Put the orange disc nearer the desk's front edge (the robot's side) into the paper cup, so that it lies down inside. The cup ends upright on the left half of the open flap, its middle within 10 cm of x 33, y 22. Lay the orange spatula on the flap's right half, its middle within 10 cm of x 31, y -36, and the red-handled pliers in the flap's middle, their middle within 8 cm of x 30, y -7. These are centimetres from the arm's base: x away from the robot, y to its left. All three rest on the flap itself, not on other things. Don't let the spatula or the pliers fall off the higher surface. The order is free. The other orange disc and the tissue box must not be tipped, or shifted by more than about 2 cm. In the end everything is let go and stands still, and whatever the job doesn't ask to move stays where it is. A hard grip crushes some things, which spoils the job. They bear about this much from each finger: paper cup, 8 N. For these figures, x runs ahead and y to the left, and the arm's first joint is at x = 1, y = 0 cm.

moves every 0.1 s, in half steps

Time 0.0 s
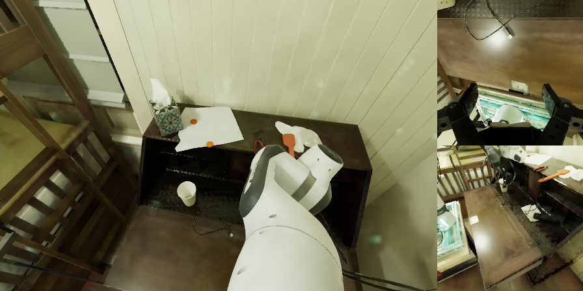C550 R532677316463592488591534478089e500566230

R492492516502498499463
R483484532502496499463
R463464568504490495466
R446444603506486491476
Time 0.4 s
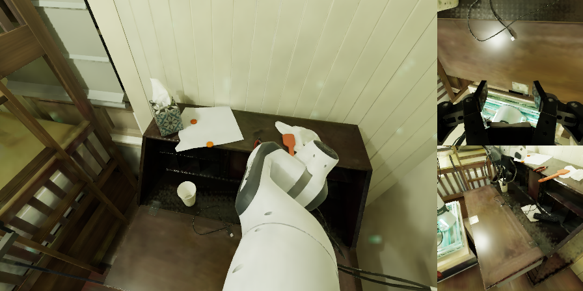C550 R530676318464592489592534480066e499566230

R429430634506482488486
R422424652507480485500
R419426658506476484500
R422432663506472481500
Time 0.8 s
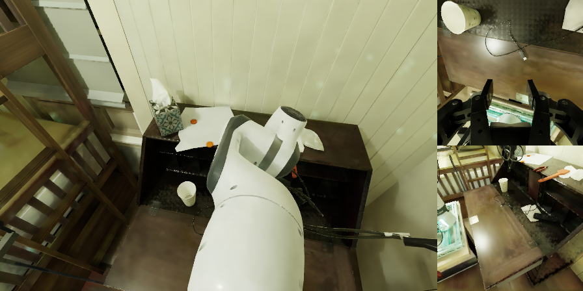C550 R516664341472596492596528494051e497568237

R426442665507468478500
R429450669507464475500
R429464673507462473500
R427476677509460471500
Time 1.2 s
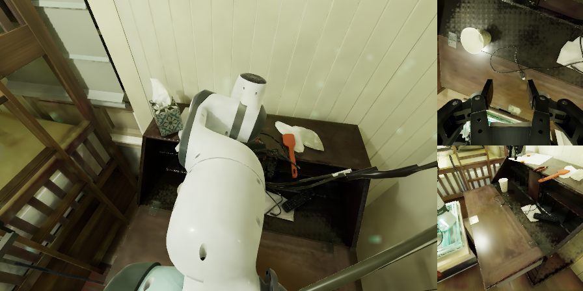C550 R503656364484599495598517514051e494572250

R427492680507464473500
R425502681507466475500
R436518666505472479500
R446530652504478482500
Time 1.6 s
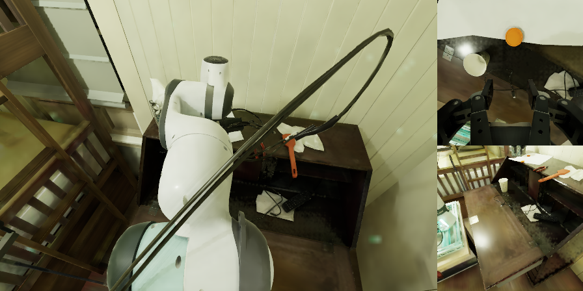C550 R490657387495600499595505531051e490582267

R468542614502486486500
R485546579500492490500
R499538547498496494500
R505526528
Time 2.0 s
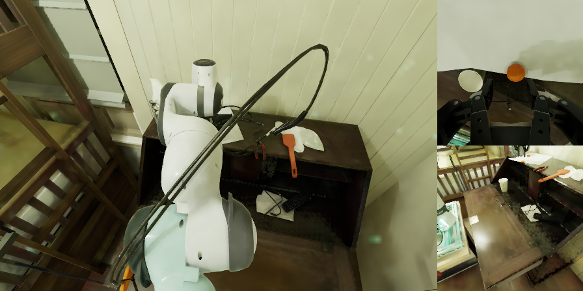C550 R486665397498600499594502535051e488592278

R508508519
R509496513
R509490509
R509490509
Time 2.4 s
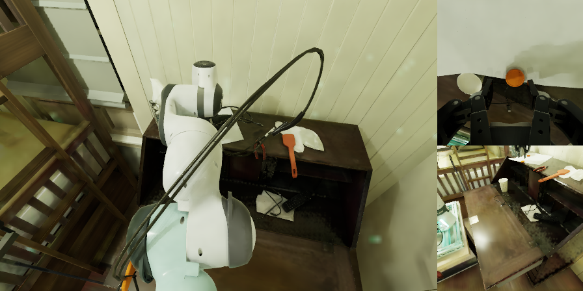C550 R485667399498600499594502535051e488593279

R509492506
R508494504
R505498504
hold
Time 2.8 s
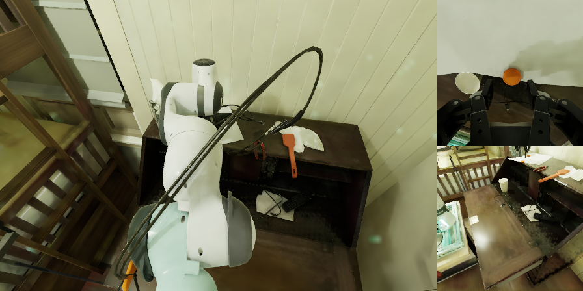C550 R487666399499600499594501535051e488594280

hold
hold
hold
hold
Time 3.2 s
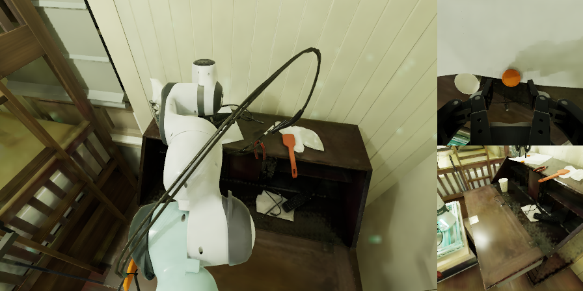C550 R487666400500600499594501535051e488595280

hold
R500514497
R503528493
R503540493
R504546492
R504544495
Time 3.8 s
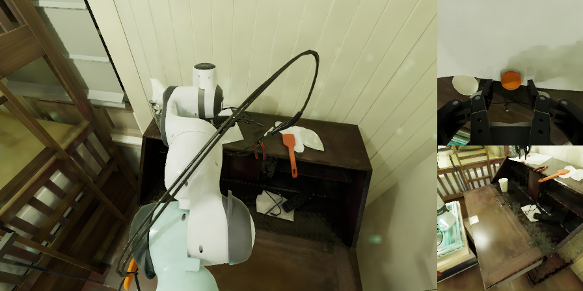C550 R487670399500600497594501535051e488595281

R504536495
R501524494
R499514496
R500506497
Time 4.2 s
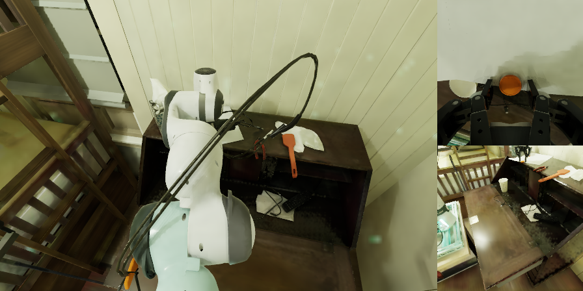C550 R487674399500600497594501535051e488595281

R500504497
R500504497504500499460
R502504499504500499460
R501502494503500500460
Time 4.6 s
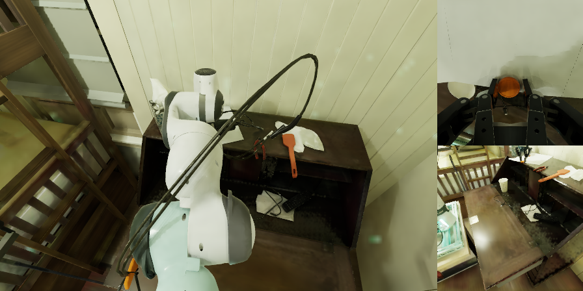C550 R488674400500600499594500535035e488595281

R497500490501500502463
R496502488500500500470
R496502488498500501470
R497478490498500501470
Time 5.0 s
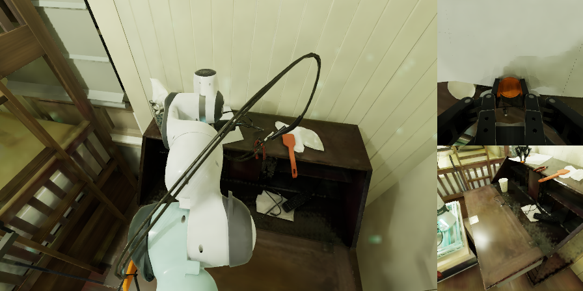C550 R488674399500600500594500535031e488594280

R497454492
R497432492
R497414492
R498428494
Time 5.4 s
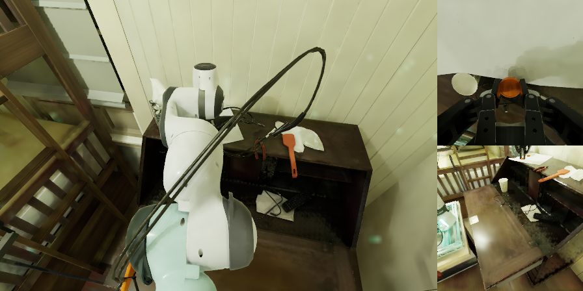C550 R488668399500600500594500535031e488592278

R499452498
R500476500
R498492501
R498496501
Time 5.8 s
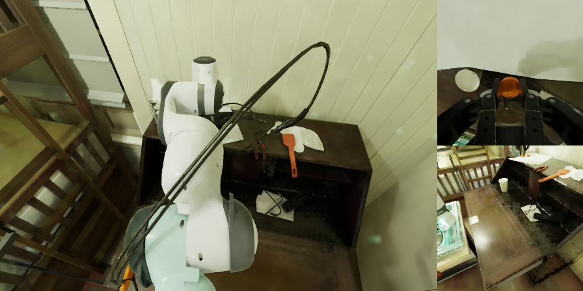C550 R487663398500600500593500536031e488591277

R498496501
R498496504
R500498507
R499500508
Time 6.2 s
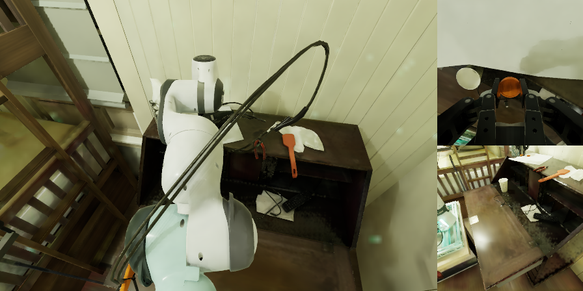C550 R487662398500600499593501536031e488592278

R500502507
R501504504
hold
hold
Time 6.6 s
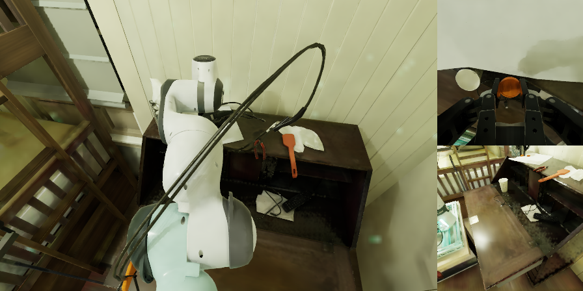C550 R487662399500600499593501536031e488593279

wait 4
R488496479
R476494463500496500490
R454494425500490500490
R432494391500484500490
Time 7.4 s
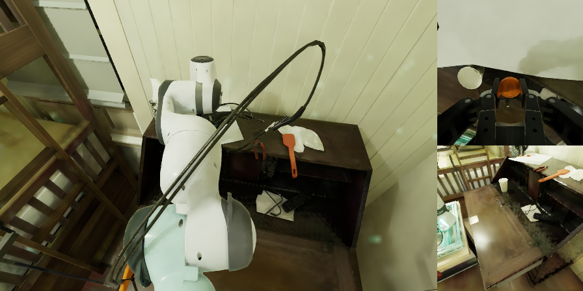C550 R486662397500600498593501537031e487592278

R414506355503472500490
R402518329503462500490
R410552326503452498490
R420582333503444498490
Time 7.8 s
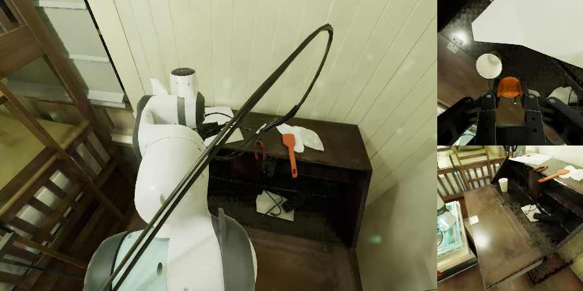C550 R471664381498600497586503550031e485580264

R442624364504448495490
R459654391505456497490
R477658423505470497490
R487650443505480497490
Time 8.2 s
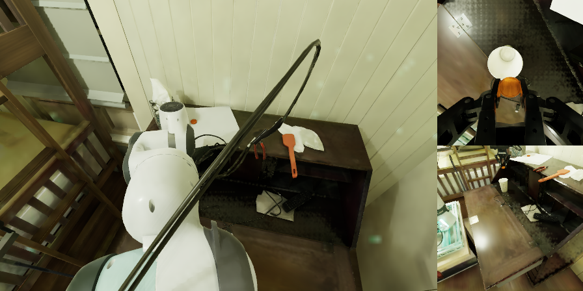C550 R462686365498600497573504568031e484575257

R493616463505488497490
R497588478505492497490
R496560488505494497490
R496544491505494497490
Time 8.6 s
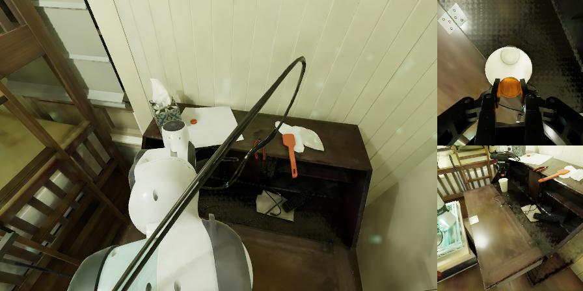C550 R462699362498600497572503570031e483577260

R497526492505494497490
R497516492505494497490
R497510492505496497490
R497508492505496497490
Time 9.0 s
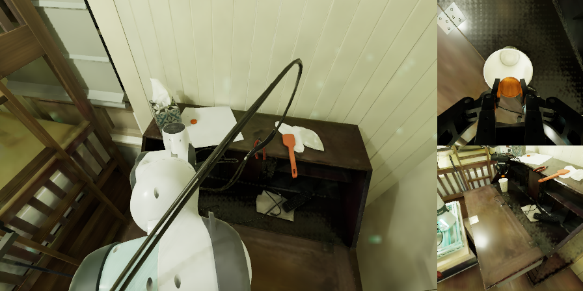C550 R462701362499600497571503570031e483578261

R496508491505496497490
R496508491505496497490
R496506491
R497502490
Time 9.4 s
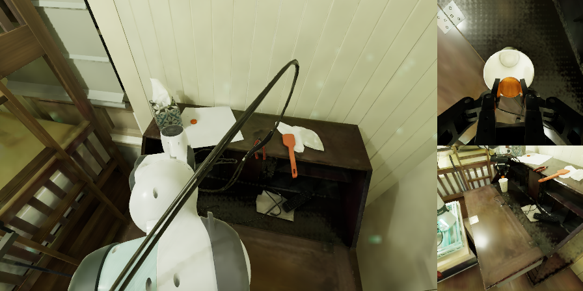C550 R461702362500600499570501572031e482578261

R500496493
R502492496
R502490496
R500492497
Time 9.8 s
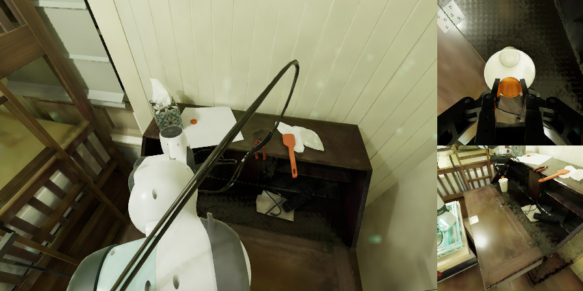C550 R461702361500600499570500572031e482577260

R500496497
hold
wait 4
R501520502
R501538502
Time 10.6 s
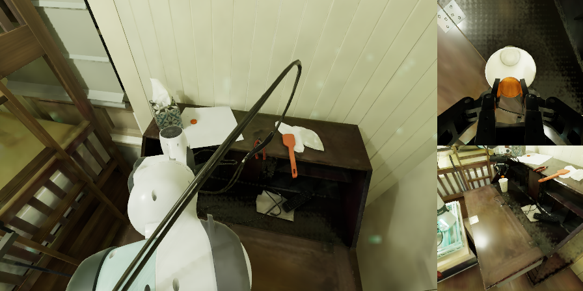C550 R461702361500600499570500571031e483577260

R500562503
R499580506
R499582508
R498576511
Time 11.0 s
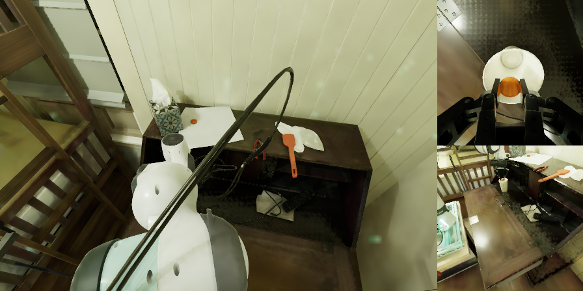C550 R461711359500600499570501571031e482579263

R499562513
R499548513
R499532513
R499520513
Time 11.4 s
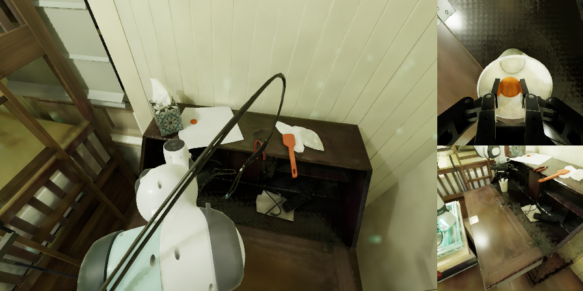C550 R461717359500600499570501571031e481582266

R499512513
R499508513
R501508512
R501508512
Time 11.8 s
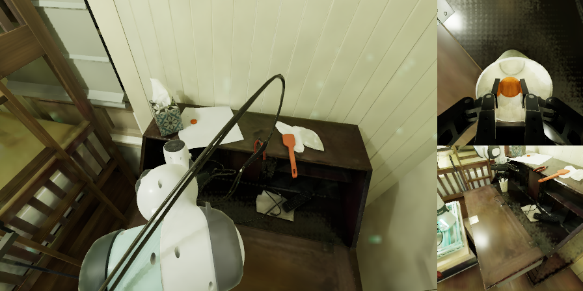C550 R461718360500600499570500571031e481582267

R501506509
R501502509
R502500506
hold
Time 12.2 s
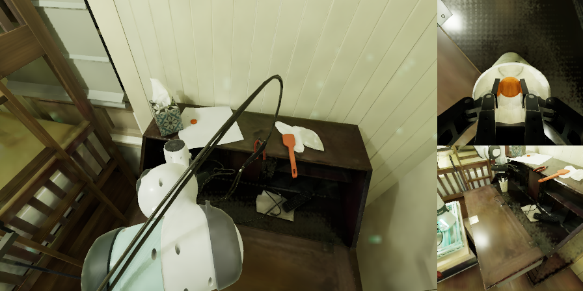C550 R461718361500600500570500571031e481583268

hold
R503498498
R502498496
R502498496
R499498496
R499498496
R499498496
R499498496
R502498496498500501514
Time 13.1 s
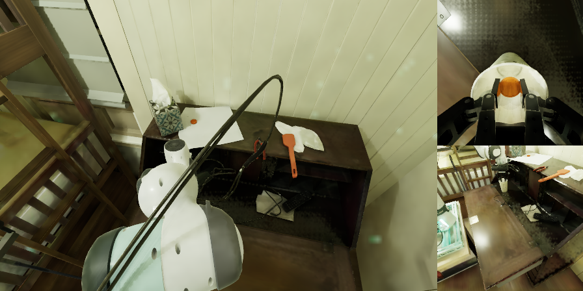C550 R461718362500600500570500571031e481583268

R502498496498500501508
R500498497498500501508
R499498496
R500478497
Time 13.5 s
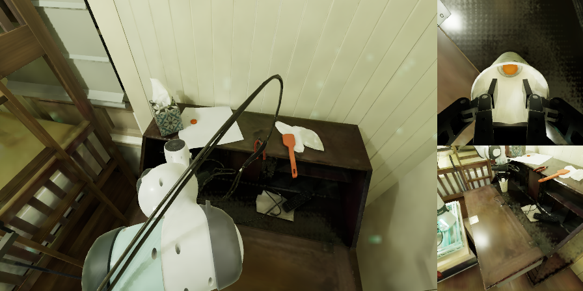C550 R461718361500600499570500571038e481583267

R500458497
R499420498
R498388497
R491388484502492496500
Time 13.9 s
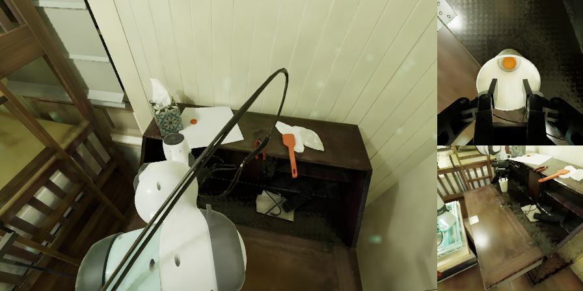C550 R462709362501600499570500571038e482580264

R484404470503486490500
R474440453504468475500
R465472437504454460500
R462496429506444449540
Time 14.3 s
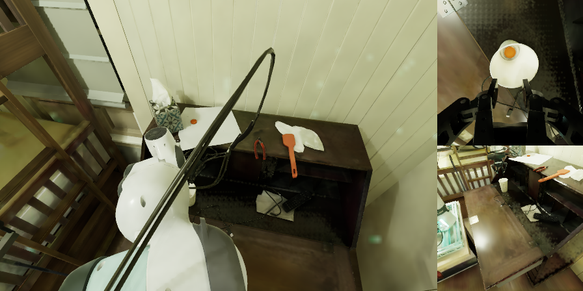C550 R459699358514599502557490582040e480576257

R461506427508438445540
R468510437508436445540
R475510444508436445538
R483512456508436445529
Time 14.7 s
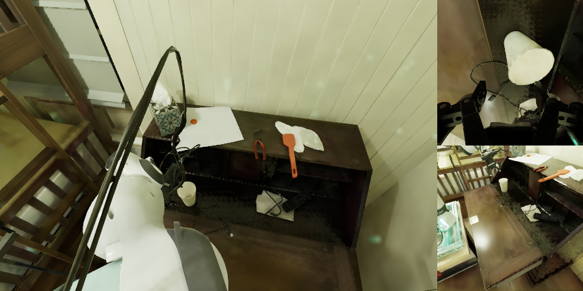C550 R454701350541590514522475594074e475575253

R485514462508434445520
R487520468507434444511
R486528473507434444500
R488540479507436444500
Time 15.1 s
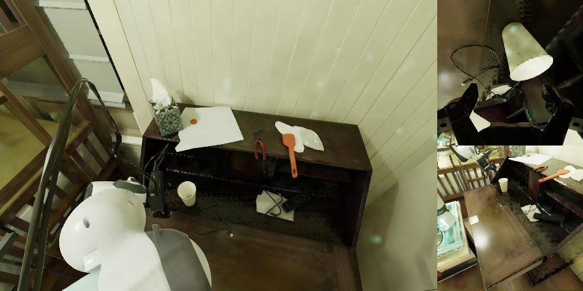C550 R454702347558574535480471594089e471575252

R487550485505434445500
R490562490505434445500
R491568494504436443500
R493576497505438445500
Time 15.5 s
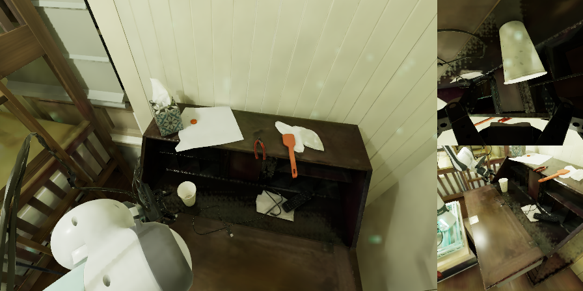C550 R453707347561556556447477582089e465578255

R496580501503438446500
R497580502502446454500
R498576501501454460500
R500564500501466470500
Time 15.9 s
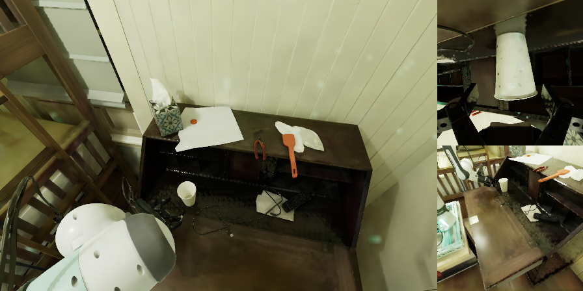C550 R453717348554537575420494560089e457586261

R499554498499474478500
R498538494499484488500
R497526492498492494500
R496518491
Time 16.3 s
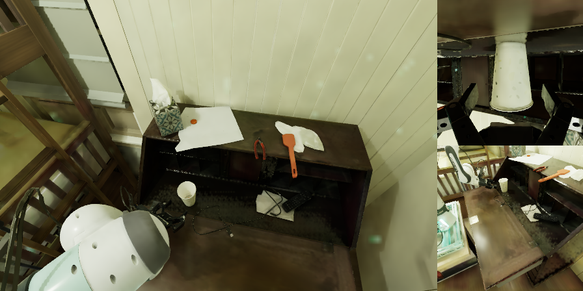C550 R453722349551533580416500554089e454590263

R494514492
R496514491
R497514492
R497514492
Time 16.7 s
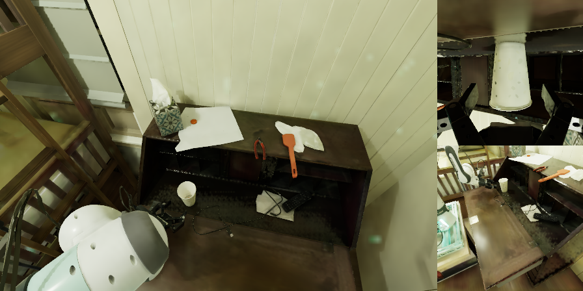C550 R453722349550532580415500553089e453590263

R500514493
R499512496
R500508497
R499504498
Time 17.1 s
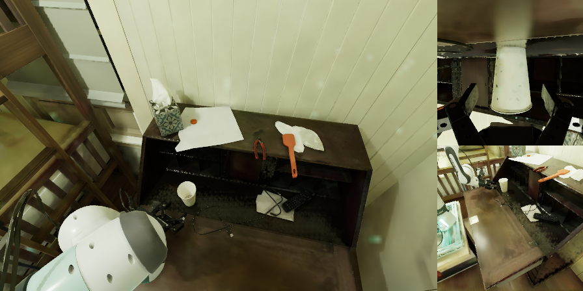C550 R453723348550533580415501553089e453591264

hold
hold
hold
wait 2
R511500519
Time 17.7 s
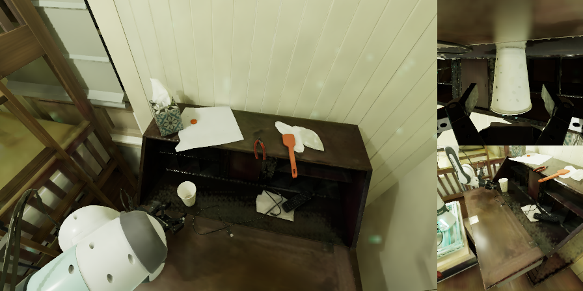C550 R453724348550534580415501553089e453591264

R521502537
R533506557
R542510569
R544514569
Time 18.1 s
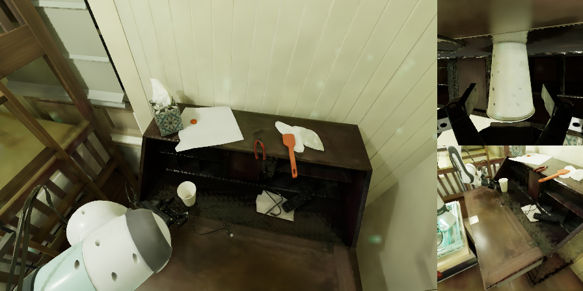C550 R457723355550533580415500553089e454591265

R542516566
R532516556
R525514549
R513510532498498497493
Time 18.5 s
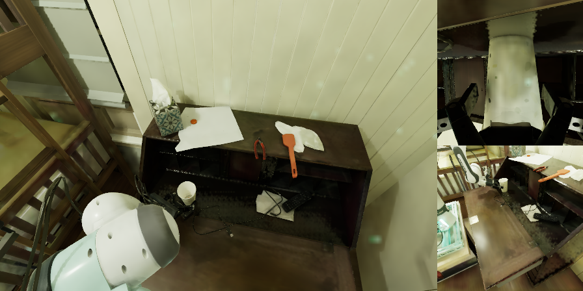C550 R463723363550533580415499553088e456593269

R506508518498498497493
R507496503496498498495
R510484493
R511468492
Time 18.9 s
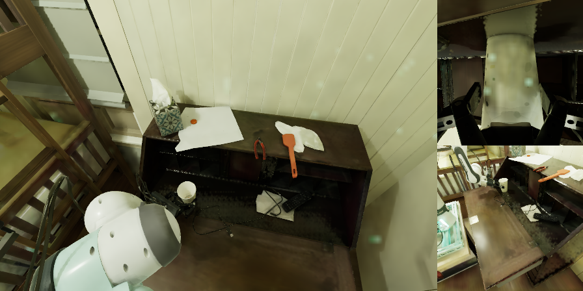C550 R463723364550533580415499553082e457593269

R510452490
R509438489
R508432487
R510426486
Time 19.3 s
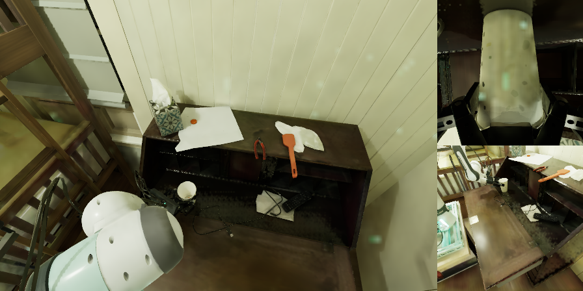C550 R463717365549533581415498552082e459589266

R511424485495500496500
R513444484495502496500
R514462482495502496500
R516482481495504496500
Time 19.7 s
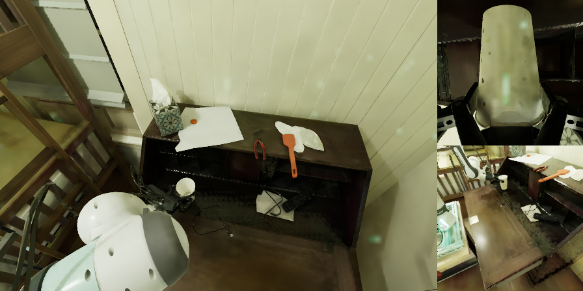C550 R462709366548532582414498551082e462584262

R516492481495504496500
R514496482495504496500
R514494485495504496500
R511492487495502496500
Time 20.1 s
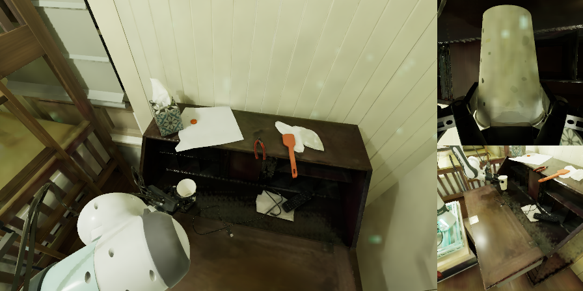C550 R464709364549533581415500552082e463584262

R507492493
R503494493
R499498496
hold
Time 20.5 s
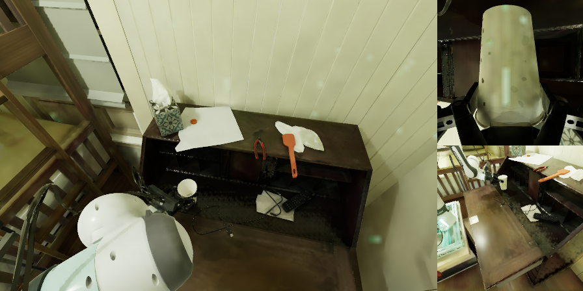C550 R465708363550533580415501552082e464583261

hold
R498504501
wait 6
R495502486
R490502473501502502500
R483502438501504502500
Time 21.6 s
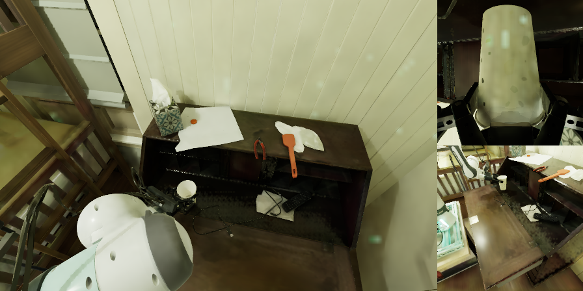C550 R464709362550534580415501552082e464582261

R476496411503506500500
R468488380504508499500
R464482356507510500500
R463478345507510500500
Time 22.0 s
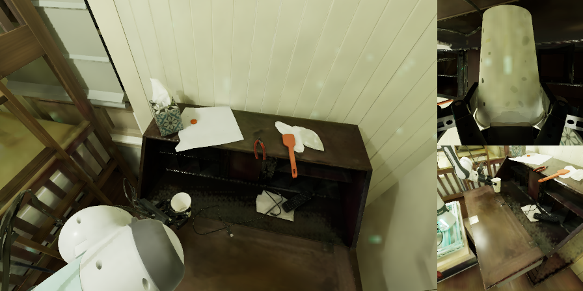C550 R458712345553537576417502556082e461581256

R465476341509512499500
R473476355509510499500
R477480371510508500500
R486490404510506500500
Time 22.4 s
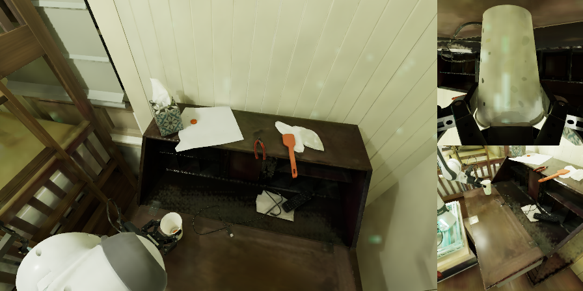C550 R452712323557537574420503560082e458578249

R494500433510504500500
R502512464510504500500
R507522485508502501500
R508526497509502499500
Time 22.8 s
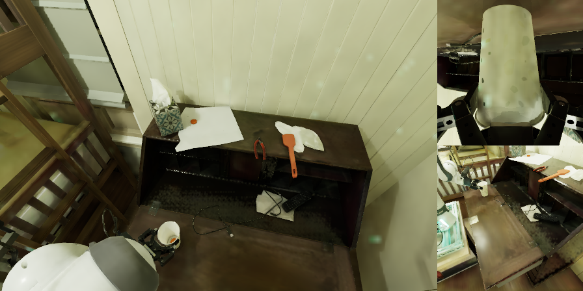C550 R452714316557537574420502561082e456579248

R506526501509502499500
R502526503509502499500
R496524505509500499500
R496530501509500499500
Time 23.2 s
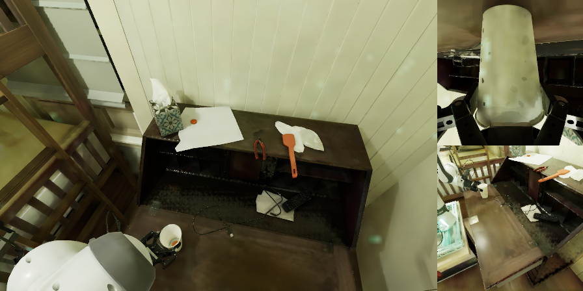C550 R453718315558537573421503562082e454581250

R495538496509500499500
R495540493510498500507
R494540492510498500507
R492528499512498499505
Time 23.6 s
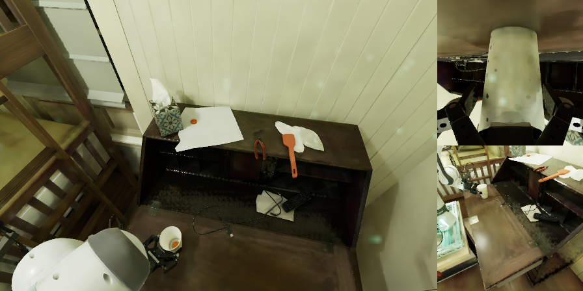C550 R454723312559537572422503562089e451584252

R489514505512496499500
R488504511512496499500
R489500513510496500500
R489496513510496500500
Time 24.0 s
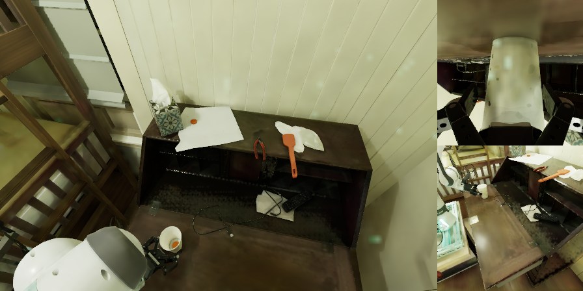C550 R454725312559537572422503562089e449585253

R491496511510496500500
R493498510509496499500
R495502506506498498500
R498504504
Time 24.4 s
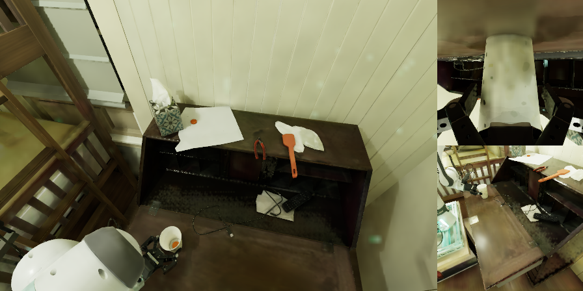C550 R453724313558534574421501561089e448586253

R500502503
R502500503
R502498503
R502498503
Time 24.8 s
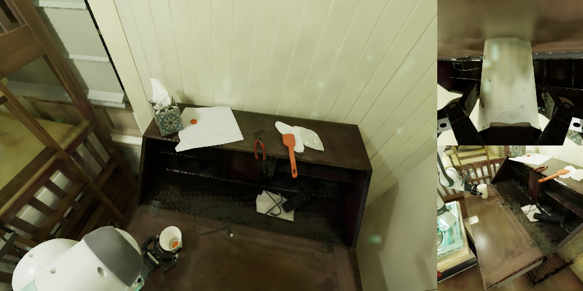C550 R452725313558533574421500561089e447587254

hold
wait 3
R488498484
R477498467
R463494448
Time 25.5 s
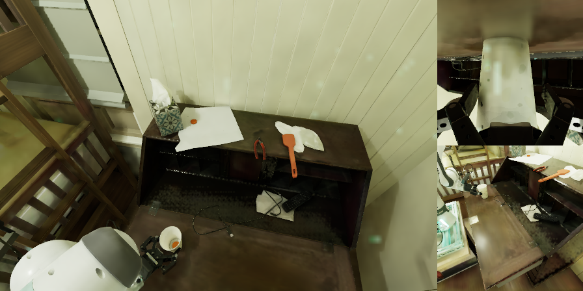C550 R451725312557533575420500561089e446587253

R453488430
R449464421501506502500
R446442418501510504500
R462390436504522512500
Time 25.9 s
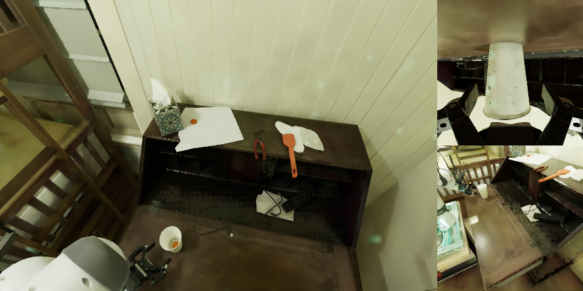C550 R443722302558534574421498562089e446585248

R479344456505532521500
R510308490508548531500
R536290513509558540500
R578308547509566547500
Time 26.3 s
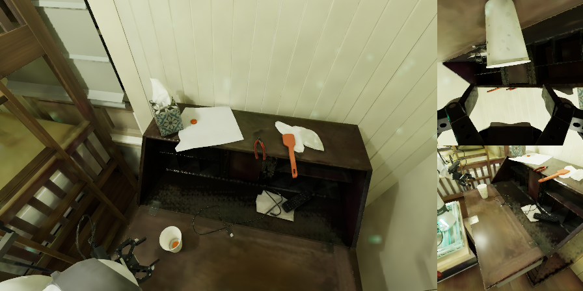C550 R441698301568539563438483577089e459574237

R612336570510570552500
R639372588511574553484
R645402593511574556484
R639420595510574559487
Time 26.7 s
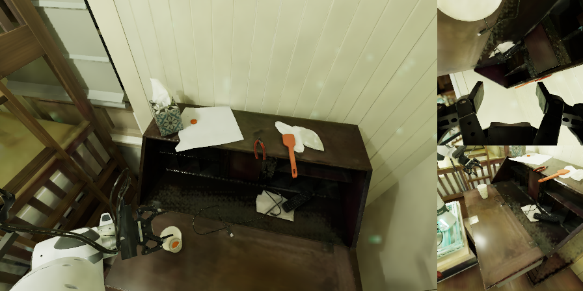C550 R457679314575550543472465590075e478566228

R627426596510574559500
R618428600511574561500
R613428604513574560500
R612432609515572558500
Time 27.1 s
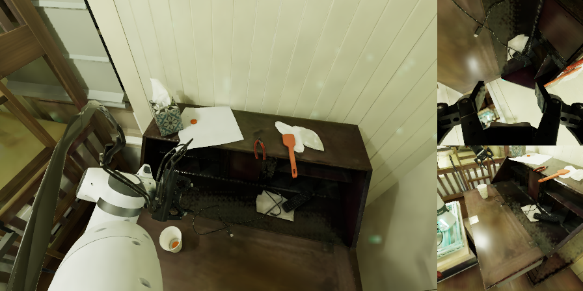C550 R481666332568571517525456586073e488565226

R610438613515572558500
R609448619515572558500
R611458627513572557500
R611470639513572557500
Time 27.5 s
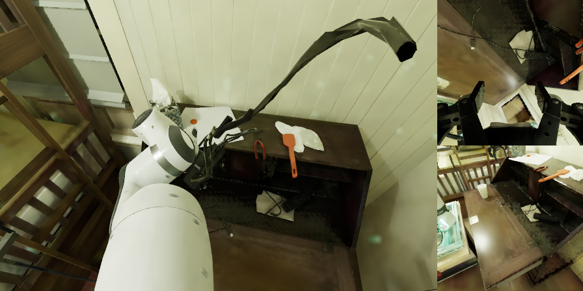C550 R501657346548588501567462564073e490566232

R615482647514572554500
R619494656514568554500
R622504664514566551500
R625512669513560545500
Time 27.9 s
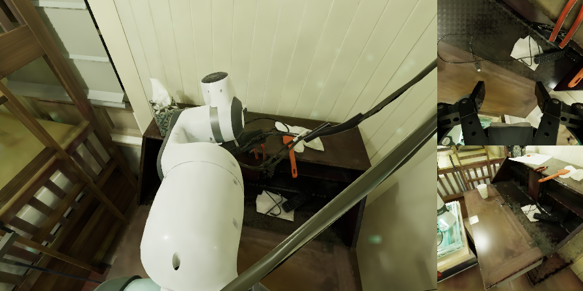C550 R520654364521598497593481530073e491571248

R629516671510554542500
R617526657507544534500
R603534645506534530500
R570548612502520520500
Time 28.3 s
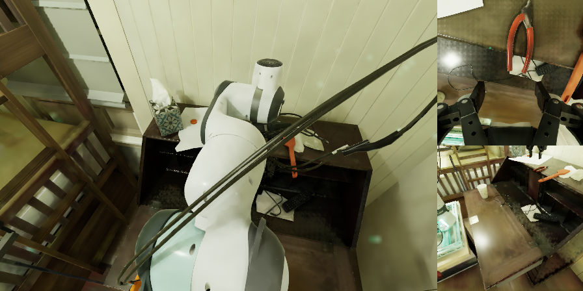C550 R537657381505600499600495506073e496583268

R542556583500508514500
R515550556499500508500
R500540537500498507500
R493518525502496506500
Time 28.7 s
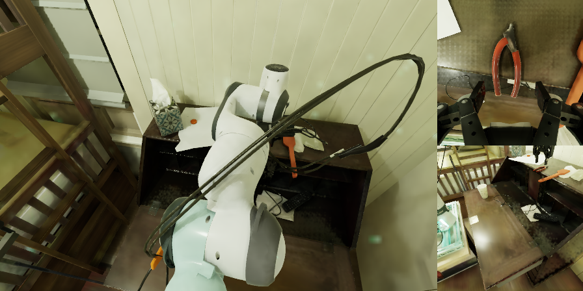C550 R543666390503600498600497501073e499594279

R493504515503498508500
R495496511503498508500
R495494511503498508500
R497496510503498508500
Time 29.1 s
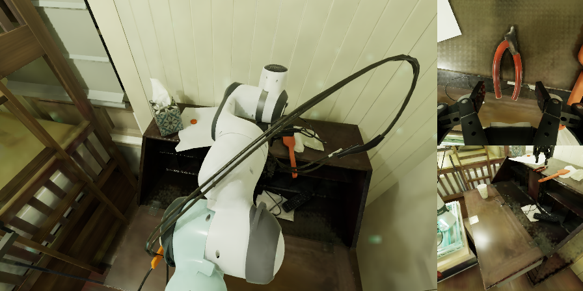C550 R543666391503600498600497502073e500594279

R496498508503498508500
R497500507502498506500
R500502503
hold
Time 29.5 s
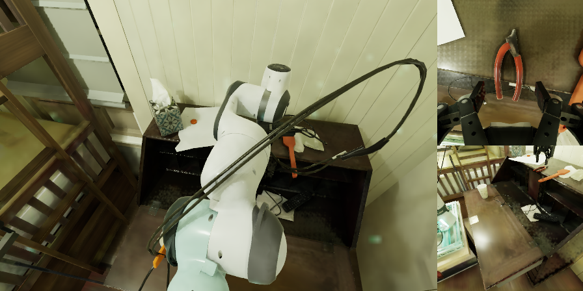C550 R543666392500600499600500502073e500595279

hold
hold
hold
hold
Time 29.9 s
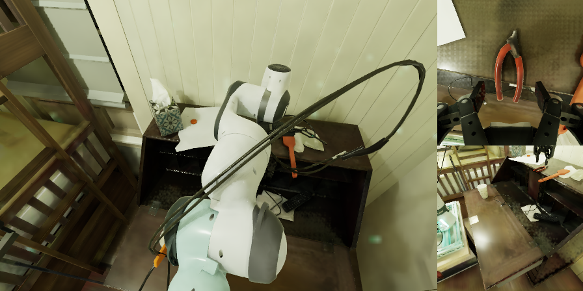C550 R543666392500600499600500503073e501595280

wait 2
R500514497
R499530496500504500500
R501542494
R501550494500506500500
R499546496503506500500
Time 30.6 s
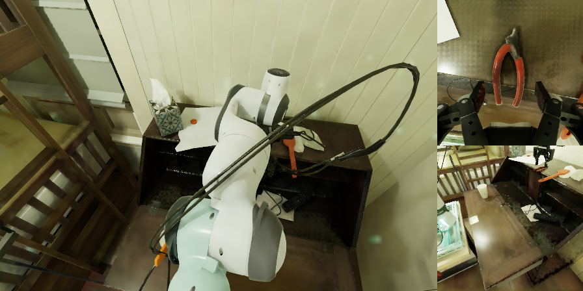C550 R543671391499600498600501502073e501596280

R498538497503506500500
R496524498503506500500
R496514498504506499500
R496506501504504499500
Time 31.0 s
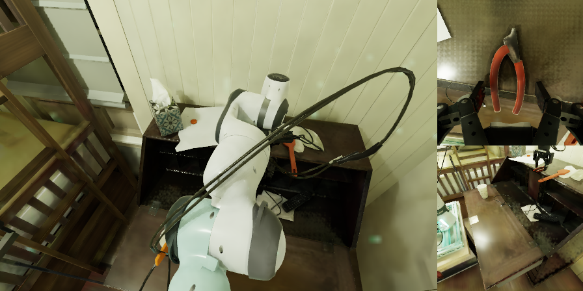C550 R543674391499600498600501501073e501596281

R494504499503504498500
R496504498503504498460
R496504498503504498460
R497502495502504499460
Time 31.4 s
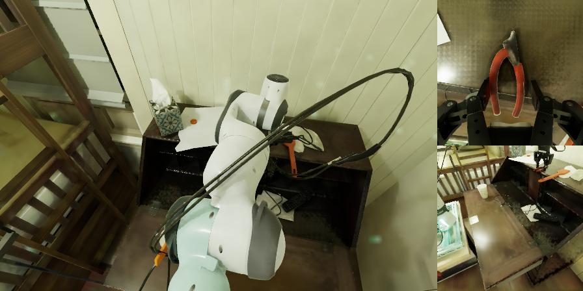C550 R543675392499600499600501501059e501596281

R494500492500504500460
R493504490500502500460
R494504492500502500460
R497480492498500501460
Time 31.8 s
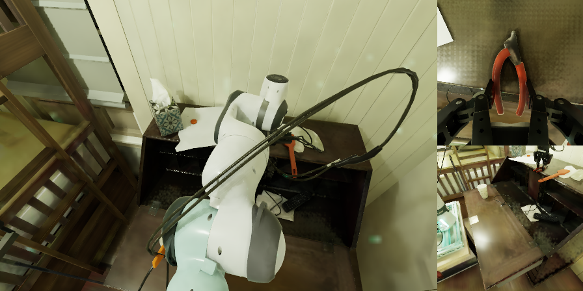C550 R542674391499600500600501499045e500595279

R500456493497500500460
R502434496
R504412499
R508422501
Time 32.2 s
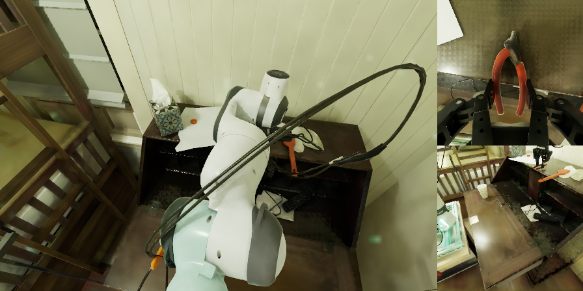C550 R541669390498600500600502499045e500593278

R511442502
R514466502
R515480504
R515484504
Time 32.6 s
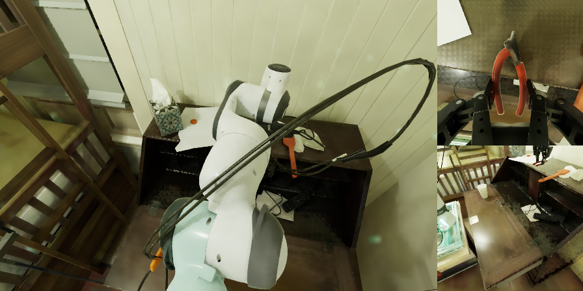C550 R541665390498600500600502499045e500593278

R515484504
R517484507
R515484511
R510488515
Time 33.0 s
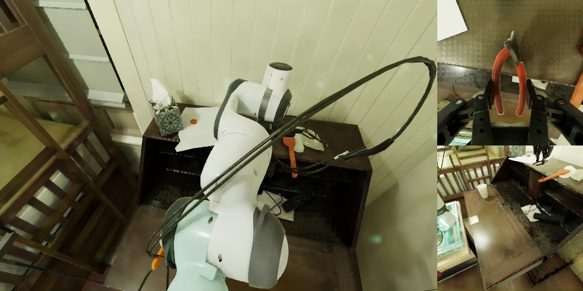C550 R542664389498600498600502499045e500593278

R505490514
R501494512
R499496506
hold
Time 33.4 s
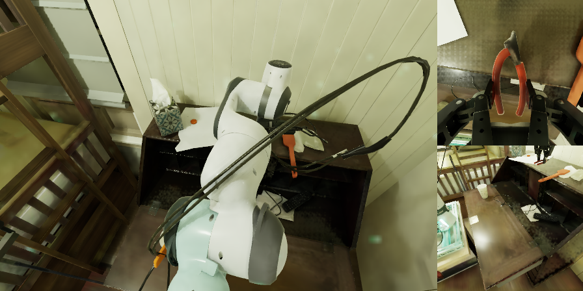C550 R543663391500600499600500500045e501594279

hold
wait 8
R494498477
R490496458
R481494415
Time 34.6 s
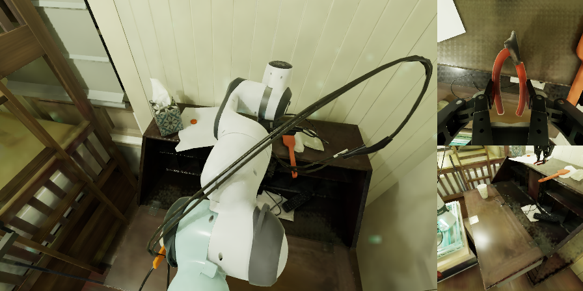C550 R543663389500600498600500499045e500592277

R470490379
R458496338
R446502307
R438522289506498505490
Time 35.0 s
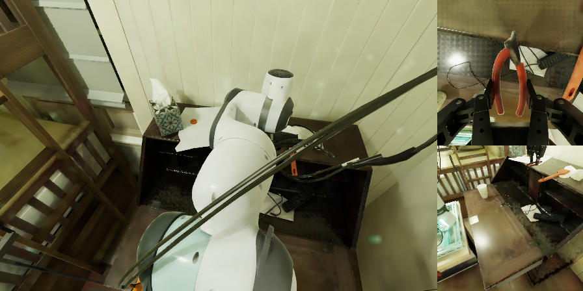C550 R542662375502600497600498499045e497581265

R431538279506498505490
R429562280506498505490
R429578287506498505490
R433594302508496504490
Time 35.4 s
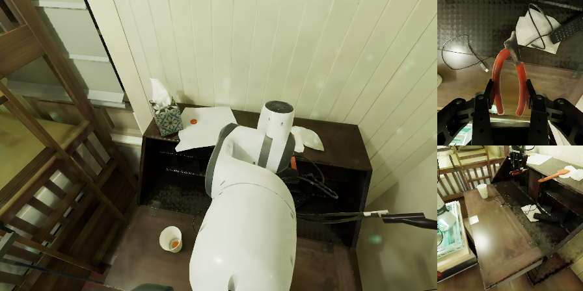C550 R536670343501600495600499498045e497568237

R438604316508496504490
R441614331510498503490
R448622341510498503490
R452626347510498503490
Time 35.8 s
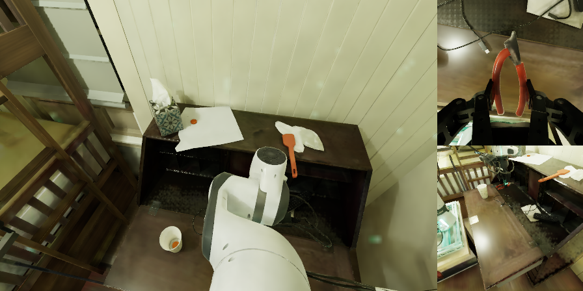C550 R530687318500600495600500499045e499565220

R454630353508498501490
R457636364508500501490
R461640376508500501490
R468646400508500501490
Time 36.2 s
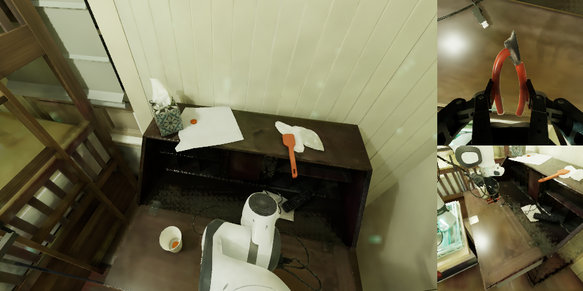C550 R525708299499600497600501499045e499565216

R476650421508500501490
R486638449
R495626469
R502604486
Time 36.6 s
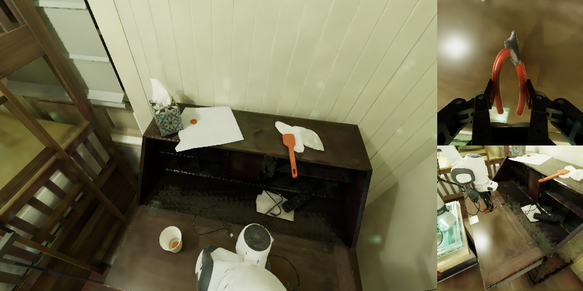C550 R520726290497600500600503497045e499567229

R510588497498496494490
R514568500497494492490
R515554504498494494490
R516540506499496496490
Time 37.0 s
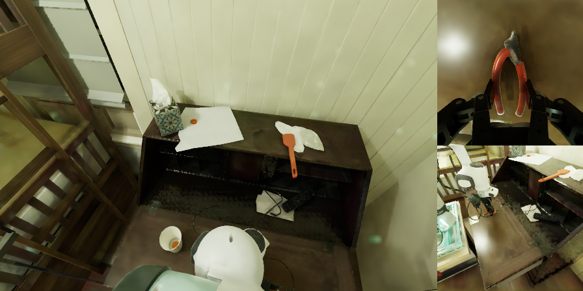C550 R520735290498600499600502498045e496570246

R520532503
R520520500
R517512500
R514508500
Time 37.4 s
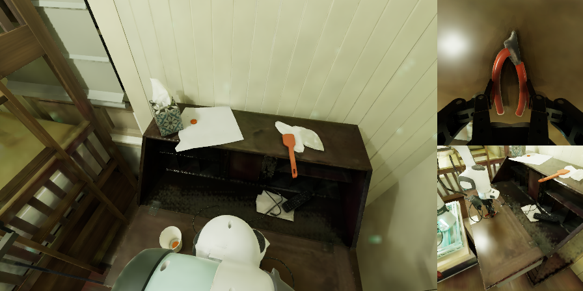C550 R521738290497600498600503498045e497572251

R513504501
R513504501
R513504501
R512504499
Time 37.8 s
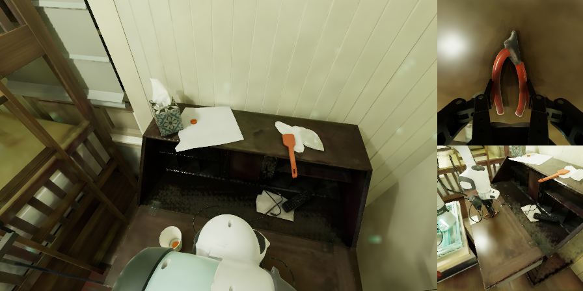C550 R521738290498600499600502499045e497573251

R506504498
R504502499
hold
hold
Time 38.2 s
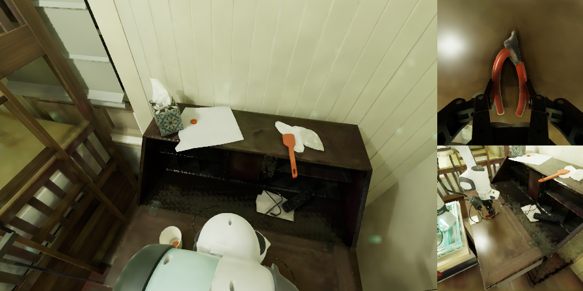C550 R522739290499600499600501499045e497573252

hold
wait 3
R500498500500500500527
R502498499500500500527
R500498500500500500527
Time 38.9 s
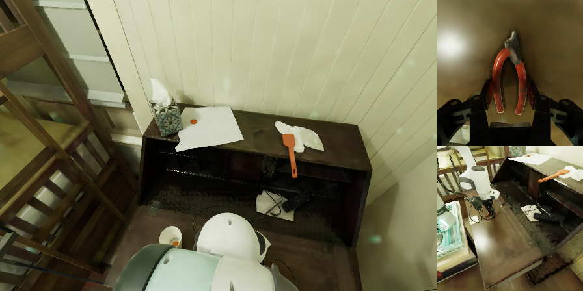C550 R522739290499600499600501499058e497573252

R499498498500500500519
R499478498500500500510
R499456498
R494414499
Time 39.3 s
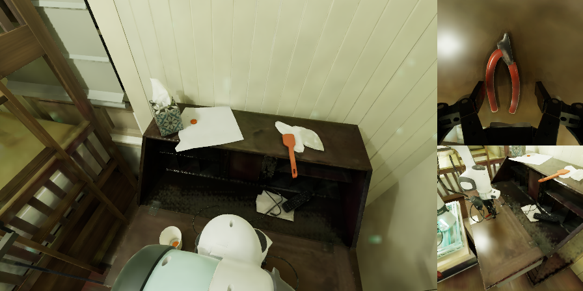C550 R525737291502600499600498501072e497572249

R480376497
R485338513502504506500e548454237
R499306530503506508500e543466223
R527290562505508504500e532482266
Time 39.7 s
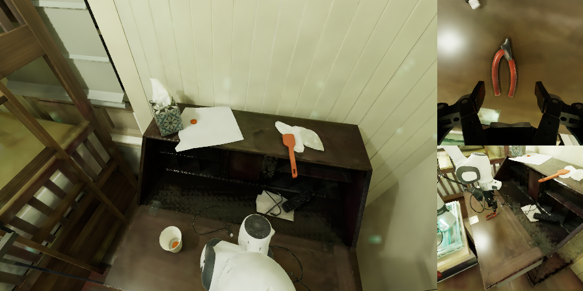C550 R525724294501600496600500502072e500567231

R550294587507510503500
R561316596503510500478
R568340602499508498478
R567356607494508499481
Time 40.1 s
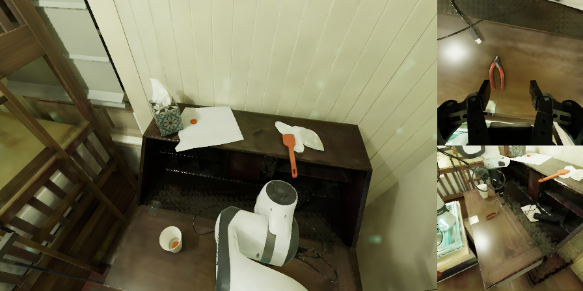C550 R534694308499600503600501498059e503566210

R565362616493506500491
R570370622490504500500
R577376629490504500500
R585392640489504498500
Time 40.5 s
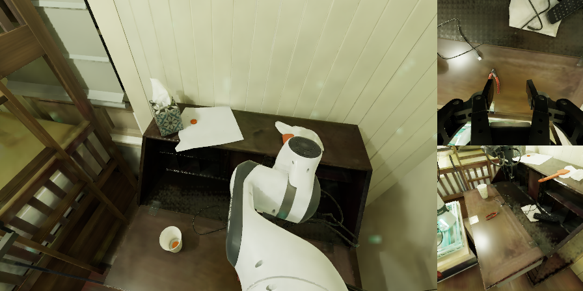C550 R543671325498600504600502494050e503566216

R592402650489504498500
R599426663488504497500
R604446674488504497500
R610478682487504495500
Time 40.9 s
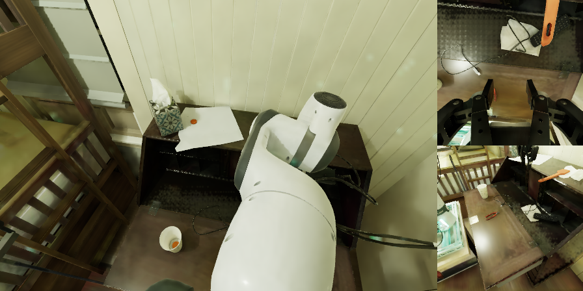C550 R555656346496600505600504491050e500568238

R616504687487504495500
R610532675485502493500
R604542667490500493500
R580538640494498492500
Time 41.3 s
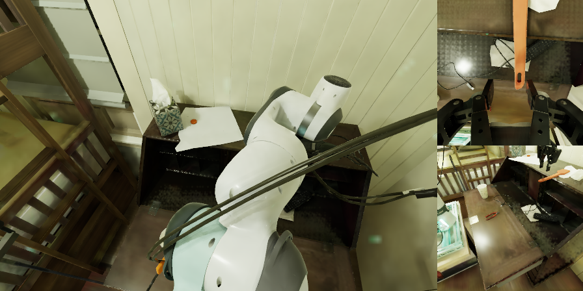C550 R572662369496600500599504487050e504586270

R555528611499496491500
R526516570498496494500
R508518536
R503512515
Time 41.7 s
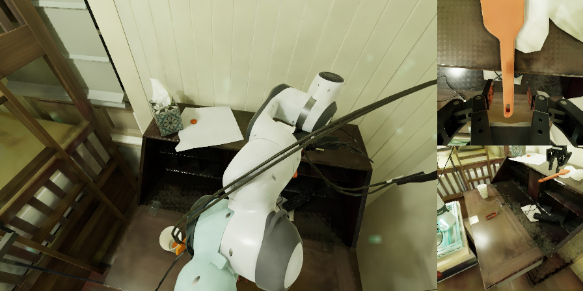C550 R576666380500600500599500489050e509597280

R503506505
hold
hold
hold
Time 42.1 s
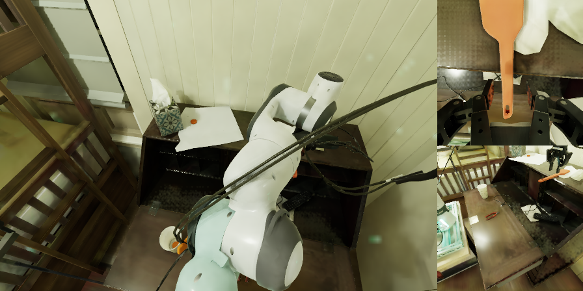C550 R577666380500600500599500489050e509599280

hold
R501504502
R500504503
hold
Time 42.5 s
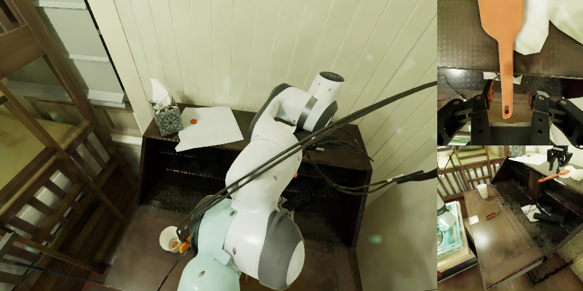C550 R577666380499600499599501489050e510600281

hold
hold
hold
hold
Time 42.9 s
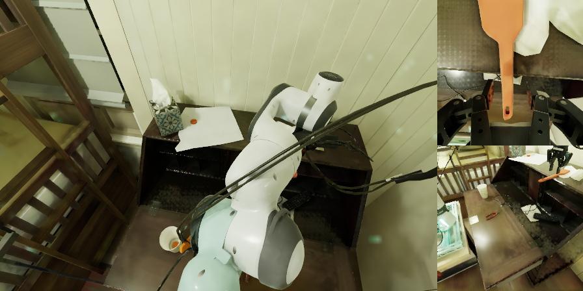C550 R577666380499600499599501489050e510600281

hold
hold
R500514497
R500528497
R500538497
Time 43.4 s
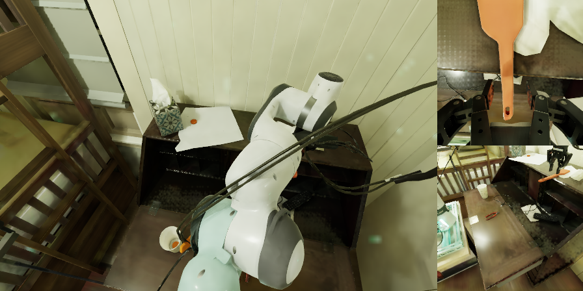C550 R577667380499600499599501488050e510600281

R500546497
R503544500
R503538500
R501526502
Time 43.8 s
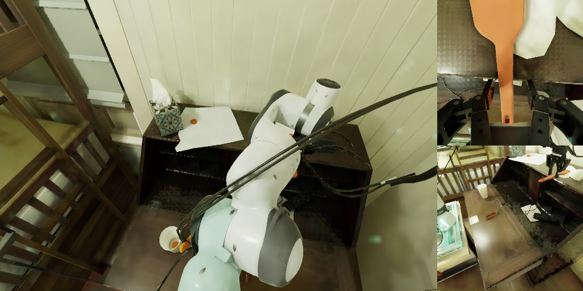C550 R577673380499600498599501488050e510601282

R500516503
R500508503
R500506503
R501506502504498499460
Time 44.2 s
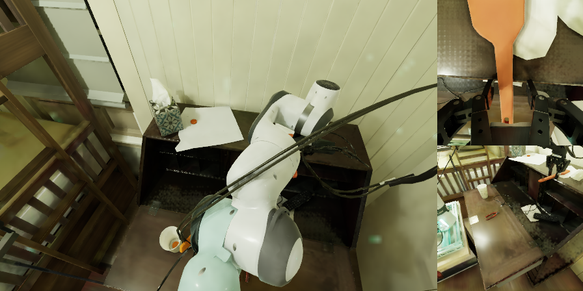C550 R577673380499600498599501488050e510601282

R501506502504498499460
R499506498502498499460
R496502498502498499465
R494504495500498500474
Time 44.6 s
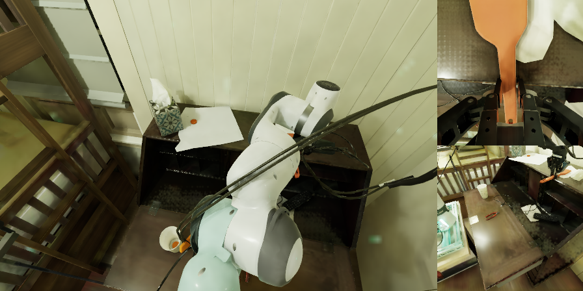C550 R578674381499600499599501487025e510601282

R494504495500498500476
R494480495500498500476
R494456495500498500476
R495432493
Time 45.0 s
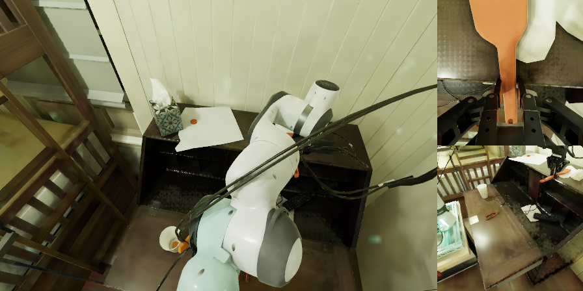C550 R577673381499600500599501488025e509600281

R500412493
R503422490
R507442493
R511468492
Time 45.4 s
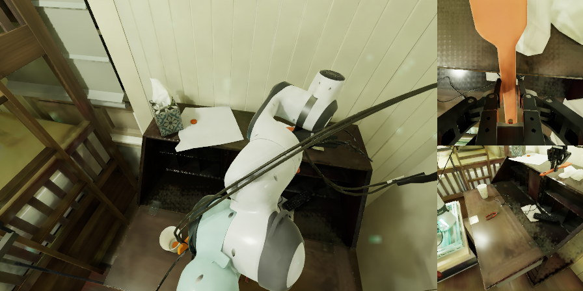C550 R575664381498600501599502489025e510598280

R511482492
R511488492
R513488494
R514488495
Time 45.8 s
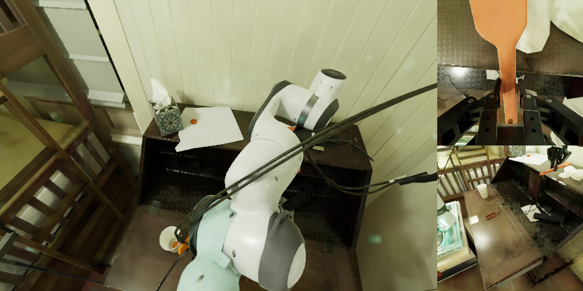C550 R576663380498600501599502489025e510598280

R512490499
R508496501
R505502504
R501506504
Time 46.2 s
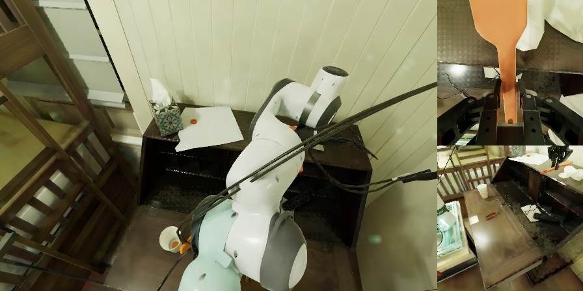C550 R577662380499600500599501489025e511599280

R500506503
hold
hold
hold
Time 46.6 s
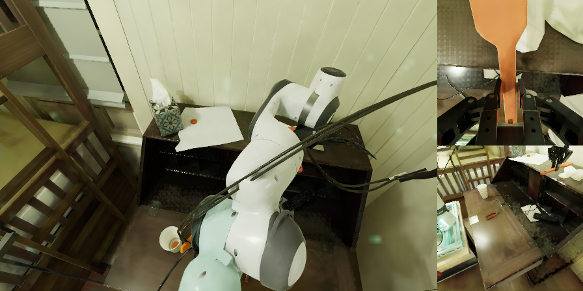C550 R577662380500600499599500488025e511599280

R500496500
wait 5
R499498478
R501496457
R505494410
R507490372
R504492330
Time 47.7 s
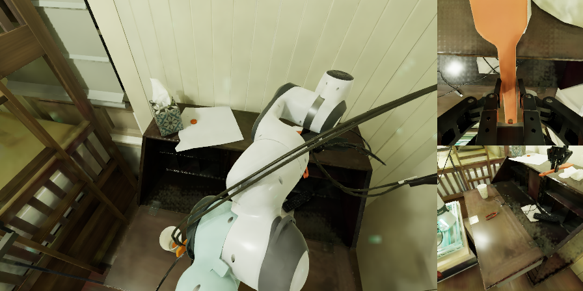C550 R582661371502600498599497486025e509593275

R494498303503494508490
R486518287504494509490
R478536283506492508490
R474560288506492508490
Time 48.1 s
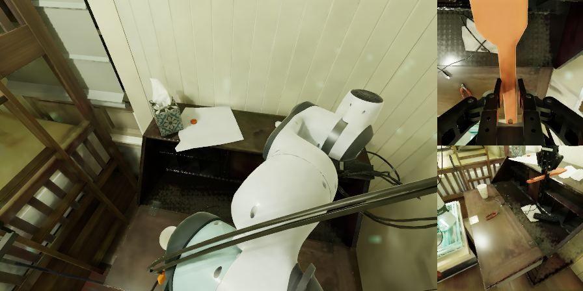C550 R587661343503600496599496484025e505578258

R470576296509490509490
R467596310509490509490
R470610320509490509490
R470626334510492507490
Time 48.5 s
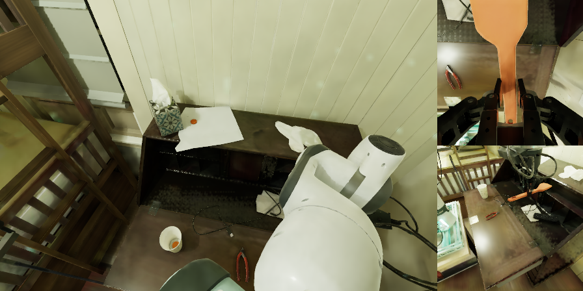C550 R589670318502600495599498485025e505570240

R474638347509492506490
R479646357508492504490
R483650362508492504490
R485656373507492503490
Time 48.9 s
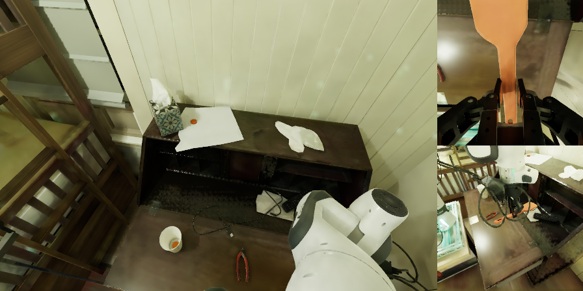C550 R589693293500600497599499486025e507568233

R488660380507494503490
R492668403507496503490
R499676420
R504662440
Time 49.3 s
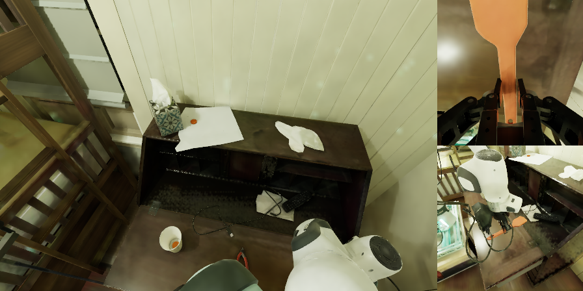C550 R588714280497600502599503487025e510571241

R506648457495496496490
R506620471494496495490
R507594483495496496490
R511568487
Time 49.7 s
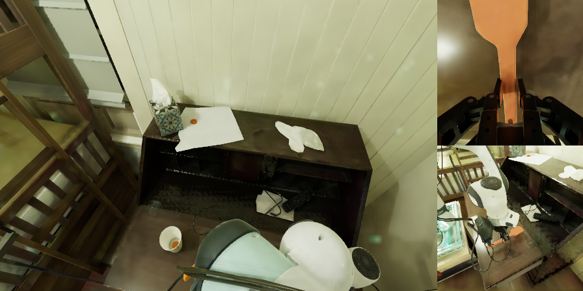C550 R587731277498600499599502488025e515579255

R513550491
R512536489
R511528487
R509520489
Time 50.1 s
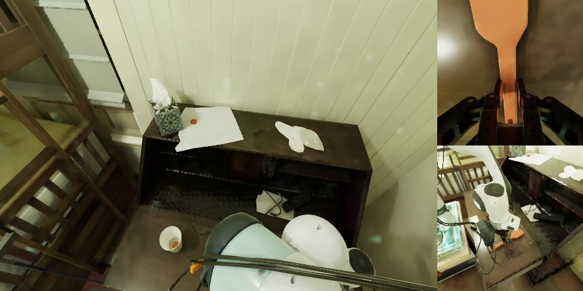C550 R588736277497600498599502489025e518582259

R508512487
R506508488
R506506488
R505506487
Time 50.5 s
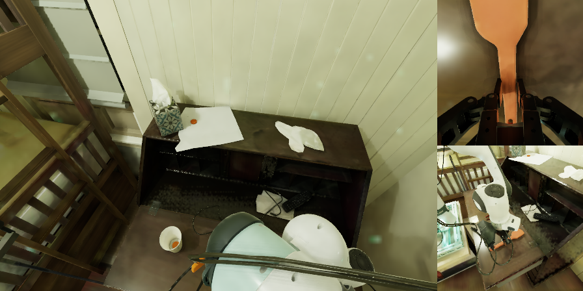C550 R588737277498600499599502489025e518583260

R505506487
R502506486
R499506488
R497504492
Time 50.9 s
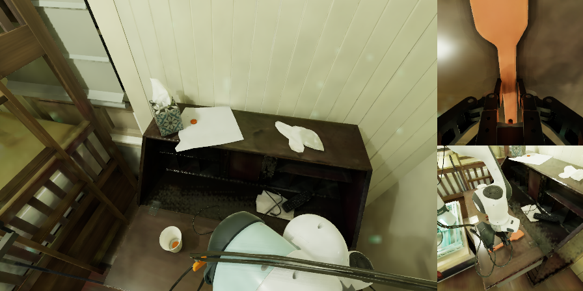C550 R589738276499600499599501489025e519583260

R495500496
R494498499
R497498500
R498496501
R498496501
R498496501
R498496501
R498496501
R498496501
R498496501
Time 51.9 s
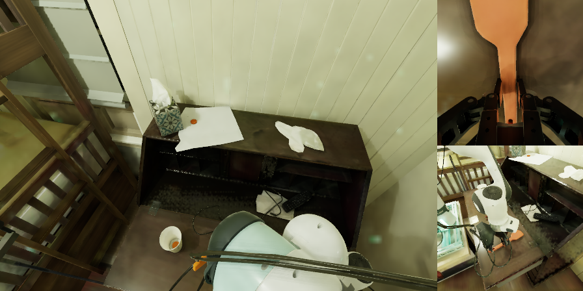C550 R589738275499600499599501489025e519584260

R500496503502500499528
R501496502502500499528
R498496501502500499527
R496498501501500502518
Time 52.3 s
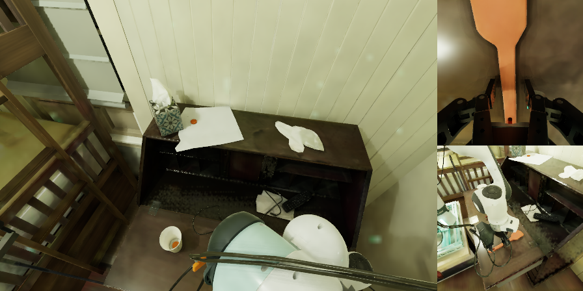C550 R589738276500600499599500489048e518583260

R496480501501500502540
R497460500500500500537
R498420501500500500536
R496386501498502501527
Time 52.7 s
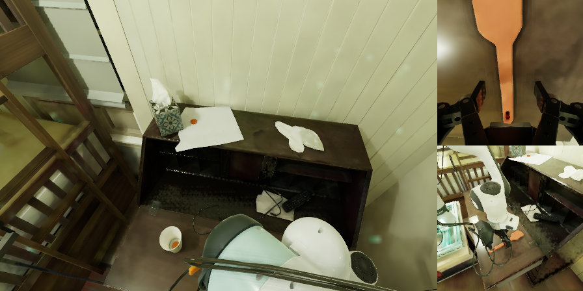C550 R591732276501600499599499490075e516580256

R498356531499504506518
R499338560502504506509
R507340589502504506500
R518350605
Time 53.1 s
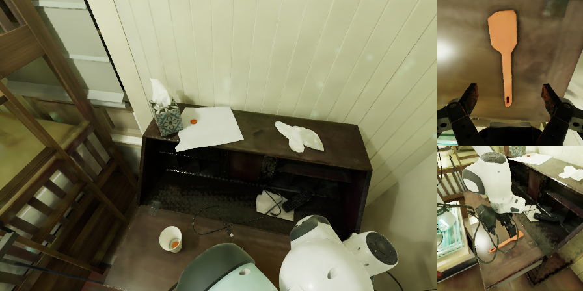C550 R591710286500600502600501490089e509572243

R527376593497504502500
R532402576491504501500
R526444540487506499500
R522474514486506498500
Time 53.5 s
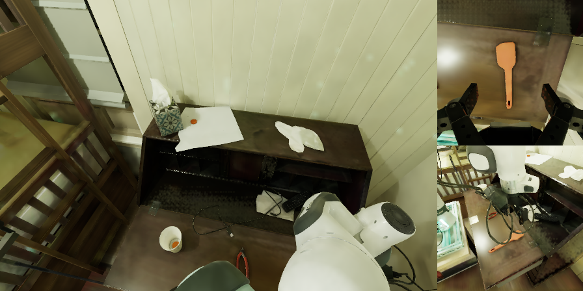C550 R593696298498600506600502490089e508570239

R517494496486504498500
R516502488486504498500
R515502487486504498500
R516502488486504498500
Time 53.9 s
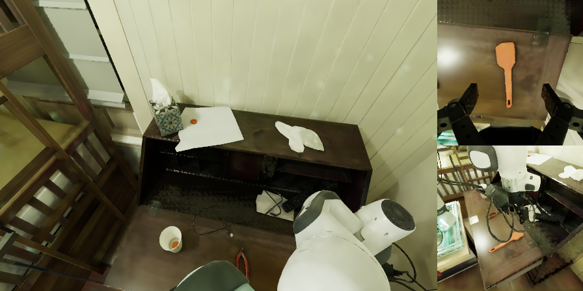C550 R593695298498600505599502490089e508570239

R516502491489504498500
R513502498492502499500
R509502499494502499500
R504502499
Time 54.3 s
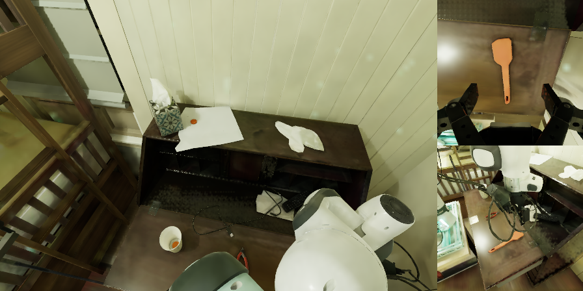C550 R595695297499600500599501488089e508571241

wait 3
R497498500
R496498501
R496498501
R496498501
R496498501
R496498501
R496498501
R496498501
R496498501
R496498501
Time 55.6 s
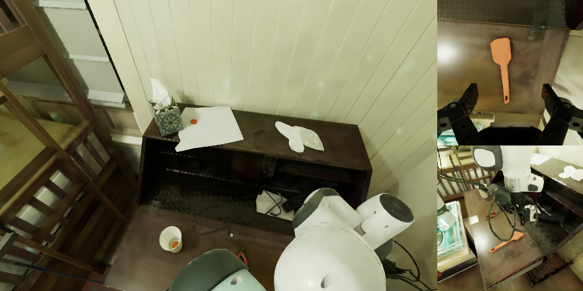C550 R595695297499600499599501488089e508571242

hold
hold
hold
hold
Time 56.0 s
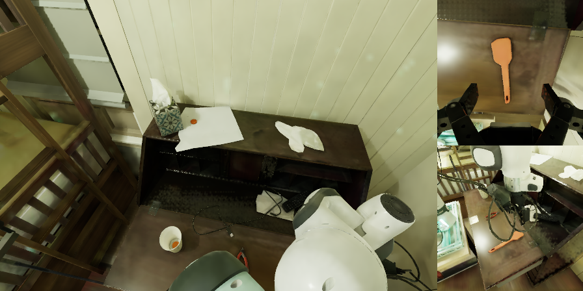C550 R595695297499600499599501488089e508571242

hold
hold
hold
hold
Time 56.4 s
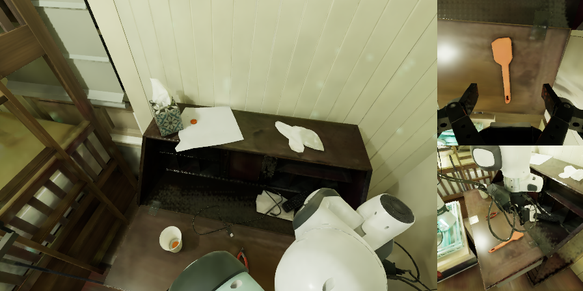C550 R595695297499600499599501488089e508571242

done
